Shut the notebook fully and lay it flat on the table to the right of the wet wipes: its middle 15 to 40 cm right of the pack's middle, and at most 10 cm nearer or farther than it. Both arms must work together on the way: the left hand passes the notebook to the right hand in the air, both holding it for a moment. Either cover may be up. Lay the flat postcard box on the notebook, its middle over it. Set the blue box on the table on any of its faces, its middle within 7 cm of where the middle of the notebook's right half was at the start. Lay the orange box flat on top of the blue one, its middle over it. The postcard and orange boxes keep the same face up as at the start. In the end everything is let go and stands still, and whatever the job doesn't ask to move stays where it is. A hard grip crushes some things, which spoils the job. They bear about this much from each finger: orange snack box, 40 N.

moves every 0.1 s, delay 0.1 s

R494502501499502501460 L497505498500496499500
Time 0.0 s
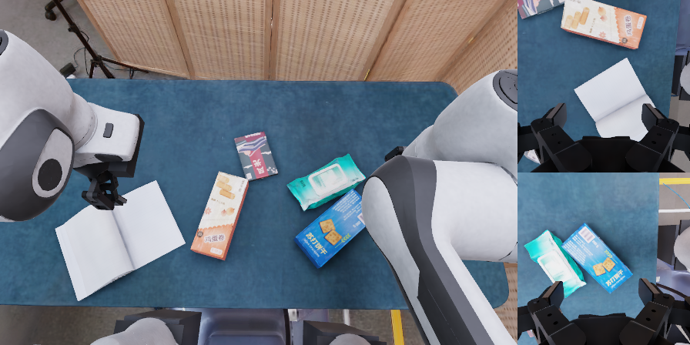C568 R564636289501600498496499400085e557550172 L440633299502600502496502400085e433551179

R489504502499504502460 L493509497500493498500
R475509504497508504463 L487518494500487496500
R466511506496510505471 L485522493500482495500
R453516509494512507480 L481528492499478493500
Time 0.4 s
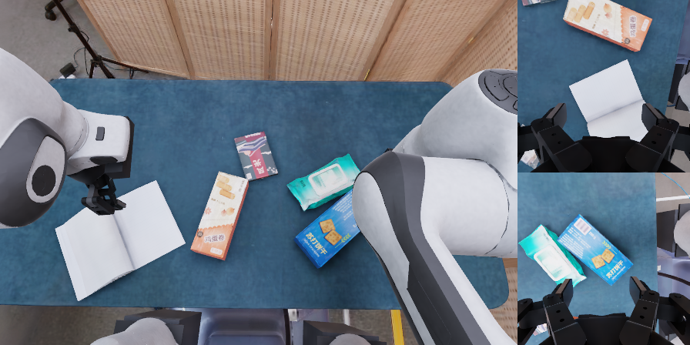C568 R557639289496600496487495401061e557549175 L436638297505600501511501401085e434551179

R446518510494515507488 L479530492498476493500
R440520511493514507500 L479529493498476493500
R439520511494513506500 L481527496498476493500
R439520512494514507500 L483525496497477493500
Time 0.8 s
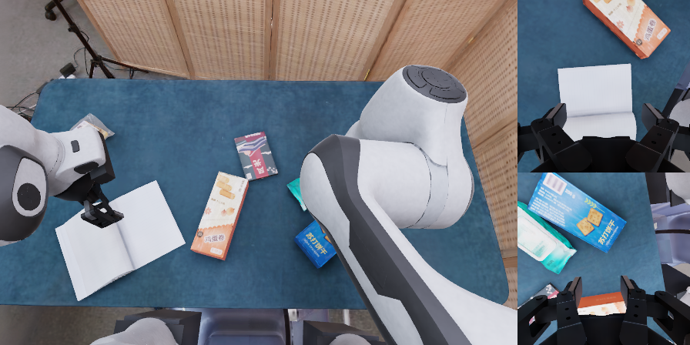C568 R537646292486598489470485406045e557545185 L428649294514599502542495409085e437551179

R439521511493514506500 L481525496496477493500
R438521511492513506500 L482525496496477493500
R437521512492513506500 L482524495496478493500
R439521512492513506500 L482525492495478493500
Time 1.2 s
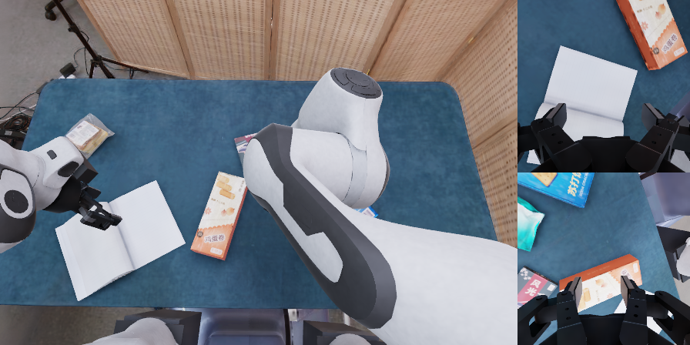C568 R508656297472594482451470418045e554543205 L420661291525597503573483434085e438547187

R439521510492512505500 L482525492494478493500
R438520511491512505500 L482525491494478493500
R437520511491513505500 L483525492493478493500
R440522512491512505500 L484524491493478493500
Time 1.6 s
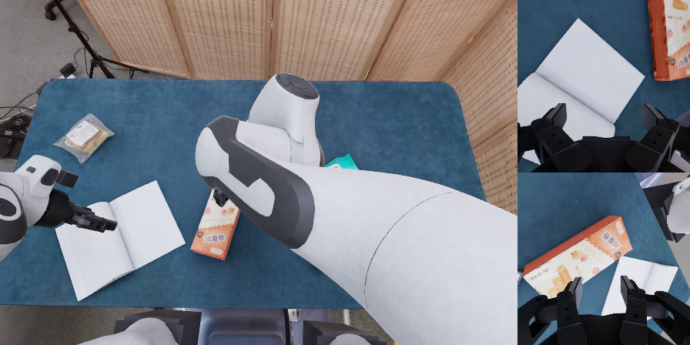C568 R486663300463590477441458431045e551544222 L413670287533594504587471460085e436545195

R441523511491511505500 L484524491493479493500
R444524510491511504500 L485521492494481494500
R448525510492510504500 L486520492494483494500
R457524508493508503500 L490516493494486495500
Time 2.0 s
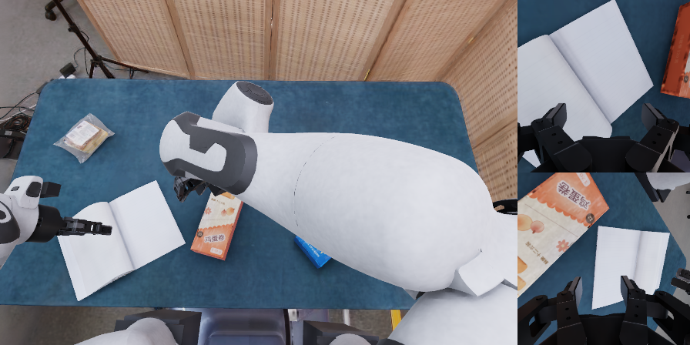C568 R459675304452583472433445451045e543552243 L406681282542591506591458496085e431543208

R465521507494506503500 L492514494495489495500
R478514505496504502500 L495509497497492497500
R484508503498503501500 L497506498498495498500
R493503501 L498502500
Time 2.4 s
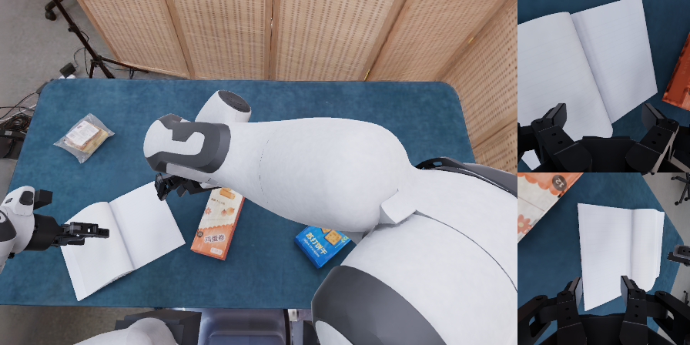C568 R446683307447579470431439461045e538560253 L403686280546588507587453513085e427543215

R496501500
hold
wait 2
R498505499 L500504500
R497509498 L500508499
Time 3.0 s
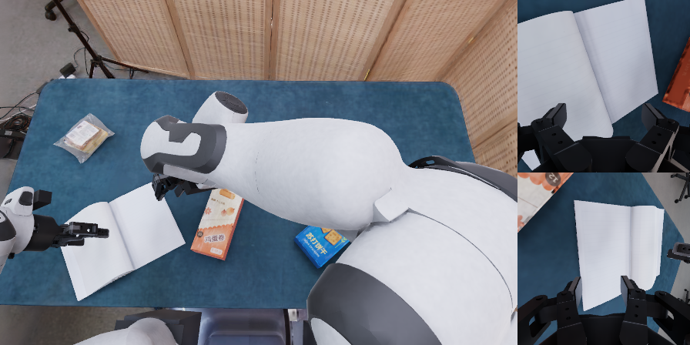C568 R445683307447579471430439462045e537561254 L403687280546588507587453514085e426543217

R494519495 L500518498
R491525493 L500524498
R490527493 L500527498
R491525494 L500524500
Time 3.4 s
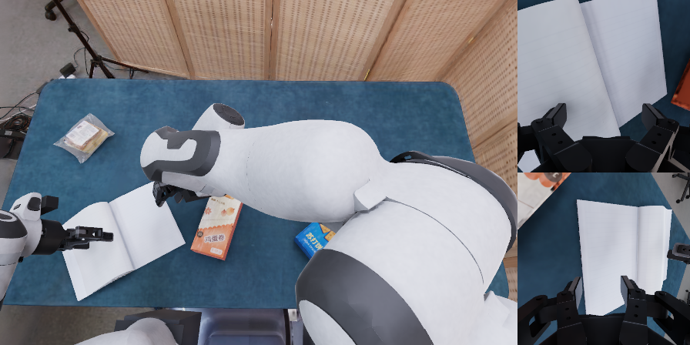C568 R443691304447579470430439462045e535564257 L403694278547588507587453514085e424544224

R493519497 L499518501
R494516497 L500515501
R492510498 L500510501
R491507497 L500507501
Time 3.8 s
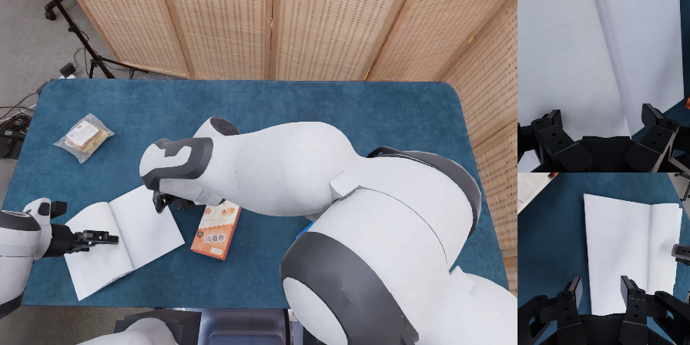C568 R441699302447579470430439462045e533569261 L403701278547588507587453514085e421546234

R489499495499500503500 L500503501
R488494494497500505500
R489486495495500510500
R490482496493500513500
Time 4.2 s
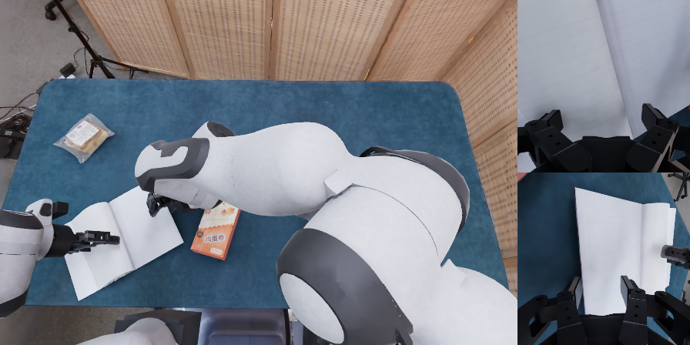C568 R437699300444577469432436463045e532570262 L403703278547588507587453514085e420546236

R492480496493500514500
R493481496493500512500
R493486496495500509500
R495491498497500506500
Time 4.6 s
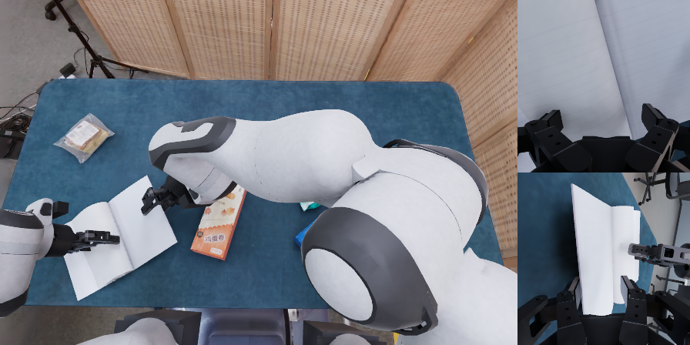C568 R433691298430561462446421472045e538571265 L403703278547588507587453514085e420546237

R497497499
R498498499
hold
hold
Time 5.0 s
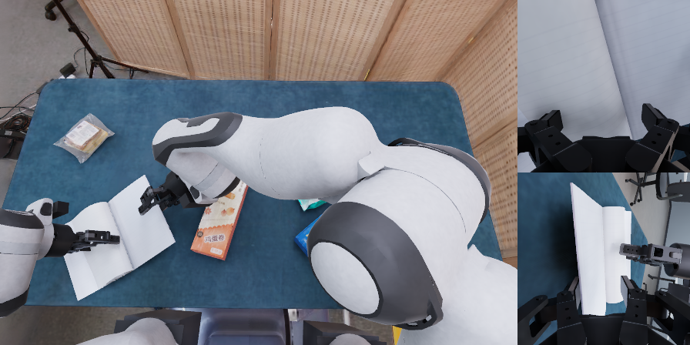C568 R432689298428558461449418473045e539572266 L403703278546588507587453514085e421546237

hold
R499500500500500500460
R499500500500500500460
R499500500500500500460
R500500500500500500466
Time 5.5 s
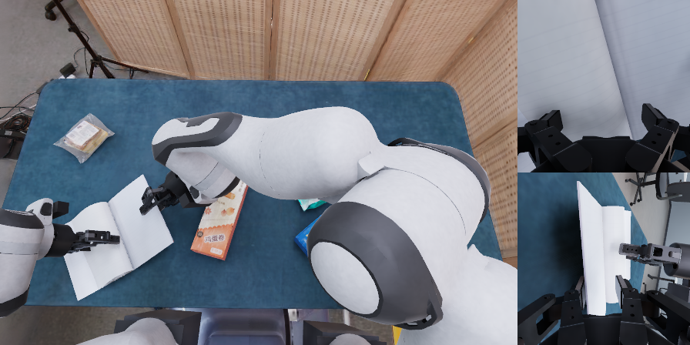C568 R432689298428557461449418473029e539572266 L403703278546588507587453514085e421546237

R500500500500500500475
R500500500500500500484
R500500500500500500493
R501502500
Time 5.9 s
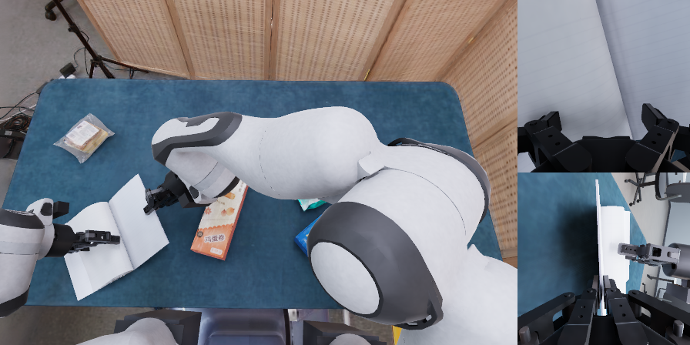C568 R432689298428557461450418473004e539572266 L403703278546588507587453514085e421546237

R501502500
R501502500
R502500501 L498496499
R504499502 L497491499
R510497505499500502496 L490482496501500496500
R516494508498500504496 L485476493501500492500
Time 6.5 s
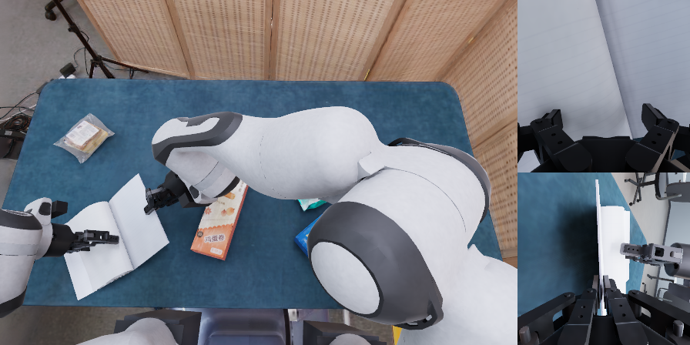C568 R432689298428557461450418473004e539572266 L403702278546588507587453514085e421546235

R524490512497499507496 L476471489502500485500
R526485513496499508496 L472469488503501481500
R527477512494500512496 L471473489504500476500
R526471509493501515496 L472479490504500473500
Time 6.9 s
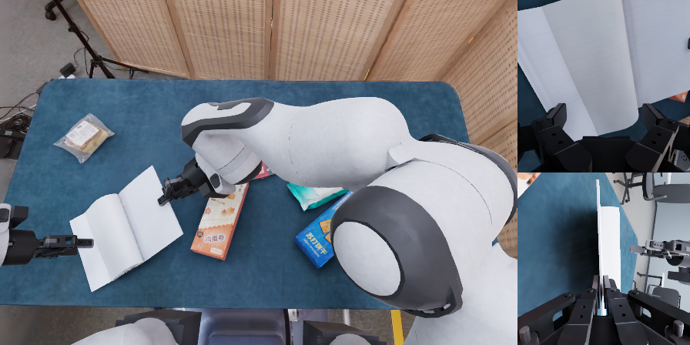C568 R442685304423548458457412478004e547571268 L394689274566574511573433512085e415547233

R524463504492503518496 L478483497506499470500
R521458501492504519496 L480483502506497469500
R516458496493504518496 L488480507507494469500
R516461495493505517496 L492478510508492470500
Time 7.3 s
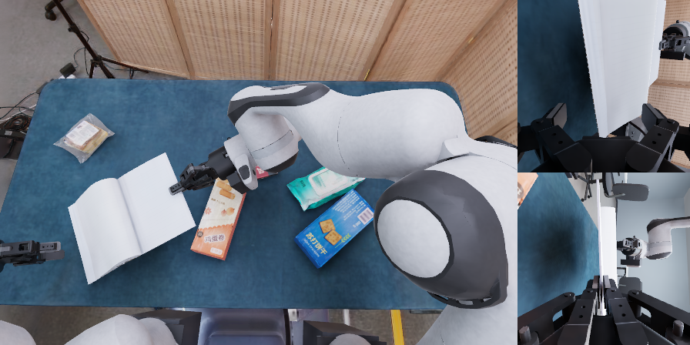C568 R452671306412522459480403491004e558570268 L386682272591538519537407508085e397560249

R513469493494506514496 L504479514507491476500
R511475492496506512496 L512481516506492481500
R505484494499503507496 L526485517503494489500
R502489496500501504496 L532489516501496494500
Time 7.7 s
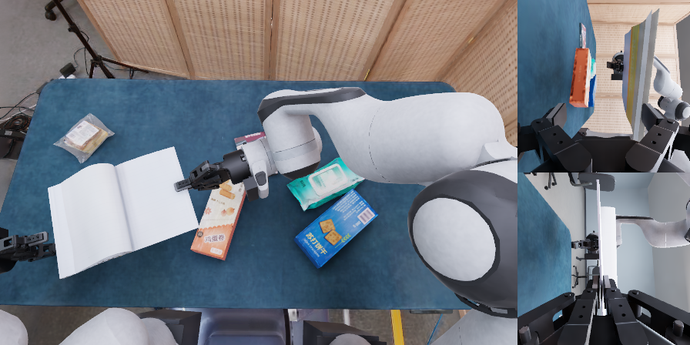C568 R457661305406504465496400500004e565568266 L388675277595506531505400501085e386570253

R500493500 L535487514
R500494499 L534482513
R500495499 L528477511
R500495499 L525473509
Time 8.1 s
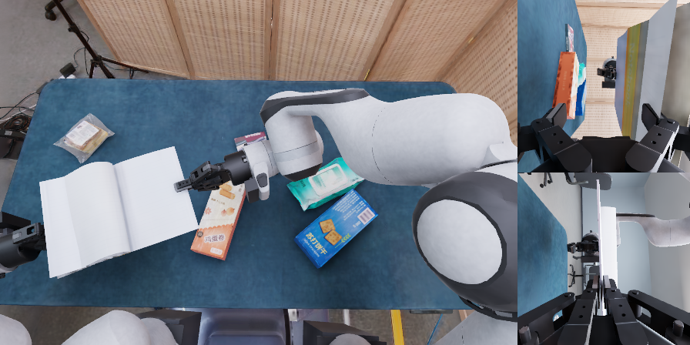C568 R458660304406501466499400500004e565567265 L404668284594500534500400500085e394563251

R500495499 L523476508
R500496499 L524480508
R500498499 L527488509
L528493510
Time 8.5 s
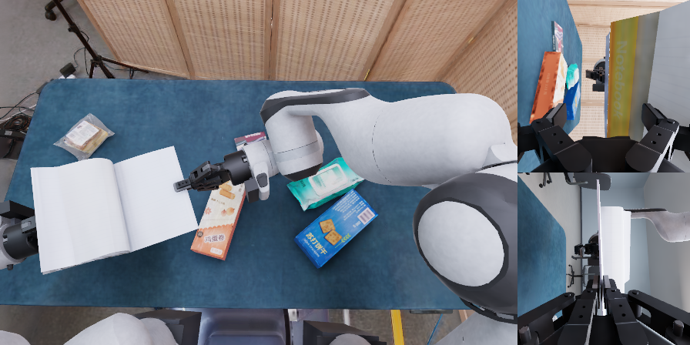C568 R458659304406501466499400500004e565567265 L414659288594500534500400500085e403555245

L528497511
L527499511
L524499510
L521498508
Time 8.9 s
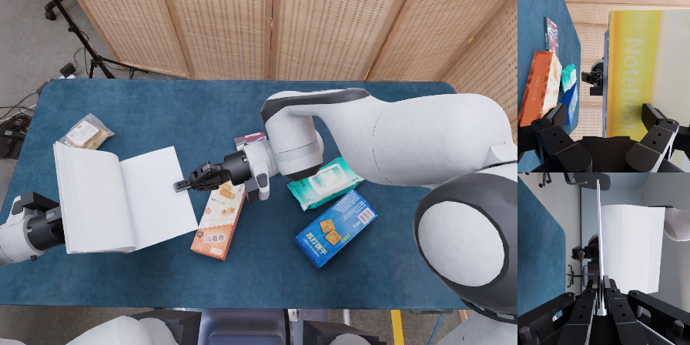C568 R458659304406501466499400500004e565567265 L425659291594500534500400501085e408552243

L514498505
L509498503
L503499502
L500498501
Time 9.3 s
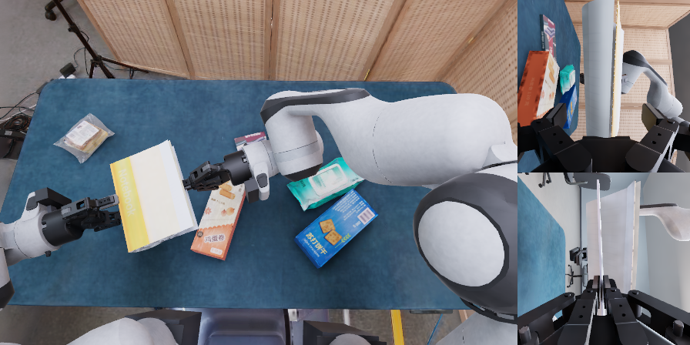C568 R458659304406500466500400500004e565567265 L432659294594500535500400501085e411551242

L499498500
L499498500
hold
hold
hold
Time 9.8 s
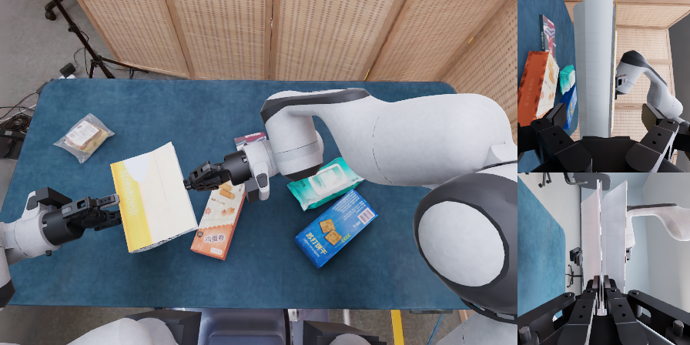C568 R458659304406500466500400500004e565567265 L432658294594500535500400501085e411550242

L500499500500501500460
L500500500500501500460
L500500500501500500460
L501500500501500500460
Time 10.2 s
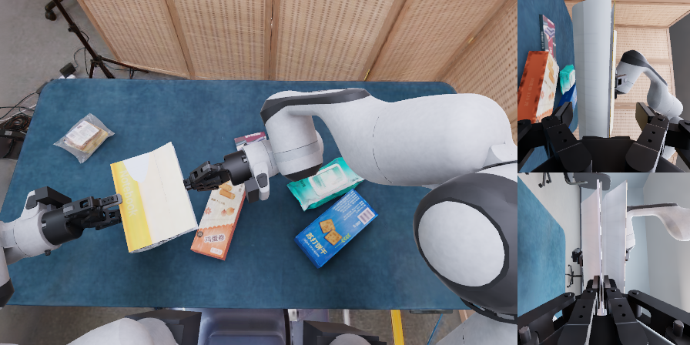C568 R458659304406500466500400500004e565567265 L432658294594501534500400501067e411550242

L501500500500500499460
L501500501500500500460
L500500501500500500460
L500500501500500500465
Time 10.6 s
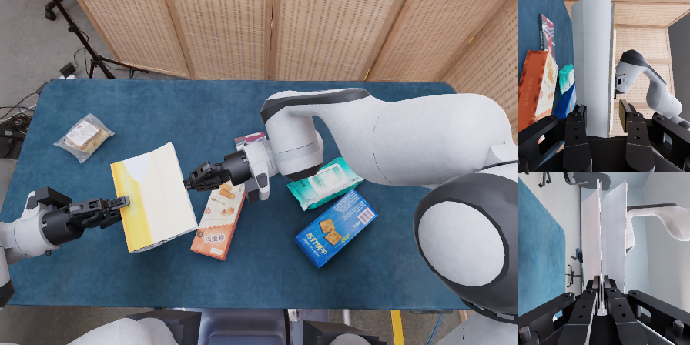C568 R458659304406500466500400500004e565567265 L432658294594500534500400500031e411550242

L500500500500500500474
L500500500500500500484
L500501500500500500491
L500501500500500500491
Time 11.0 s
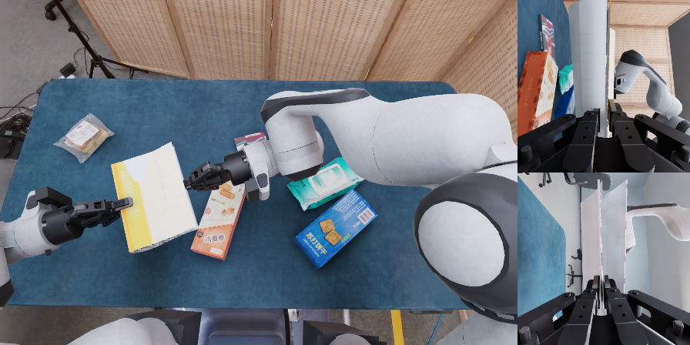C568 R458659304406501466499400500004e565567265 L432658294594500534500400500009e411550242

R500499500500500501536 L500501500500500500491
R501499500500500501536
R503499502499500500534
R506502504499501499526
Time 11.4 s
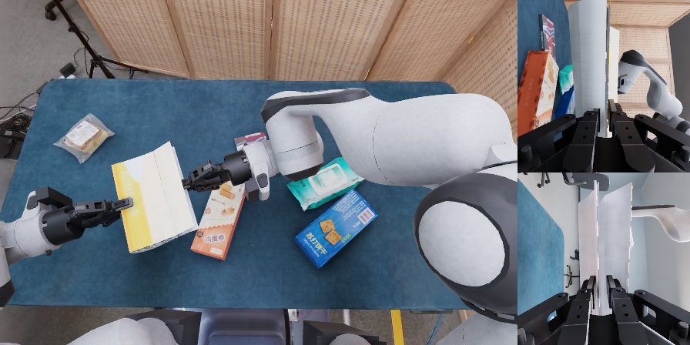C568 R458658303406500465501400500014e565567265 L432658294594500534500400500009e411551242

R515501506500500500518
R522501507500500500510
R525500508 L501499500
R522500507 L502499500
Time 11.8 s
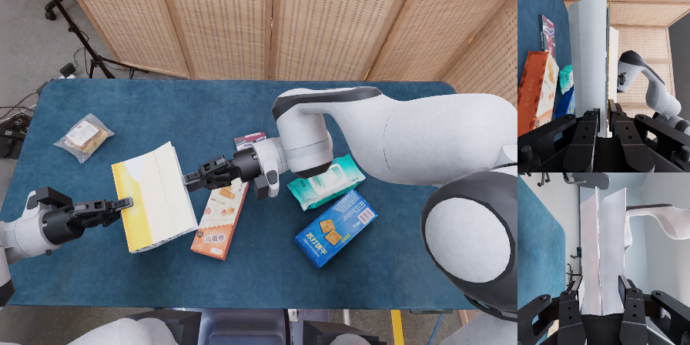C568 R464658306406500467500400500040e568566264 L432658294594500534500400500009e411551242

R511499503 L509499503
R505500502 L515499505
L522500508
L525501509
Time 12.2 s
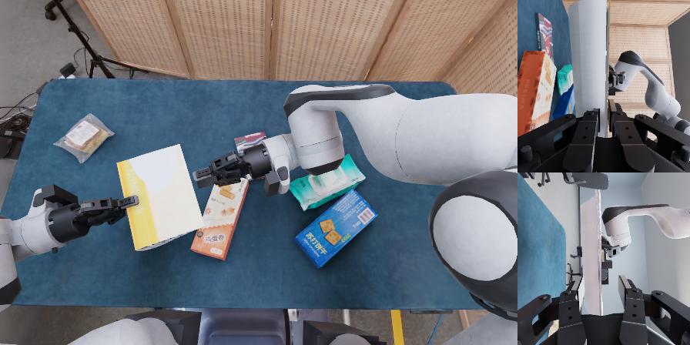C568 R469658308406500467500400500040e569566264 L436658296594500534500400500009e413550242

L520500507
L513500505
L503500502
hold
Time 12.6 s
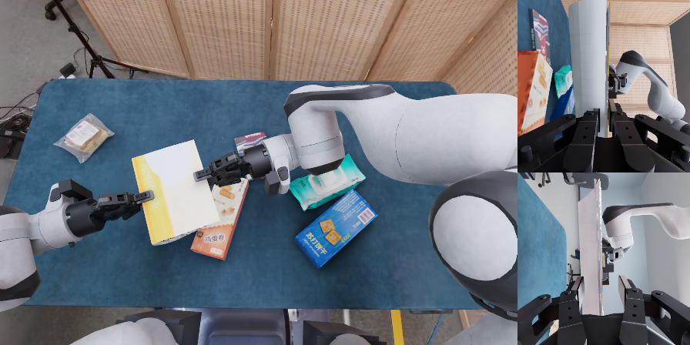C568 R469658308406500466500400501040e569566264 L443658298594500534500400500009e415549242

hold
hold
R500500500500500500460
R500500500500500500460
R499500500500500500463
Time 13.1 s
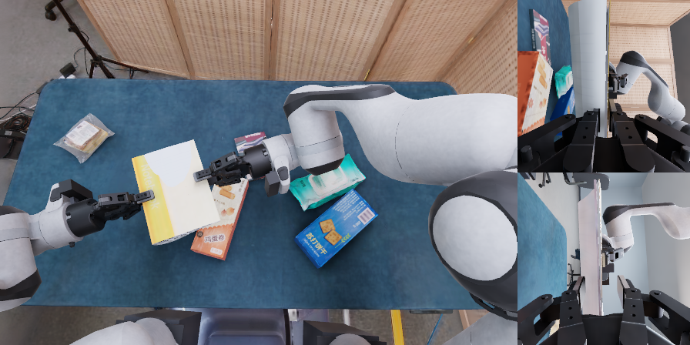C568 R469658308406500466500400501033e569566264 L443658298594500534500400500009e415549242

R499500499500500500471
R499500499500500500480
R500500500500500500488
R499499500500500501494
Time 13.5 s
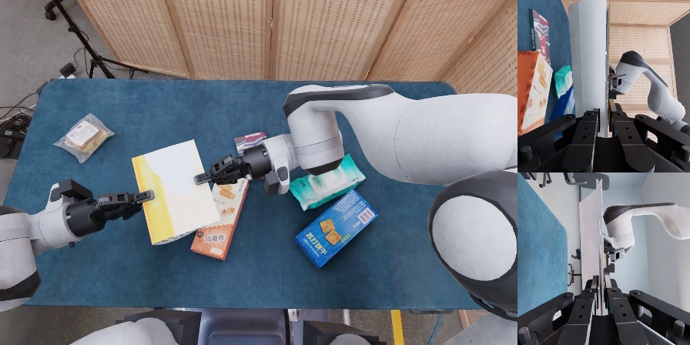C568 R469658308406500466500400500006e569566264 L443658298594500534500400500009e415549242

R499499500500500501494
R499499500500500500494
hold
hold
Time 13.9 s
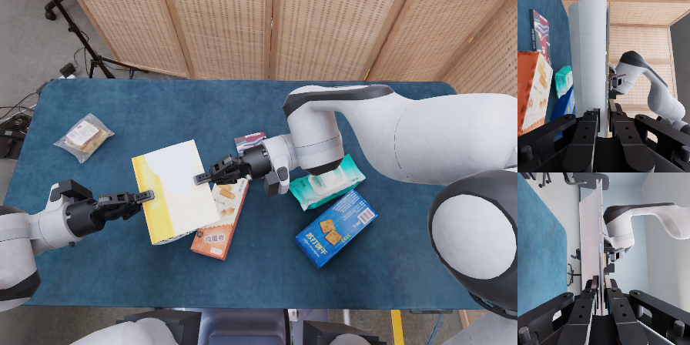C568 R469659308406500466500400500006e569566264 L443658298594500534500400500009e415549242

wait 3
L501500500500500500531
R500499500 L501500500500500500531
R502499500 L499500499500500500530
R506502501 L495499499500500500521
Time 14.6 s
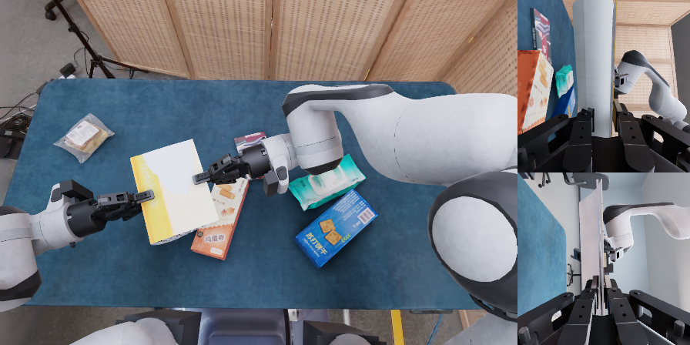C568 R468658308406500466500400500006e569566264 L444658298594500534500400500024e415549242

R511502503 L491498498500500500512
R514502503 L489498497
R524502504 L490498497503501502500
R531502503501501498494 L492500497504503505500
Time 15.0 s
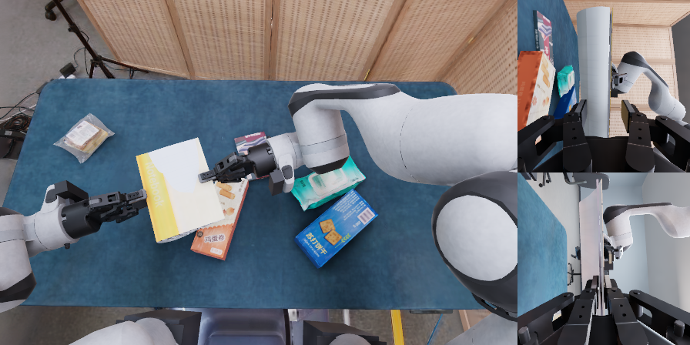C568 R472658309406500467500400500006e570565263 L441658297594501534502400500040e415549241

R545502502501502496494 L497500499506505510500
R552502500501502495494 L501500501509506513500
R560503499501503495494 L507500503510508515500
R564504499501504494494 L509502504511509517500
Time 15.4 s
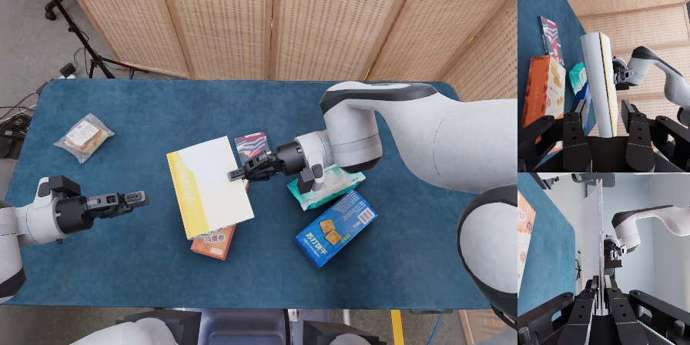C568 R491658310405506470494400499006e574561257 L440659297595513528517402488040e418547236

R566504497501503494494 L509502504512509518500
R564503497501503494494 L509500504511508517500
R564504499501503494494 L509502502511508517500
R565504498501503494494 L509502504512508518500
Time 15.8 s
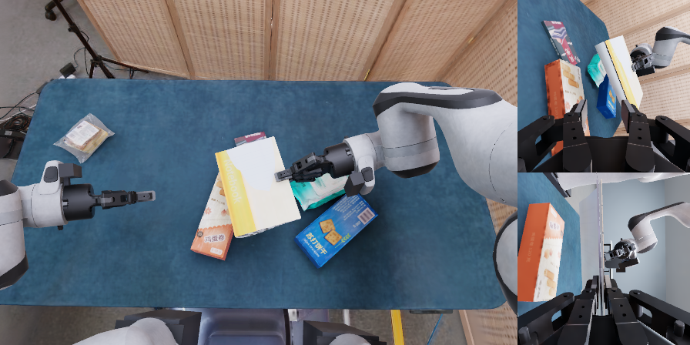C568 R518660310404515476485401498006e579557250 L443660299592534519539413468040e426544226

R565503498501503494494 L509502504511508518500
R565504499501503494494 L509502503511508518500
R564504499501503494494 L509502503511508517500
R565503499501503494494 L509502504511508517500
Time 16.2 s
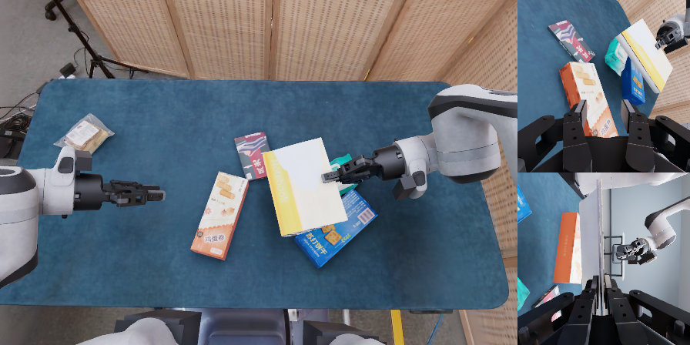C568 R546661310405524482476403498006e584556246 L447661301582555516554434448040e433542214

R565504499501503494494 L508502504511508518500
R565505498501503494494 L508502504511508518500
R564507499501503494494 L509502504510510517500
R563508499501503494494 L510503504509511517500
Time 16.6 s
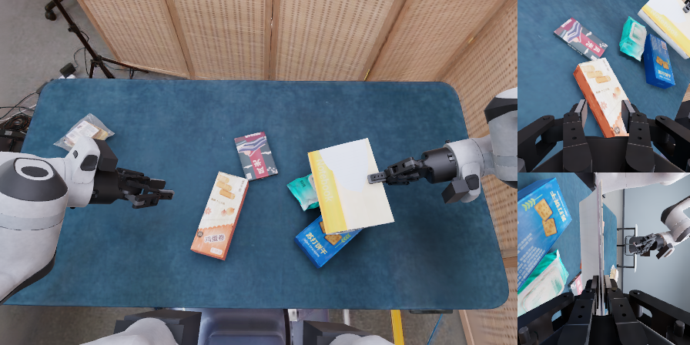C568 R569662310406532488468405498006e590557244 L450662303569570517561456434040e438543204

R561510499500503494494 L510504506507512517500
R560512499500503495494 L511504505506513517500
R559514499501503495494 L510504505504515516500
R560516499501502495494 L510503507503516516500
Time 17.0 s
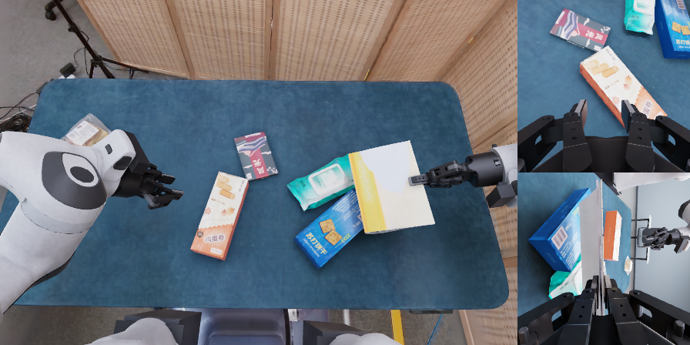C568 R598666310409541495459409499006e598562244 L455663305550585514553483417040e441544200

R556518498500502494494 L511503508502516516500
R551519499500502495494 L511504508503516517500
R538524499500501495494 L511504507502516516500
R529529499500501495494 L511504507501516516500
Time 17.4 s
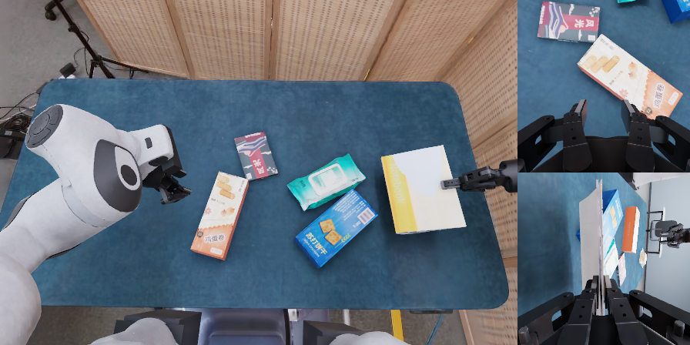C568 R618672310412548499452412500006e606569246 L459664308534594509535497406040e443544202

R515532499500500495494 L511504508500516515500
R507531498500500496494 L510504508499516515500
R502524498 L508504506498514513500
R501519498 L507503506498511511500
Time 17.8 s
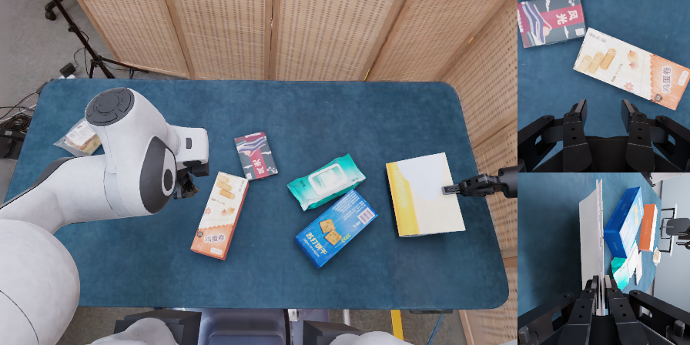C568 R626683311415553500447415500006e610575249 L465666310514599505509504401040e445543207

R501511498 L504502505498508507500
R502507498 L502502503498505505500
R502504498 L499501502499502503500
R502503498
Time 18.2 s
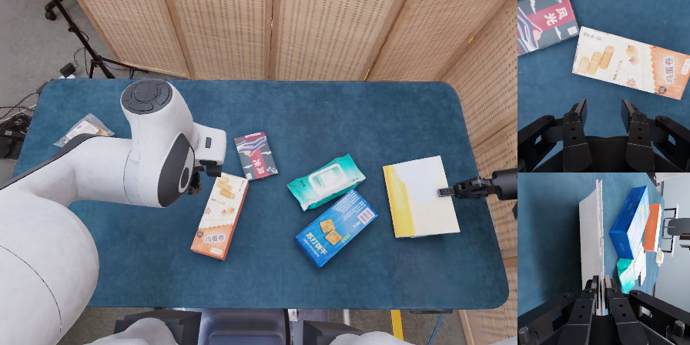C568 R625688310416554500446416500006e611577250 L467667312502600502495502400040e446543212

R502503498
R502503499
R502503499
hold
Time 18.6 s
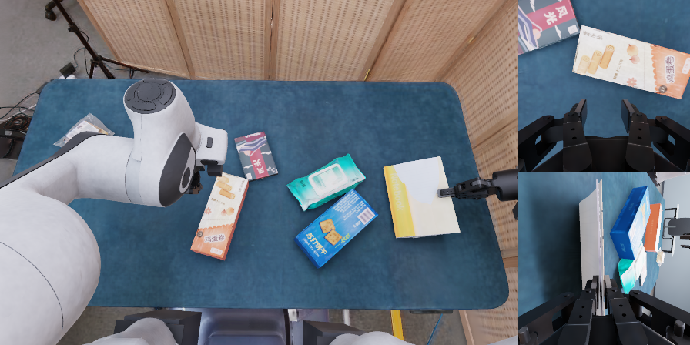C568 R626689310416554500446416500006e611577250 L467667313501600502495502400040e447543212

hold
hold
hold
R500500500500500499539
R500501500500500499539
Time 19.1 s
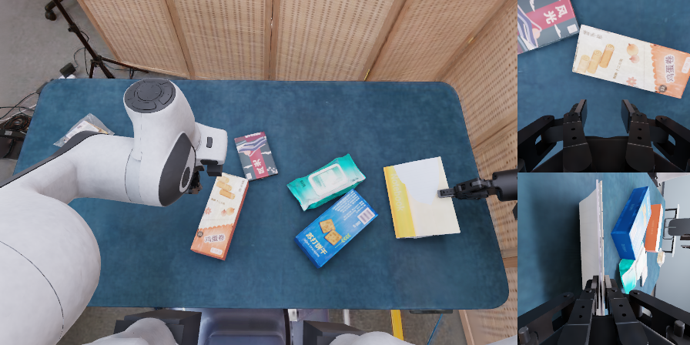C568 R626689310416554500446416500006e611577250 L467667313501600502496502400040e447543212

R501503500500500498537
R502505499500500498529
R505511499500500494521
R506515500500500492513
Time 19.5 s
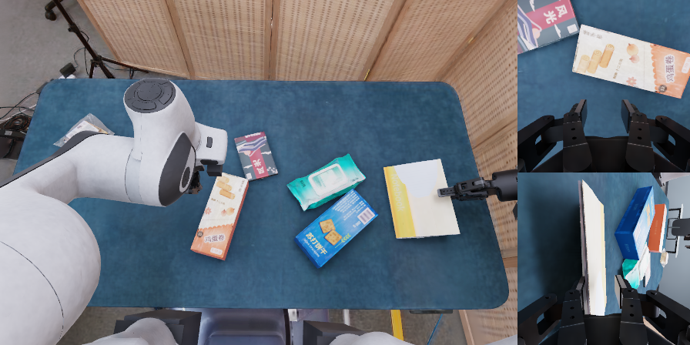C568 R627691310417556500444417500036e610577250 L467667313501600502496502400040e447543212

R507520500500500488505
R507521500500500487500
R510517499500500489500
R511511499500500492500
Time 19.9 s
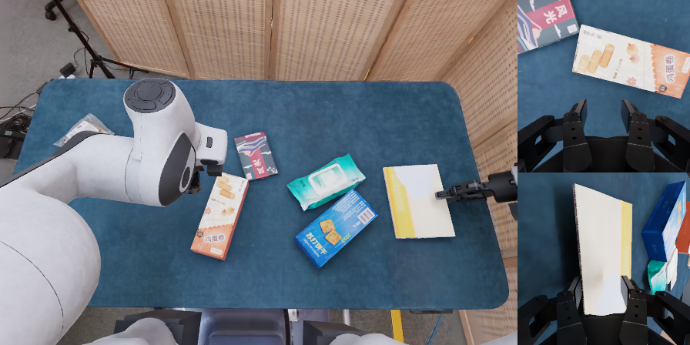C568 R630698310428569500431428500045e608575251 L467667313501600502496502400040e447543212

R516499499500500496500
R516489500
R513475500
R512468500
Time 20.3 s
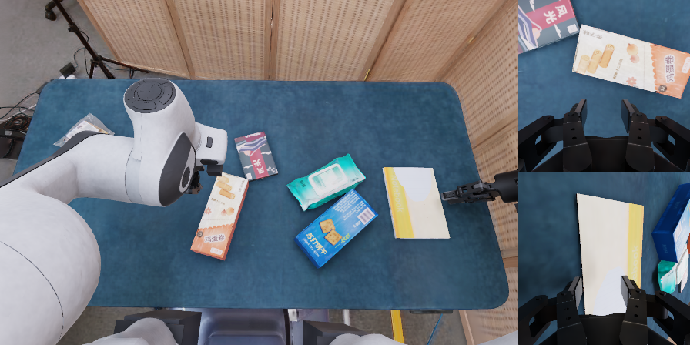C568 R636697310431573500427431500045e607574251 L467667313501600502496502400040e447543212

R506472499
R504481500
R501495500
hold
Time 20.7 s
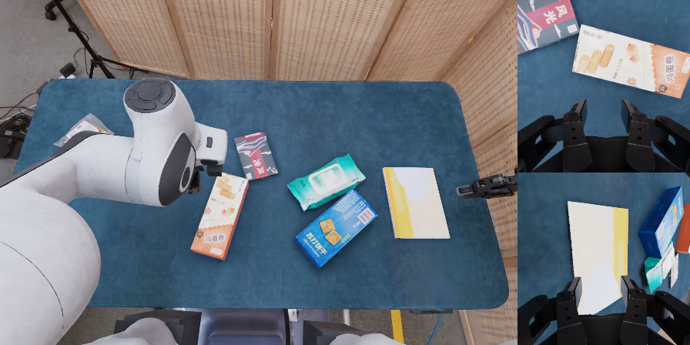C568 R639687310431573500427431500045e606571249 L467667313501600502496502400040e447543212

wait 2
R496500500502498499495 L504501497499499499500
R492499500504495498495 L508502495499497499500
R482499500509489496500 L517505490499495498500
R476499500512484495500 L523507486498494497500
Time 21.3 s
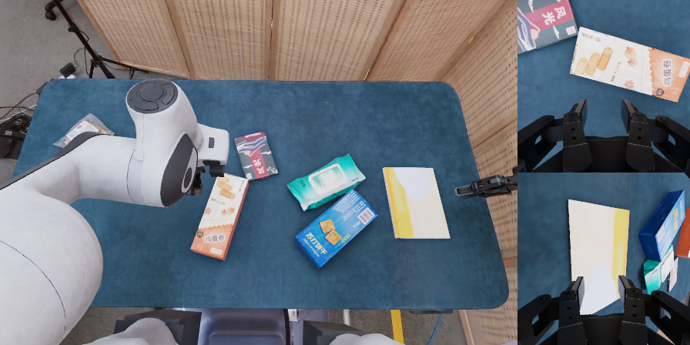C568 R637687310433574499426433492040e604569248 L469668311502600500499501400040e447543212

R469500500514479494500 L530509480497492496500
R467500499516475493500 L533510479497490496500
R468500499517473493500 L536510477497489497500
R470501498517472493500 L536510477497489497500
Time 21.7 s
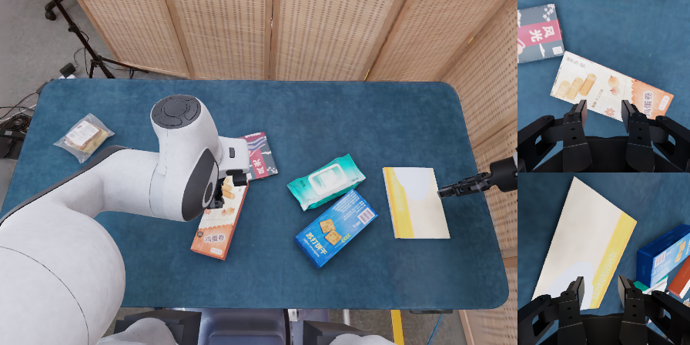C568 R624686311440580494431445453040e596562246 L482671303507600496512496401040e448543211

R472501499516472493500 L535510478496490496500
R472502499516472493500 L534511479496490496500
R471501499515471494500 L534511479496489496500
R471501498514470495500 L535510478496489497500
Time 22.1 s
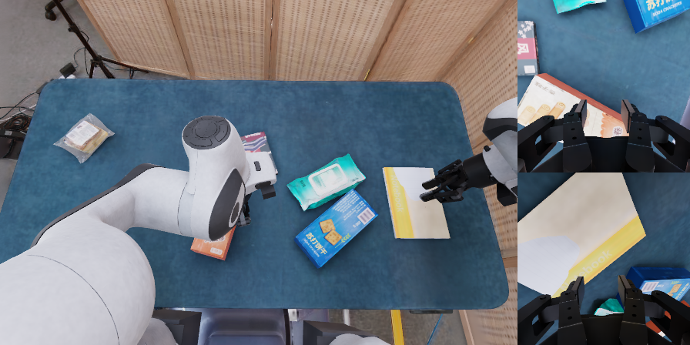C568 R613686311450586491452464420040e589556242 L494675295511599492525489404040e448543212

R472501499512470495500 L535509478496489497500
R472500499511470495500 L535510479496489497500
R472500499511469495500 L534510479495490497500
R472500499511469495500 L534510478495490497500
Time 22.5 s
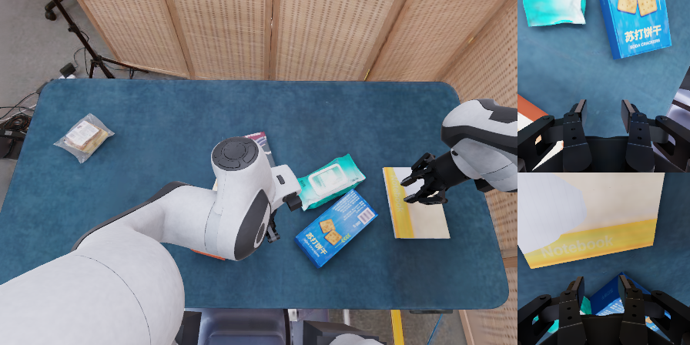C568 R600686311463592487499485401040e580551238 L511679284517598487542481411040e450544217

R473501499510469495500 L534509479495489497500
R473501499508469496500 L534510479495489497500
R477500499506474497500 L529509482496491498500
R482500499506479497500 L525507486497493498500
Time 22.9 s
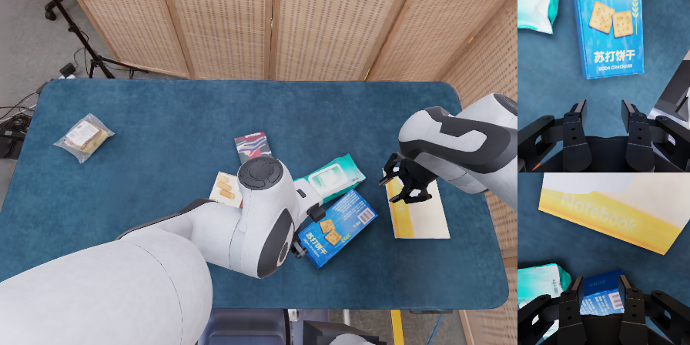C568 R588687311475596485544497410040e573549236 L525683275523596482554472420040e451544224

R489500499504485498500 L516505490498495499500
R491501498502490498500 L511503493498497499500
R497500500501495499500 L504502498
hold
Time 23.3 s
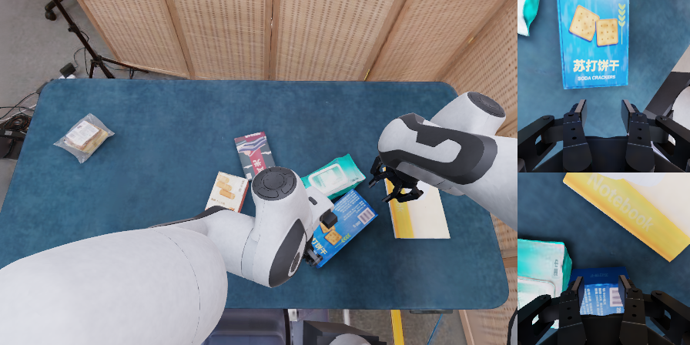C568 R583687311481597485561500421040e570548234 L531685271526595481558469425040e452545229

hold
hold
hold
hold
hold
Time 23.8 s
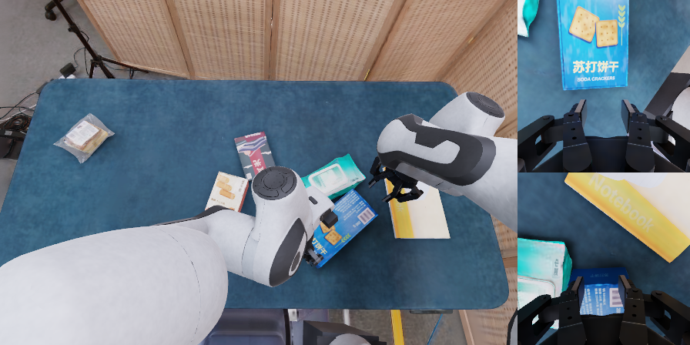C568 R583687311481597485562500421040e570548234 L531685271526595481558469425040e452545230

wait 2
R499505500 L500505499
R498509499 L499510499500499500500
R497518500 L499521498
R497523501 L498527499
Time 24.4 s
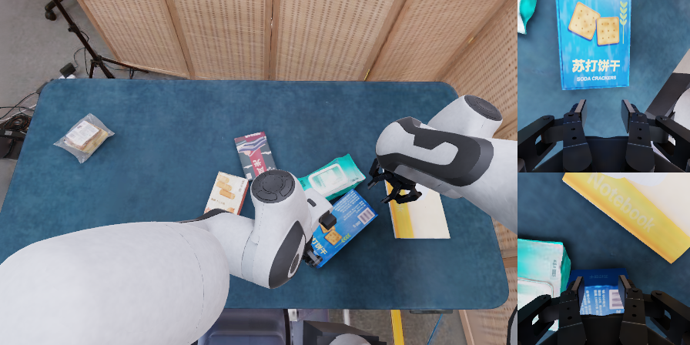C568 R583689310481597485561500421040e571548235 L531688270526595481559468425040e453546233

R497522500 L501527500
R498519499 L502522503
R496510497 L506511506
R494506496 L509505506
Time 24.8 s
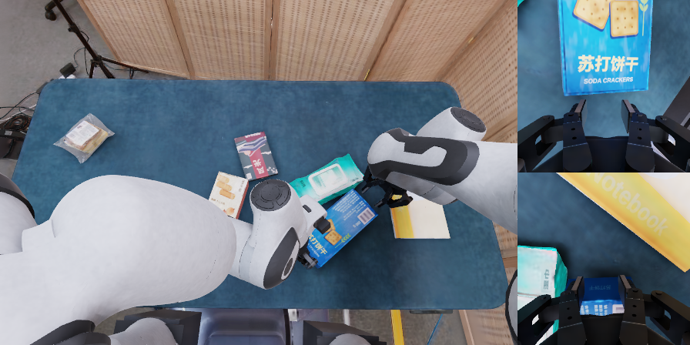C568 R581697310481597485562500421040e574550240 L531698271526595481559469426040e455551246

R492502494 L510500507
R491501494 L509500507
R491500494 L508499507
R491499494 L509498507
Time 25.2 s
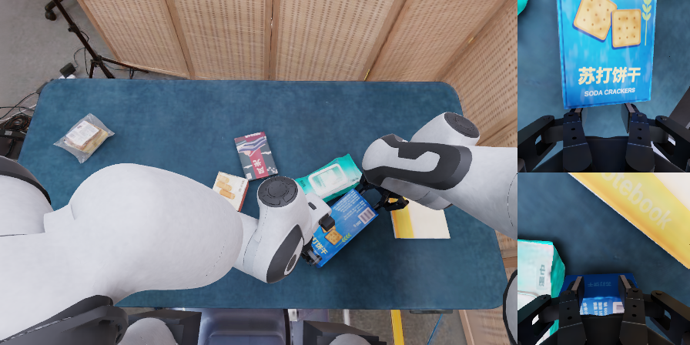C568 R580698308481597486562500421040e573550240 L533699272526595480559469426040e456552249

R491495494 L508493507
R491490495 L508487507
R491480495 L508475506
R492473494498499501500 L508465506
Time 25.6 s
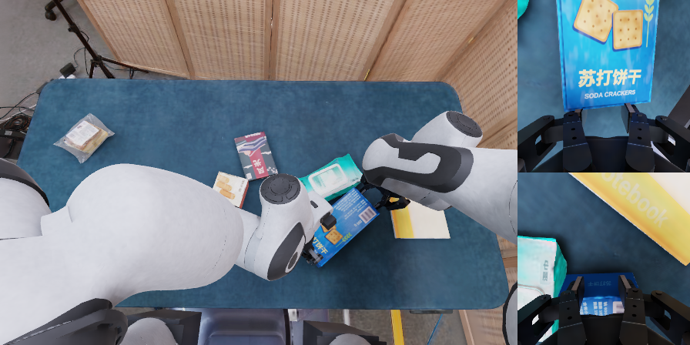C568 R580694308482598487562501421040e571549237 L533697272525595480559469426040e456551246

R491468493497499502500 L507461506
R491469493497500502500 L506462506
R491478494497500502500 L506471506
R492487494 L507479506
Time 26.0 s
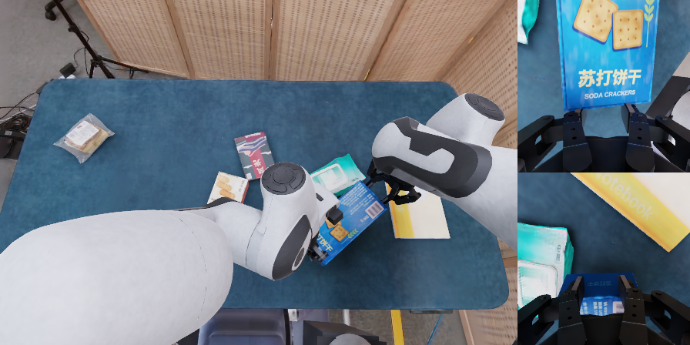C568 R580683308482597487562501421040e566545229 L533686272524595480559469425040e453546233

R492497493 L507489506
R492500494 L507493507
R492501494 L507494507
R492501494 L508494506
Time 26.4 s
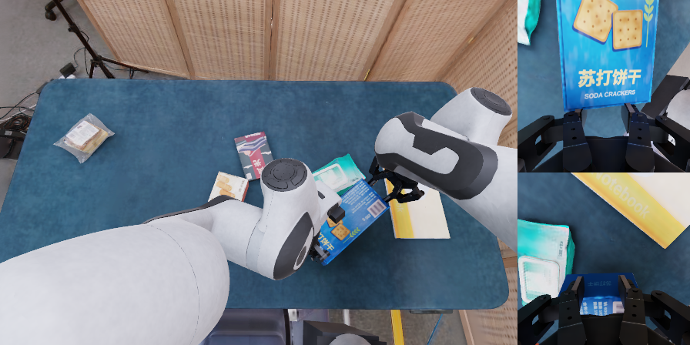C568 R580679308482597487562501422040e565545226 L533682272524595480559469425040e452545229

R492501494 L508494506
R492501494 L507494506
R492501494 L507494507
R492501494 L507494507
R486501494 L501494507
R480501494498501501500 L495494508
R467501493498502501500 L480495509502501499500
R459502492498503501500 L471495510502502499500
R448502492498504501500 L460494511501503498500
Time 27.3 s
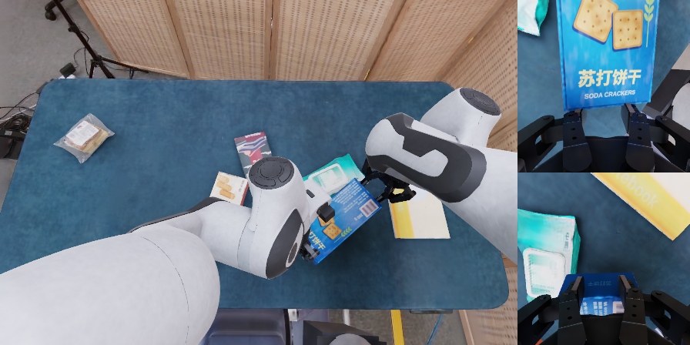C568 R573679308482597487560501420040e563544225 L526682273524595479558469424040e451544224

R444502492498505501500 L454493512501504498500
R441501492498505501500 L452493512501504498500
R442501492498504501500 L453494511502504498500
R442501492498504501500 L454495511502504498500
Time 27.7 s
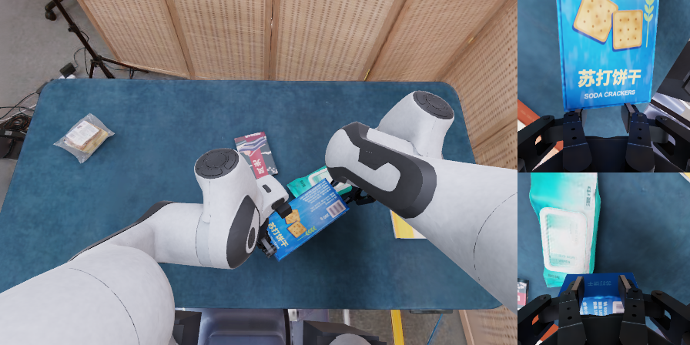C568 R555679308481597488556501417040e558544223 L507682275523595478553469421040e448543214

R441502492498505501500 L453495511501504499500
R441502492498505501500 L453494512501504499500
R441501493499505501500 L453494512501504499500
R439501494499505501500 L452494511501504499500
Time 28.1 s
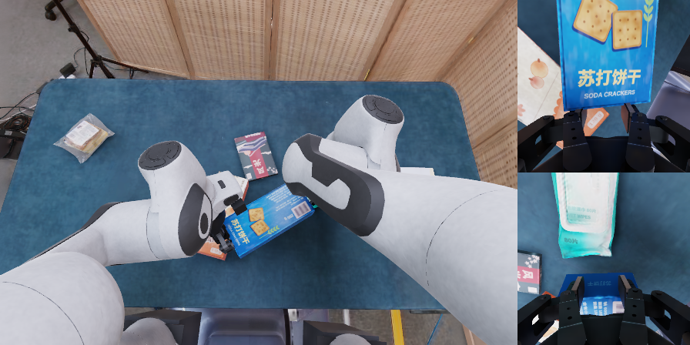C568 R532679306480597490549501413040e554544222 L481682278522595477547469417040e445543207

R439502494498504501500 L452494511500504499500
R439501494498504501500 L452495512500504499500
R439501495498505501500 L453495512501504499500
R439501494499505501500 L453496511501504499500
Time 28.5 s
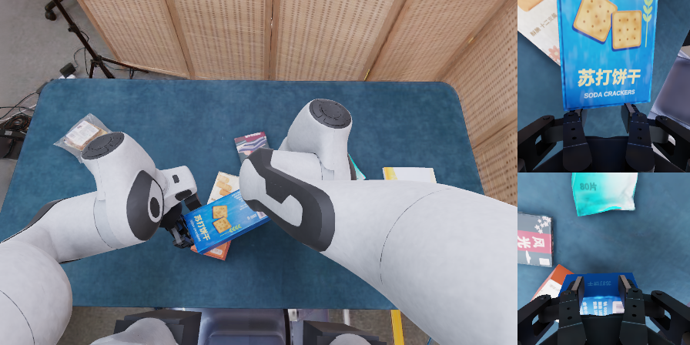C568 R510679306479597491543501410040e552545224 L458681281520595476541469414040e444543207

R438501494498504501500 L452496510500504499500
R438500494498504501500 L452497511499505499500
R437499495499505501500 L452497511500505499500
R437500495499505501500 L453497511500505499500
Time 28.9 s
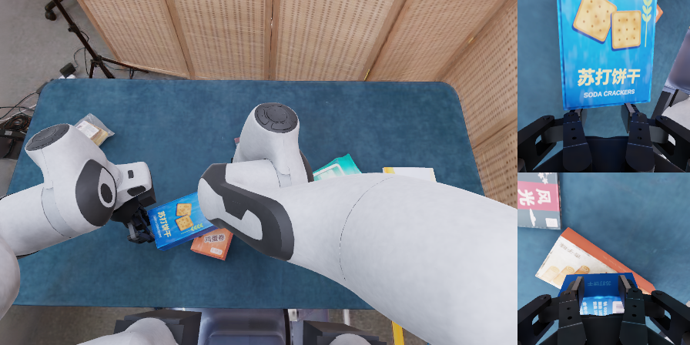C568 R491679305478597491537500407040e550546230 L437681283519595475536469412040e441543211

R437500494499504501500 L453497509500504500500
R437500495499504501500 L453498510499505500500
R438499495500505501500 L454499510499505499500
R445504495500504501500 L462504508499504499500
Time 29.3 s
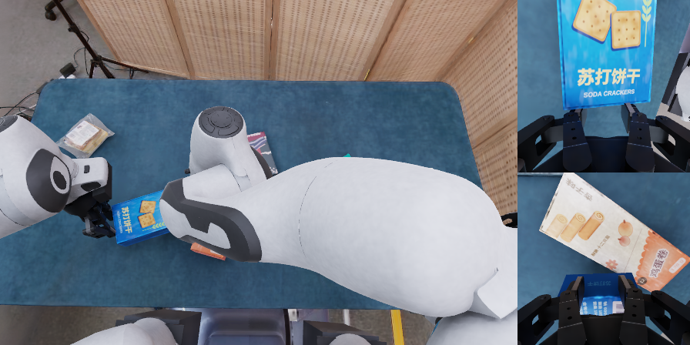C568 R467680304478597493530500405040e546550239 L411681287517595474529470409040e435542220

R453509496500503501500 L470508507499503499500
R467517498 L485517505
R475521498 L493523505
R484524498 L502527503
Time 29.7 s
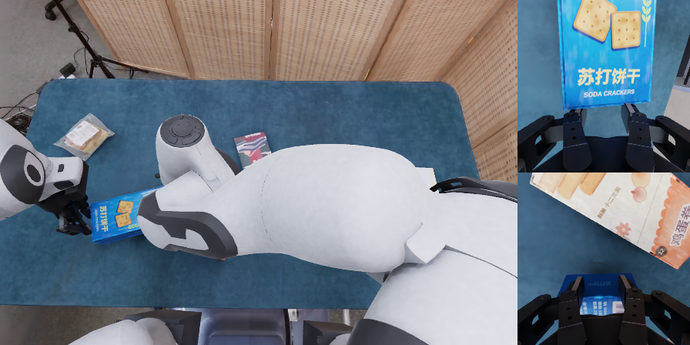C568 R454684303478597494526500404040e541555246 L398684288516595473525469408040e429543228

R487524498 L505527503
R488519498 L507521502
R488515498 L507517502
R489508498 L506509502
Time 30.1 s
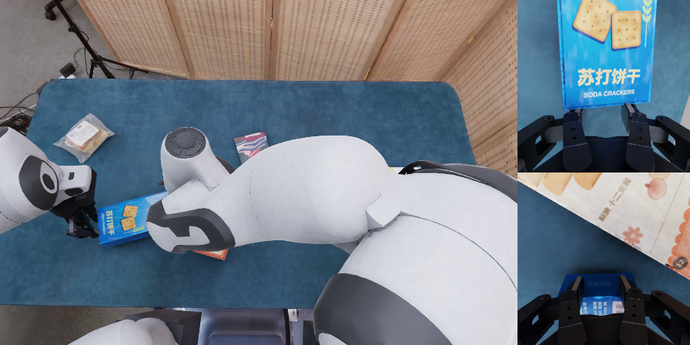C568 R453695303478597494526500404040e538560253 L397696288516595473525469408040e423546238

R491505497 L505506502
R494501498 L501502501
R498499499 L498500500
R502498501 L494498499
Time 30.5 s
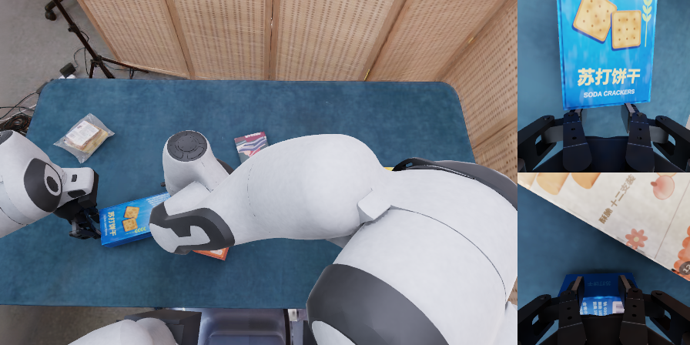C568 R453697303478597494526500404040e537562255 L397699288516595473525469408040e422547240

R507498502 L491498498
R507498502 L492498498
R505500500 L493499498
L497499499
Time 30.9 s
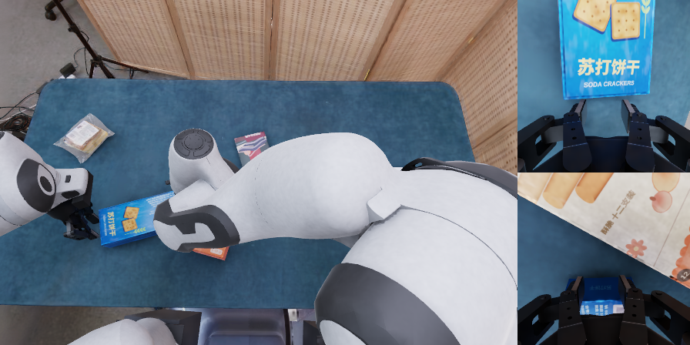C568 R455697304477597494526500404040e539561254 L394698288517595473525469408040e421547240

L498499499
hold
hold
hold
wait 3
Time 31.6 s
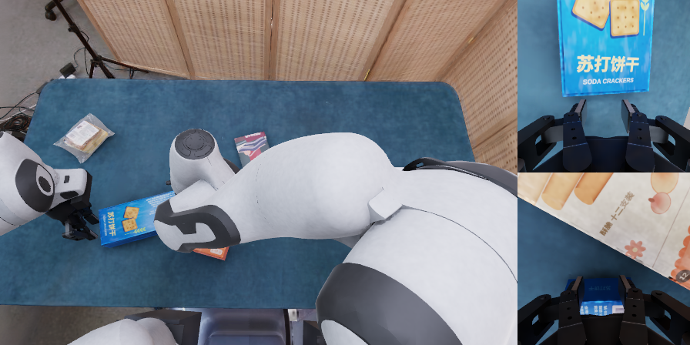C568 R456697304477597494526500404040e539561254 L393698287517595472525469408040e421547240

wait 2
R500495500 L500496500
R500491500 L500492500
R500482500 L500482500
R501476499 L500476500
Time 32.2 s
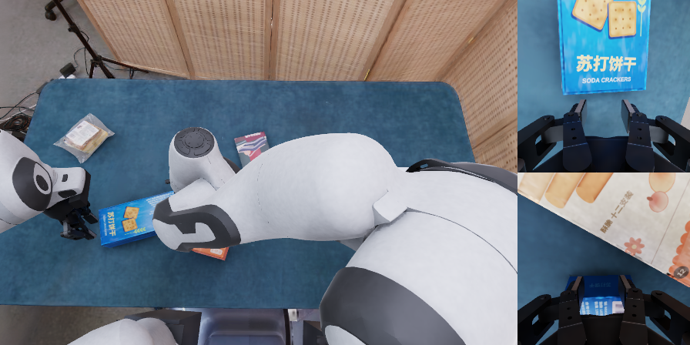C568 R455694304477597494526500404040e540559253 L393696288516595472525469408040e422546238

R503470498499502500500 L504470501500501500500
R506468498 L508469501500502499500
R513473496499504499500 L521475504501504498500
R519480494498506498500 L530480507502505496500
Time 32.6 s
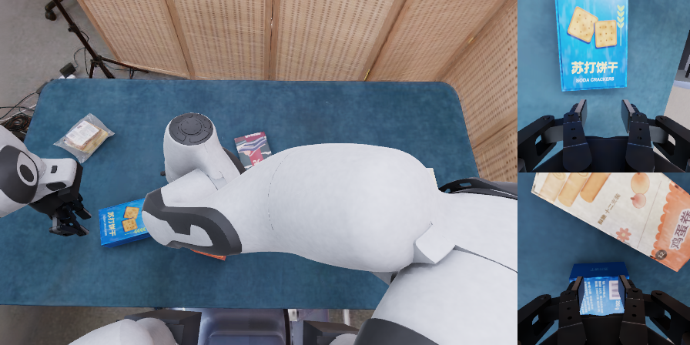C568 R457682304476597494524499403040e542554245 L395684288516595472523469408040e428544229

R527490492497509497500 L545491511503508495500
R531495492496511497500 L553496513503510494500
R534498492496512496500 L561500514503511493500
R534499491496513496500 L562500515504512493500
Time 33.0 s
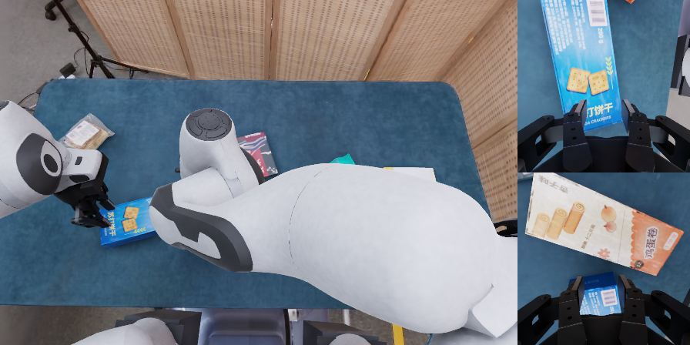C568 R468678301479598492509494401040e545549236 L414679293519594473508471405040e433543224

R533499491496514496500 L561500515505512493500
R533499491496514496500 L562501515505512493500
R532504492497513496500 L560505514504511492500
R531508492497513496500 L558509515504511493500
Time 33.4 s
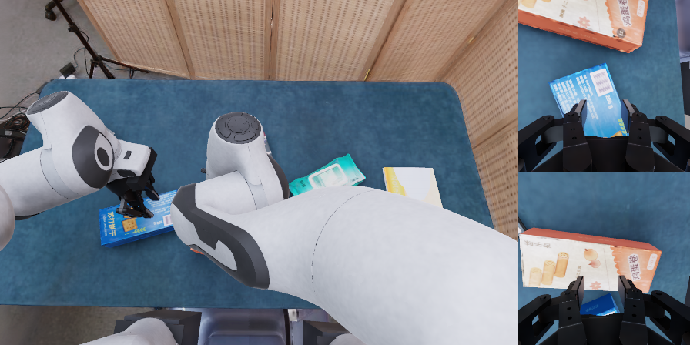C568 R482678297483598489488487401040e547546228 L440679298524594475487477404040e437543225

R526513493497511496500 L547512514504509494500
R521513496498509497500 L539511511503507495500
R513511499499506498500 L524510507502505496500
R509511499500503498500 L517509506502503498500
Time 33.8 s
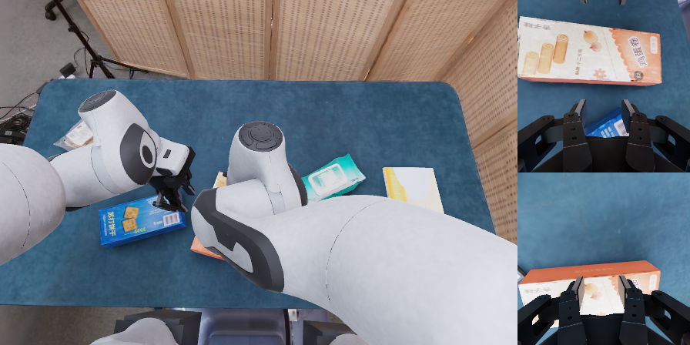C568 R493683294486598487473484405040e548545226 L459683303527593475473483405040e438544231

R504506500 L508506503
L503502501
hold
hold
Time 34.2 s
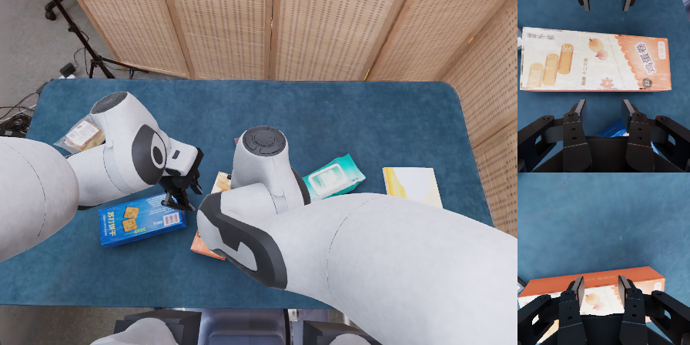C568 R494685294487598487471484406040e548546228 L462685304528593476471484406040e438544234

hold
hold
hold
hold
hold
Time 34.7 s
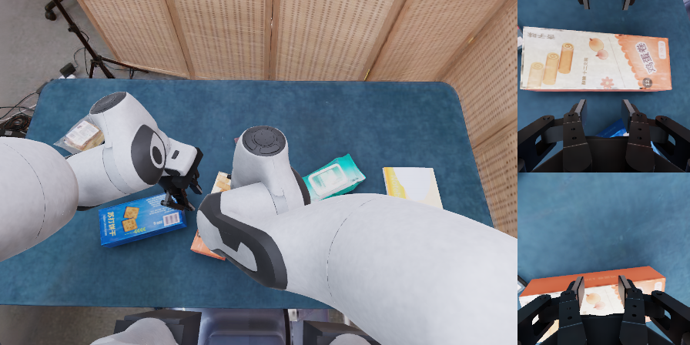C568 R494685294487598488471485406040e548546228 L462685304528593476471484406040e438544234

R500506500 L501506500
R500511500 L501512499
R500522500 L501523499
R501528501 L501529500500499500500
R498525502 L503525500
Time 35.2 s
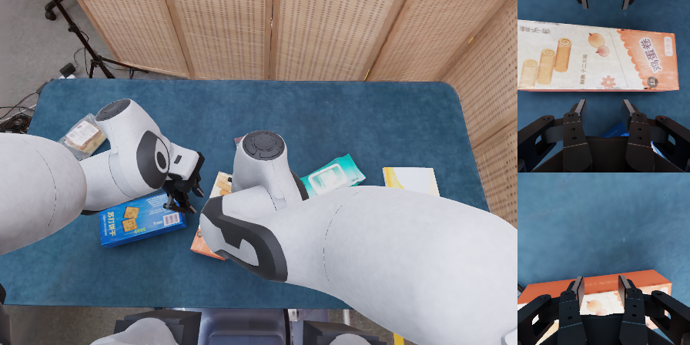C568 R495691294488598487471484406040e548547232 L462691304528593476472484405040e438546238

R495517503 L506518500
R490507503 L510507499
R488503503 L512503498
R490501504 L511500498
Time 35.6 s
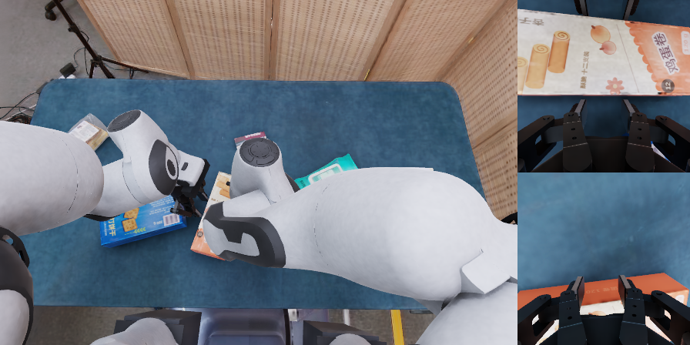C568 R493697295488598488471485406040e548550240 L464698303528593476472485405040e438548245

R492501504 L509500498
R493496503 L507496498
R493492502 L506492498
R494480502 L506481497
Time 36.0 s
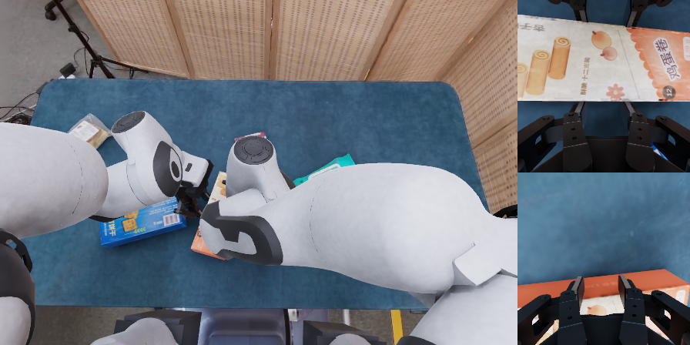C568 R491697295488598487471484406040e547551241 L466697303528593477472485405040e439548244

R493471502 L506472497
R493464502 L505464496
R493463501 L505463496
R493472501 L505473496
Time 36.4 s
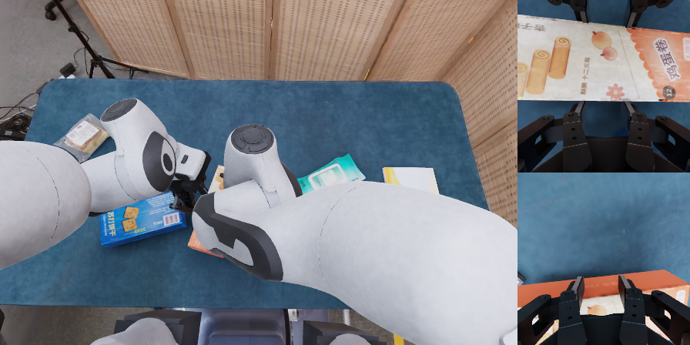C568 R491685295489599488471485406040e548547231 L466685303528593478472486405040e439544233

R493480501 L506482497
R493492502 L505494497
R493497502 L505498497
R492498502 L505500497
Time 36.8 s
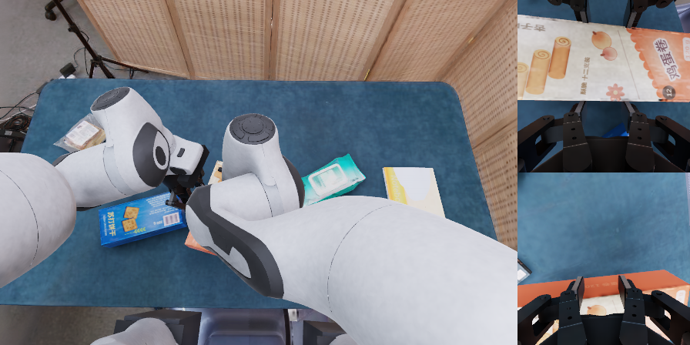C568 R491679295489599487471485406040e548545224 L466679303528593478472486405040e440543227

R492499502 L505500497
R493499502 L505500498
R493498502 L505500498
R493498502 L505500498
R493499502 L505500498
R487499503500498502500 L499500497498498499500
R481499503500496502500 L493500495498496499500
R467499504500492502500 L478499493499493499500
R458498503501490501500 L470498491500491500500
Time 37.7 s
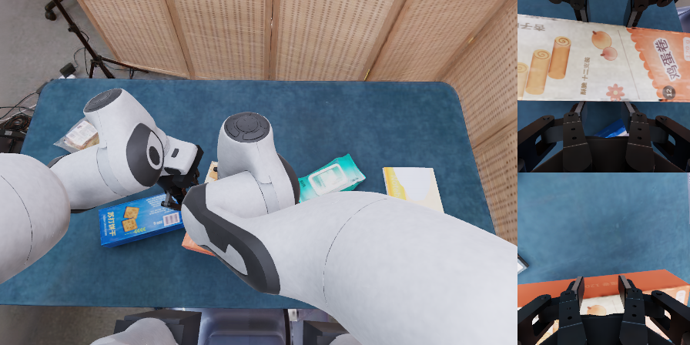C568 R488679296489598487476484404040e547546227 L462679302529593478476484404040e439543226

R447498503500488501500 L458498490500487499500
R442499503500486501500 L454499489499486499500
R438500504499485502500 L451499490499485499500
R438500503499485501500 L452498490500485500500
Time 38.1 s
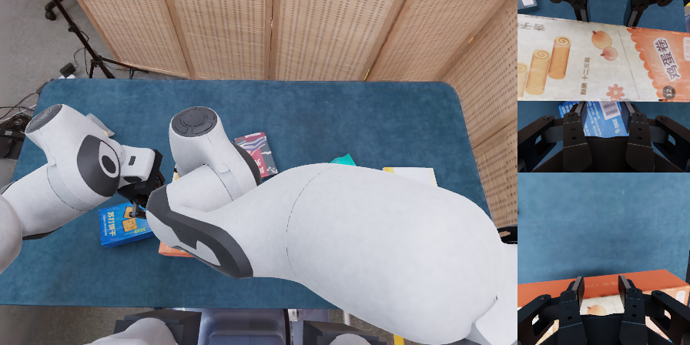C568 R468678297492599485495485401040e544550237 L442679298533593484496485401040e437542220

R439499503499485501500 L453498490500486500500
R438499502500486501500 L453499490500486499500
R446503502500488501500 L462504493499488499500
R455507501499490501500 L470507494499490499500
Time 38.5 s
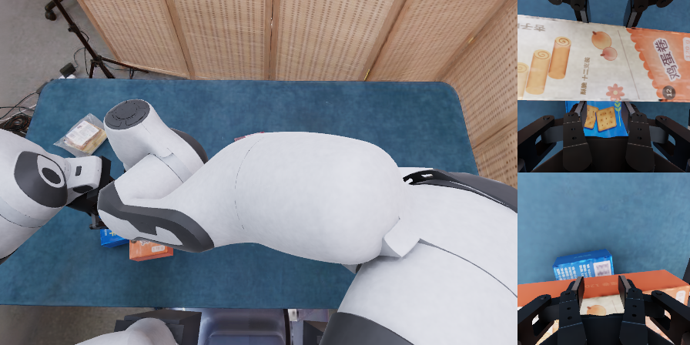C568 R449679298495599484515485402040e537558249 L423679294535593492516486402040e435542216

R470510501499494501500 L485511498499494500500
R478510500499497502500 L492512499499497499500
R488508499 L501510500
R492506499 L503507501
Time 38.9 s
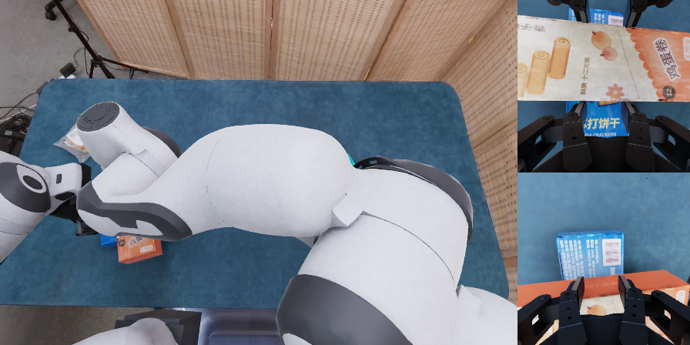C568 R438683299498598483525484405040e530565255 L412683292536593495526485405040e432542220

R496502500 L501503501
R500501501 L498501499
R504499502 L494500498
R508498502 L491499497
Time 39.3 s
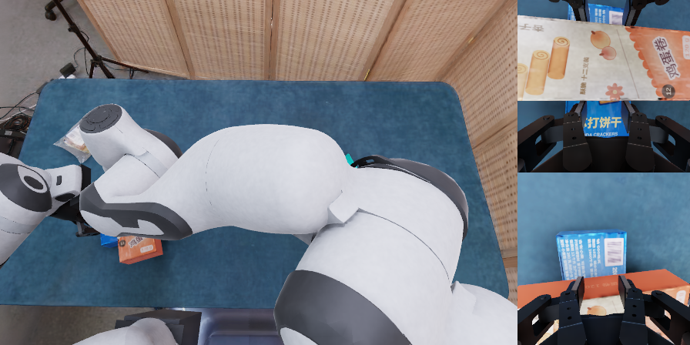C568 R437685299497598483525484405040e529566256 L411685292536593495526485405040e430543222

R507498500 L491499498
R504499499 L493499499
L497500500
hold
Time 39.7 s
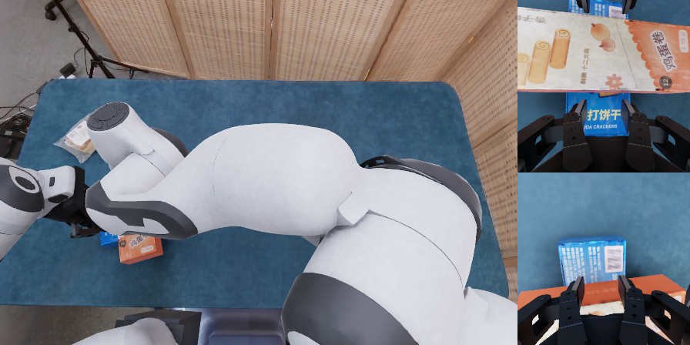C568 R440684300496598483525484405040e531565255 L409685291537593495526485405040e430543222

hold
hold
hold
hold
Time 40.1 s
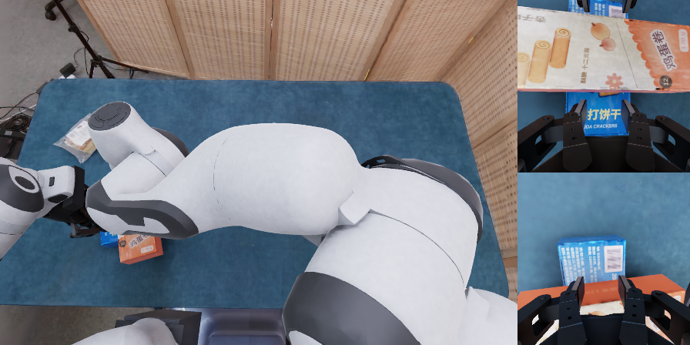C568 R440684300496598482525484405040e531565255 L408685291537593495526484405040e430543223

hold
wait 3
R500496500 L500495500
R500491500 L500491500
R502483501 L501482500
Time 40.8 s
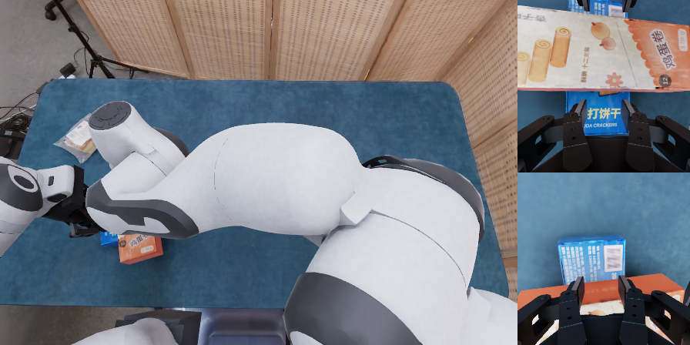C568 R440684300496598482526484405040e531564255 L408684291537593495526484405040e430543223

R503477501 L503477500
R510475507500500500500 L511475506501500501500
R517476511501500501500 L518476511
R531485520501500502500 L531484520501500502500
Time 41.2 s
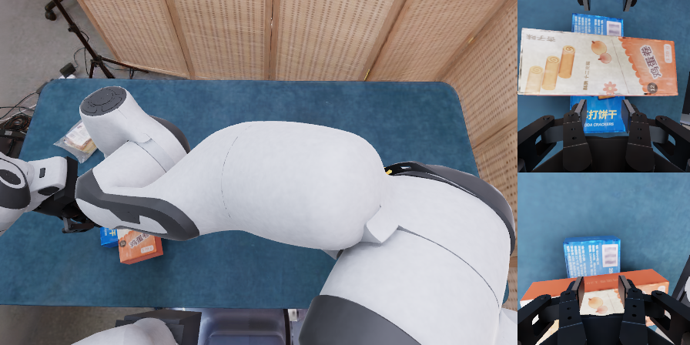C568 R442674302495598483526485404040e535560251 L411675293536593495526485405040e434542215

R540491523501500503500 L538490526502500502500
R547498530502500504500 L547497531503500503500
R550500533502500504500 L550500533503499503500
R551501533502500503500 L551501535502499503500
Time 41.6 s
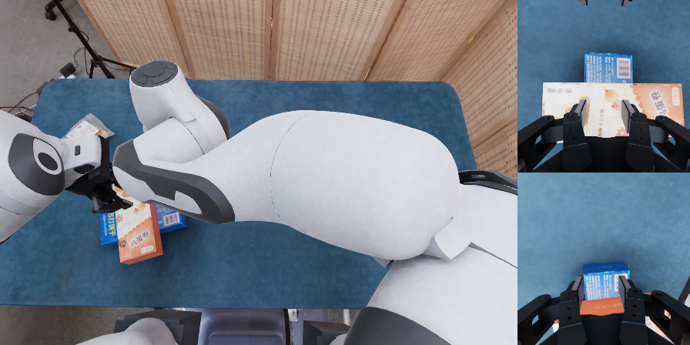C568 R460670313491599486526489404040e543555248 L427671304533595498526489404040e437542213

R551500533502499503500 L551501536502499502500
R551500534502499503500 L550501536503499502500
R551500533502500503500 L550501535503500503500
R551500534502500504500 L551501535502500503500
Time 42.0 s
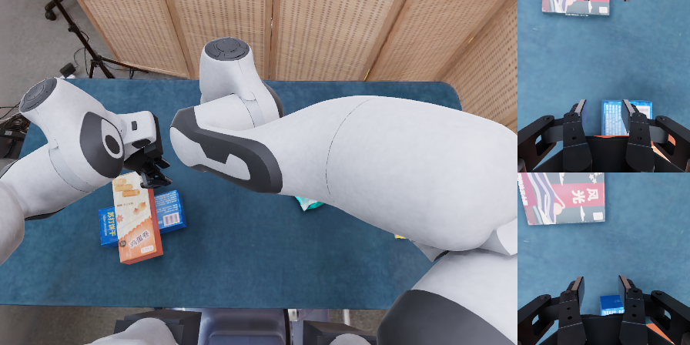C568 R483670328486598489527493404040e550553247 L449671318529596501527493404040e438543222

R551500534502500504500 L550500536502499503500
R550502534502500503500 L548502535502499503500
R548504534502500503500 L547504533503500503500
R539507529501499503500 L541505529502500503500
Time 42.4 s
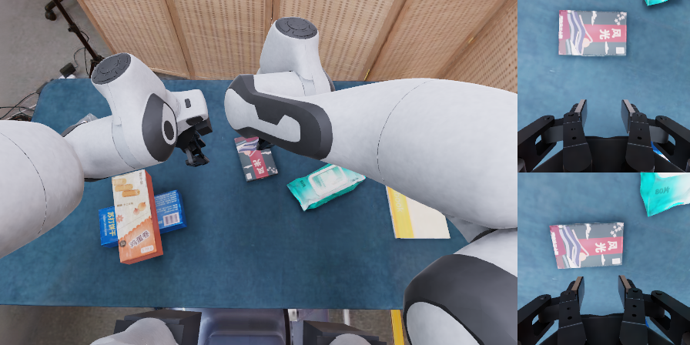C568 R505671342482598492526497404040e556554249 L470671333525597504527497404040e440545234

R534507525501499503500 L533504525502499503500
R521505516 L520503517
R513503511 L515502511
R504502505 L506502504
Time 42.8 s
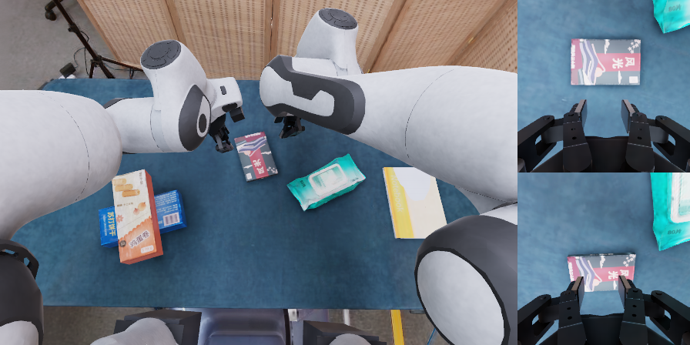C568 R518673351478597494527500404040e561557253 L483673342522597506528500404040e441548244

R501501503 L501501502
hold
hold
hold
hold
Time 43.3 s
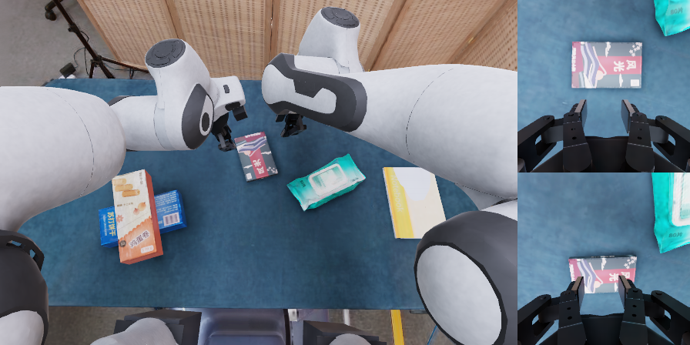C568 R519673352478597493527499404040e561557254 L484673342522597506528499404040e441548246

hold
hold
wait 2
R499506498 L499505499
R498512497 L498511498
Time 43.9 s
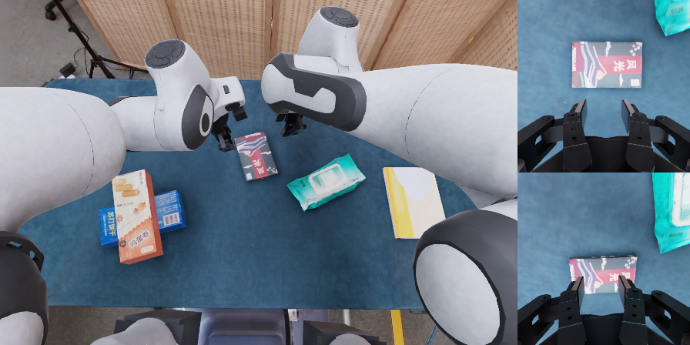C568 R519674352479597493527499404040e561558255 L484674342522597506528500404040e441548246

R497526497501501500500 L498525498
R498534498 L499535498
R499541499 L500541500
R500540500 L500541501
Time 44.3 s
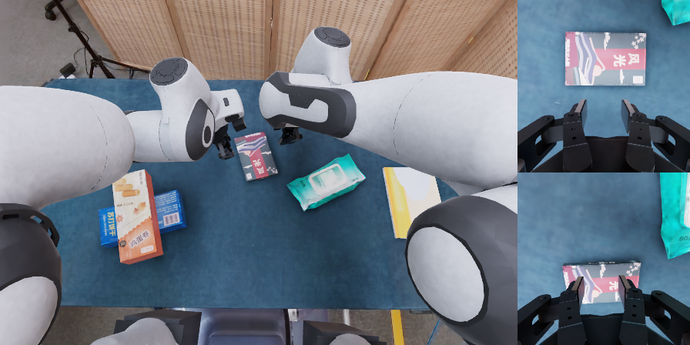C568 R518683351479597493527499404040e561560258 L483682341521597506528500404040e441550250

R500537501 L501537502
R500534501 L501534502
R500525502 L501525503
R500518502 L501518503
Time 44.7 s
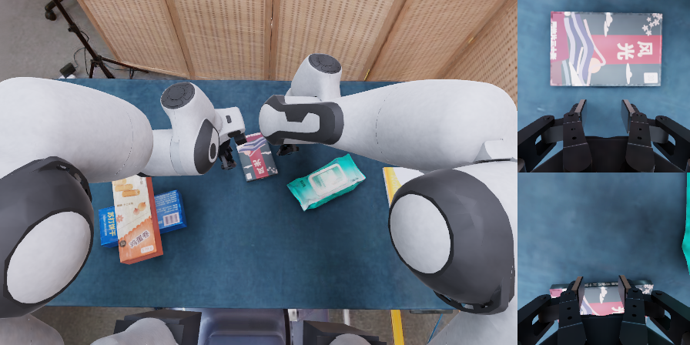C568 R518699350479597493527499404040e561567266 L483699341521597506528500404040e442557262

R499508501 L502509502
R498504500 L503505502
R494501499 L506502503
R491501498 L509501504
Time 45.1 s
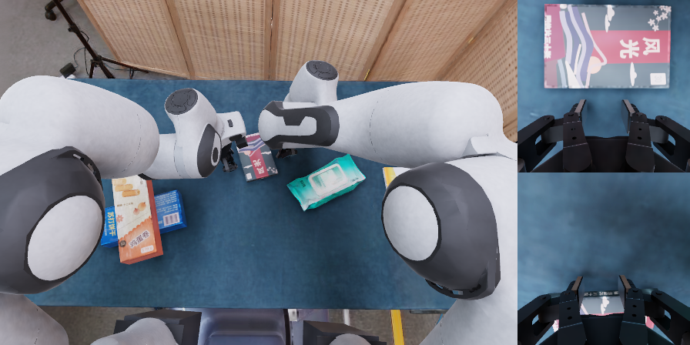C568 R517704350479597494527499404040e561570268 L484704341522597506528500404040e442560266

R489500497 L511501504
R490500498 L511501504
R492498498 L508499503
R492496497 L509496504
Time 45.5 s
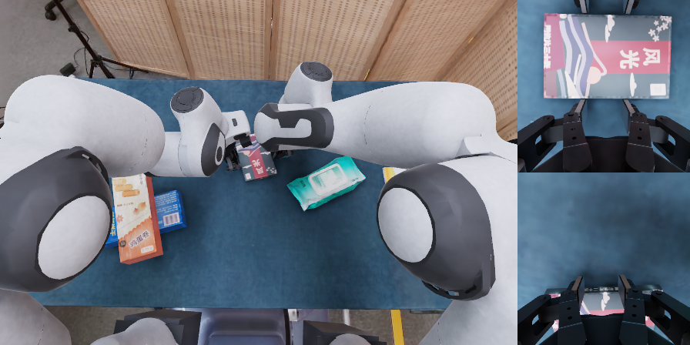C568 R515704350479598494527500404040e560570268 L486704342521598506527500404040e443560266

R492485497 L509486503
R492476497 L509476503
R491466496 L508465502
R491464495 L508463501
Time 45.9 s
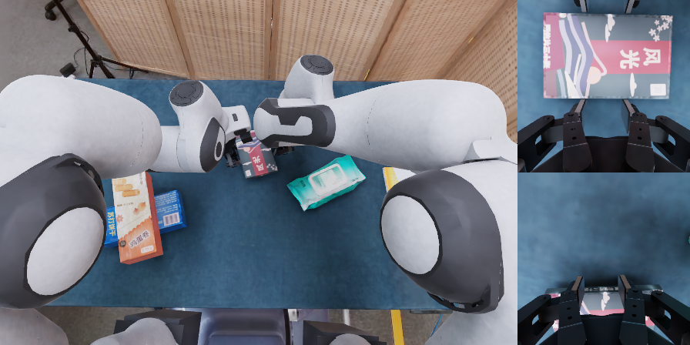C568 R515700351480598495527500404040e559567266 L486700343521598506527500404040e444558264

R491472494 L508471500
R492481494 L508480500
R491493495 L508492501
R492498496 L508497502
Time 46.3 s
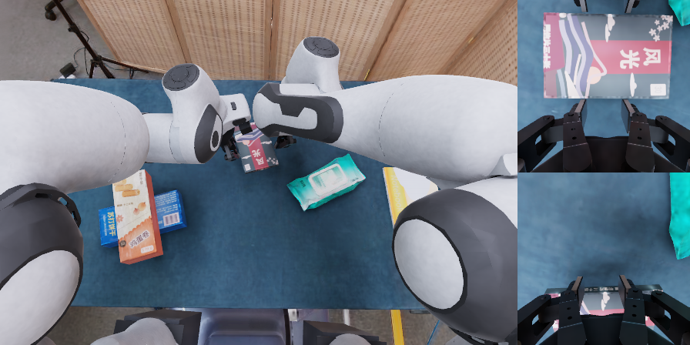C568 R515688350480598494527500404040e559562260 L486688342520598506527500404040e443553255

R491499496 L508498502
R491499496 L508498502
R491499496 L508498502
R492499496 L509498502
R492499496 L509498502
R491499496 L508498502
R491499496 L508498502
R491499496 L508498502
R497499494 L514498501500501499500
R503499492 L520498499
R517499488500501503500 L534498495501501498500
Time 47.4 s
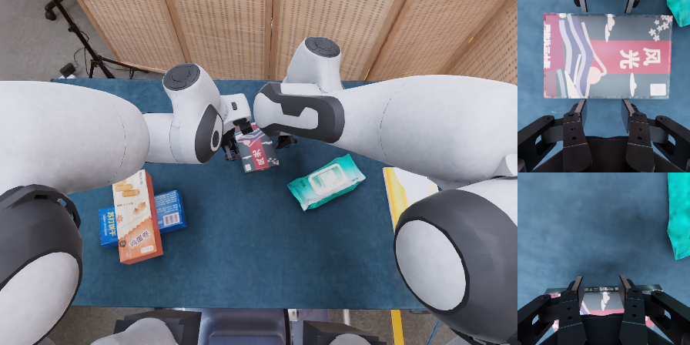C568 R516688350480598494526500404040e560562260 L486687342520598506527500404040e443553255

R526499485500502504500 L542498493501502497500
R536499481499503504500 L553499490501503497500
R540498480499503503500 L557500489500503497500
R543498480500503503500 L560499489501503498500
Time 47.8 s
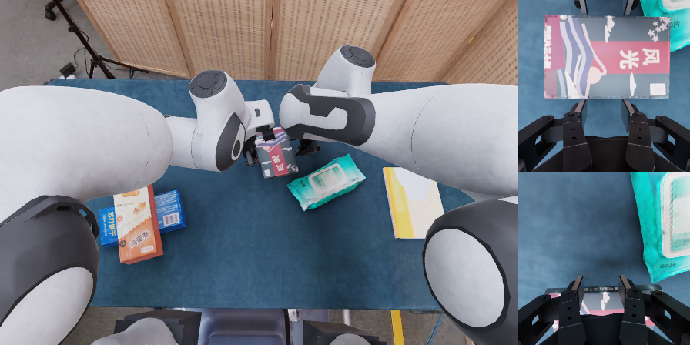C568 R532688344477597494523499403040e565558254 L503687337523597505523500403040e447554255

R542498479500503503500 L559499488501503498500
R542499480500503502500 L559498488500503498500
R541499480500503502500 L559498488500503498500
R542499481500503502500 L559498488500503499500
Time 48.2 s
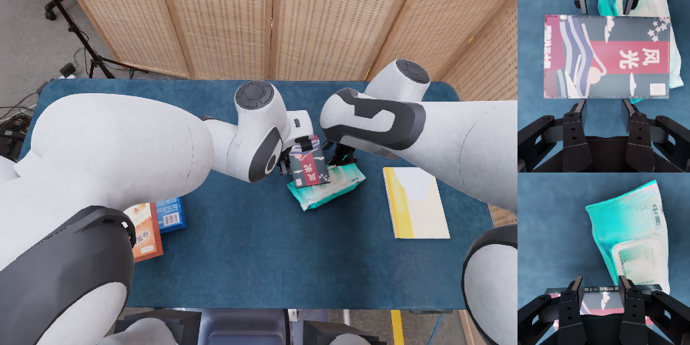C568 R555688337476597495518500402040e569554247 L525687331524597504518500402040e454556257

R542499480500503502500 L559499487
R542499481500503501500 L559499488500502499500
R541499481500503501500 L559499489500503499500
R541499481500503501500 L559498488500503499500
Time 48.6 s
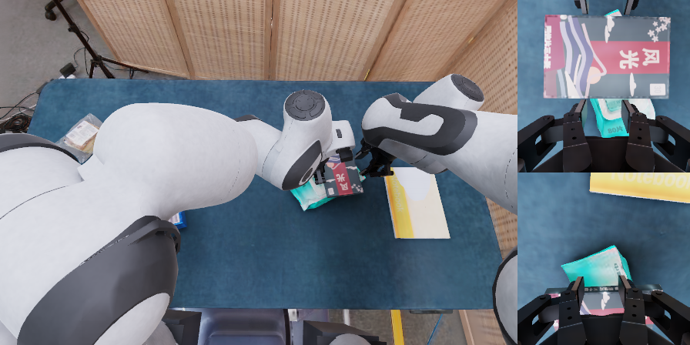C568 R577688329475597497513500401040e573552242 L547688325525597503513500401040e463560258

R542499481500503502500 L559498488500503499500
R542499481500503502500 L559498488500503499500
R542500481500503502500 L560498488500503499500
R542499482499503502500 L560498488500503499500
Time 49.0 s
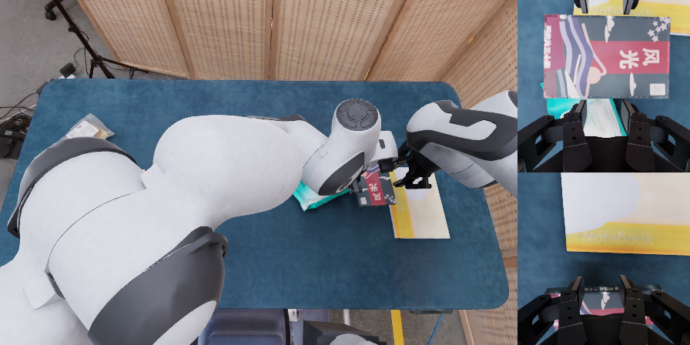C568 R599687322475597499507501400040e578551239 L568688319525597502508500400040e473567260

R542500482499503502500 L560498488
R540501483 L558499489500502499500
R539503483499502501500 L557500489500503499500
R530508486499502502500 L548504491
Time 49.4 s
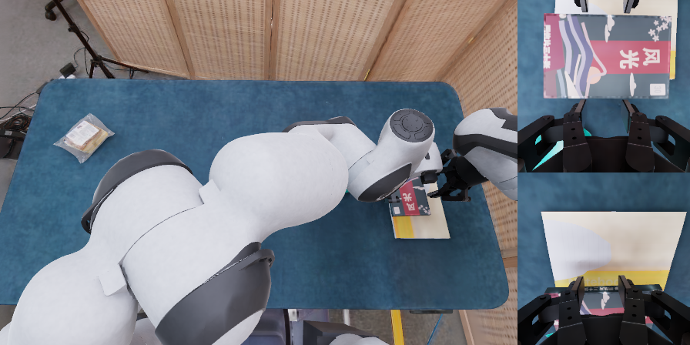C568 R620687314475597500503501400040e584552238 L590688313524597500503500400040e484576260

R522513490500502502500 L540509494500501498500
R508521494 L526516498
R500525497 L518519500
R492524500 L510518501
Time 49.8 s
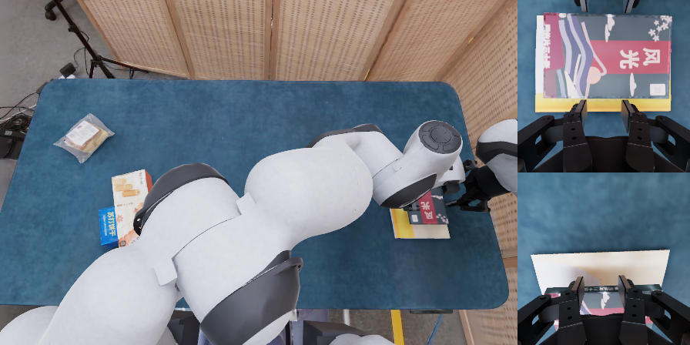C568 R632692310476597501500501400040e589555240 L602693310524597499500499400040e491585260

R491521500 L509515502
R491513500 L509508502
R492509500 L508504502
R495504499 L505499501
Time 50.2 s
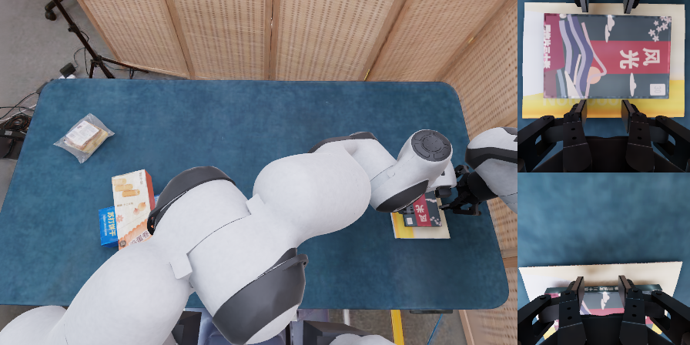C568 R632701310476597501500501400040e593559244 L602701310524597499500499400040e493589261

R498503499 L501498501
R501501499 L497497501
R505499499 L493496501
R507498500 L492498500
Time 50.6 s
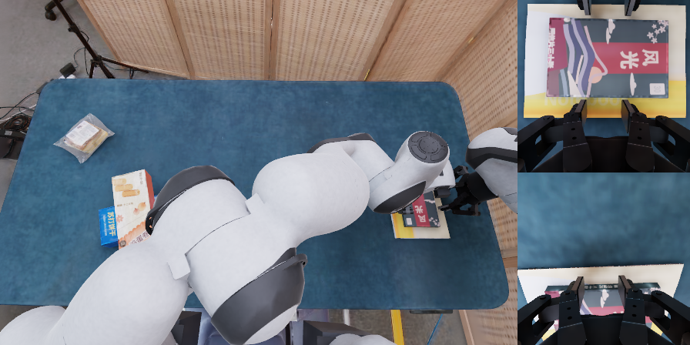C568 R632702310474597500500500400040e594560244 L602701310525597500501500400040e493589261

R506499500 L494499499
L498500499
hold
hold
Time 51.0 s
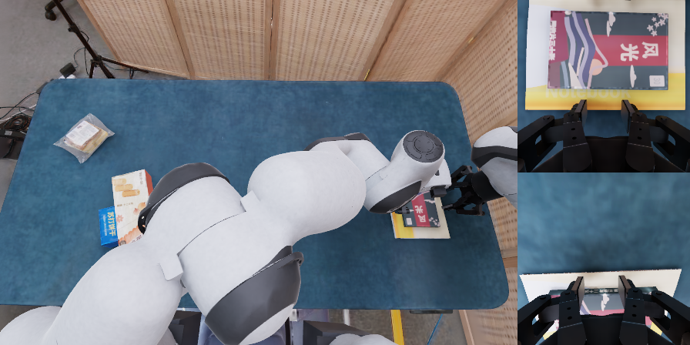C568 R635701310474597500500500400040e595560244 L599701310525597500501500400040e492587261

hold
hold
hold
hold
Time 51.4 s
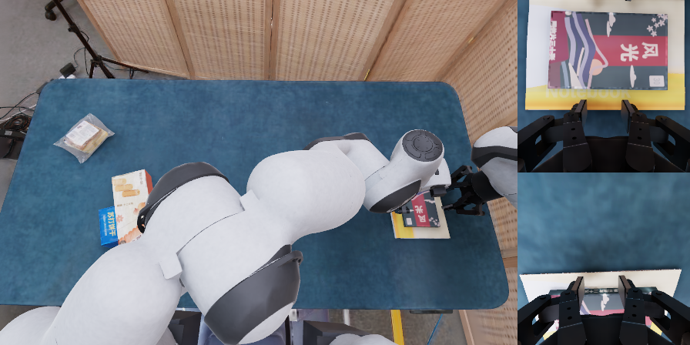C568 R635701310474597500500500400040e594560244 L599701310526597500501500400040e491587261

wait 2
R501495500 L499495500
R502490500 L498490500
R504477500 L495478500
R507469500 L492470499
R512462499 L487462499
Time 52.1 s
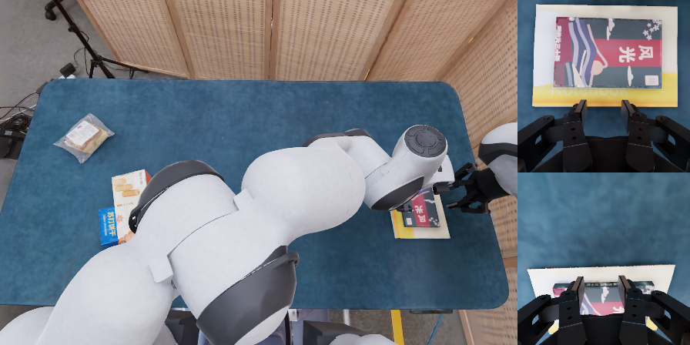C568 R636695310474597501500501400040e593558242 L598695311526597500501500400040e489583261

R516460498 L483460499
R519462499 L480462499
R519463499 L480464499
R514475500 L485475498
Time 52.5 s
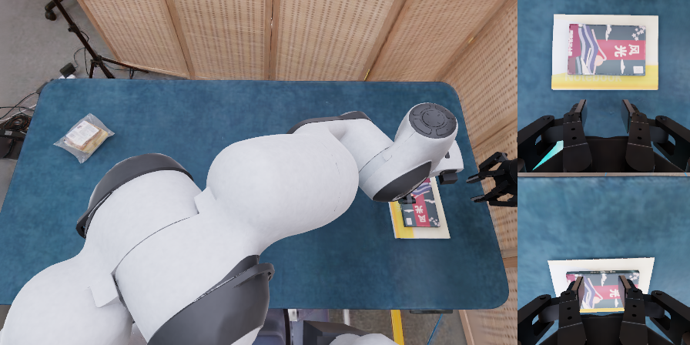C568 R643679310474597501500501400040e589554237 L592678311526597500501500400040e482572257

R509483499 L490484499
R504495500 L496496499
R502499499
hold
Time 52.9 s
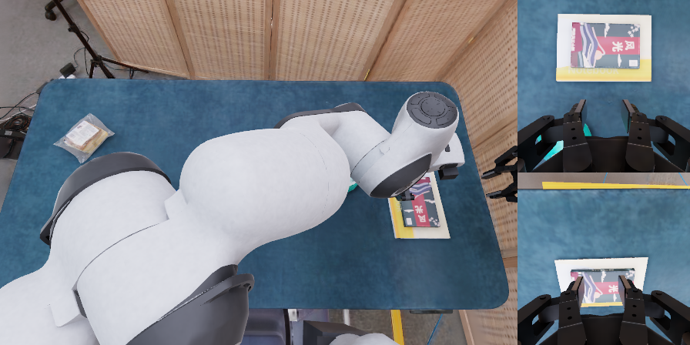C568 R646673310474596501500501400040e589553235 L588672310526597500501500400040e478567255

hold
hold
hold
hold
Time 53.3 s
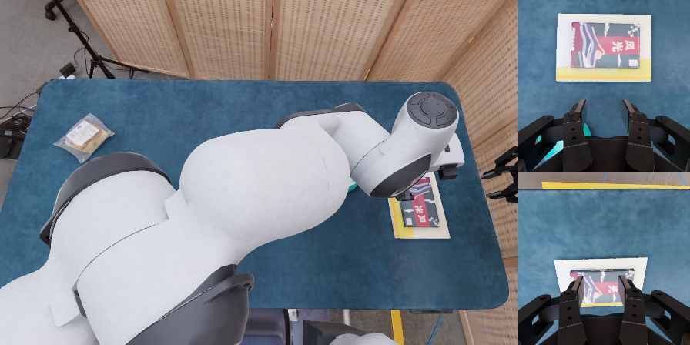C568 R646673310474596501500501400040e589553235 L588672310526597500501500400040e478567255

hold
hold
hold
hold
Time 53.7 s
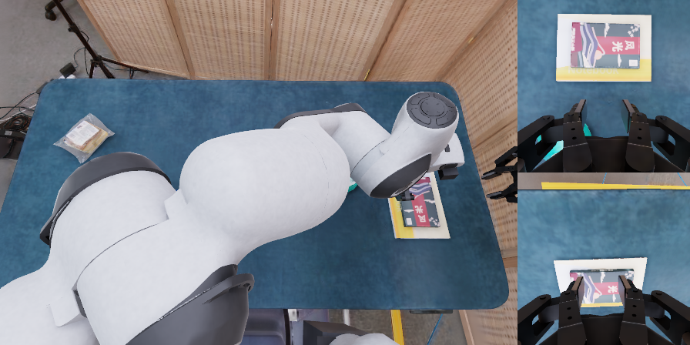C568 R646673310474597500500500400040e589553235 L588672310526597500501500400040e478567255

hold
hold
hold
hold
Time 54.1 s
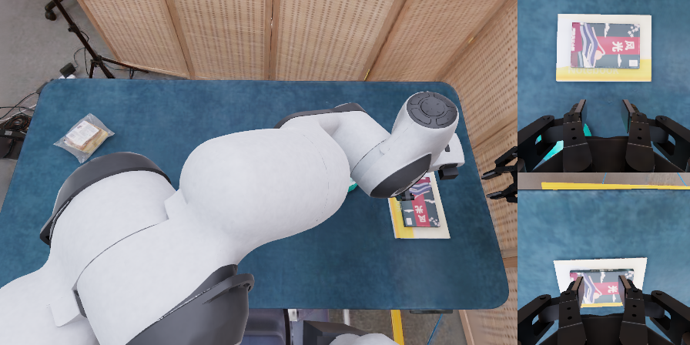C568 R646673310474597500500500400040e589553235 L588672310526597500501500400040e478567255

done
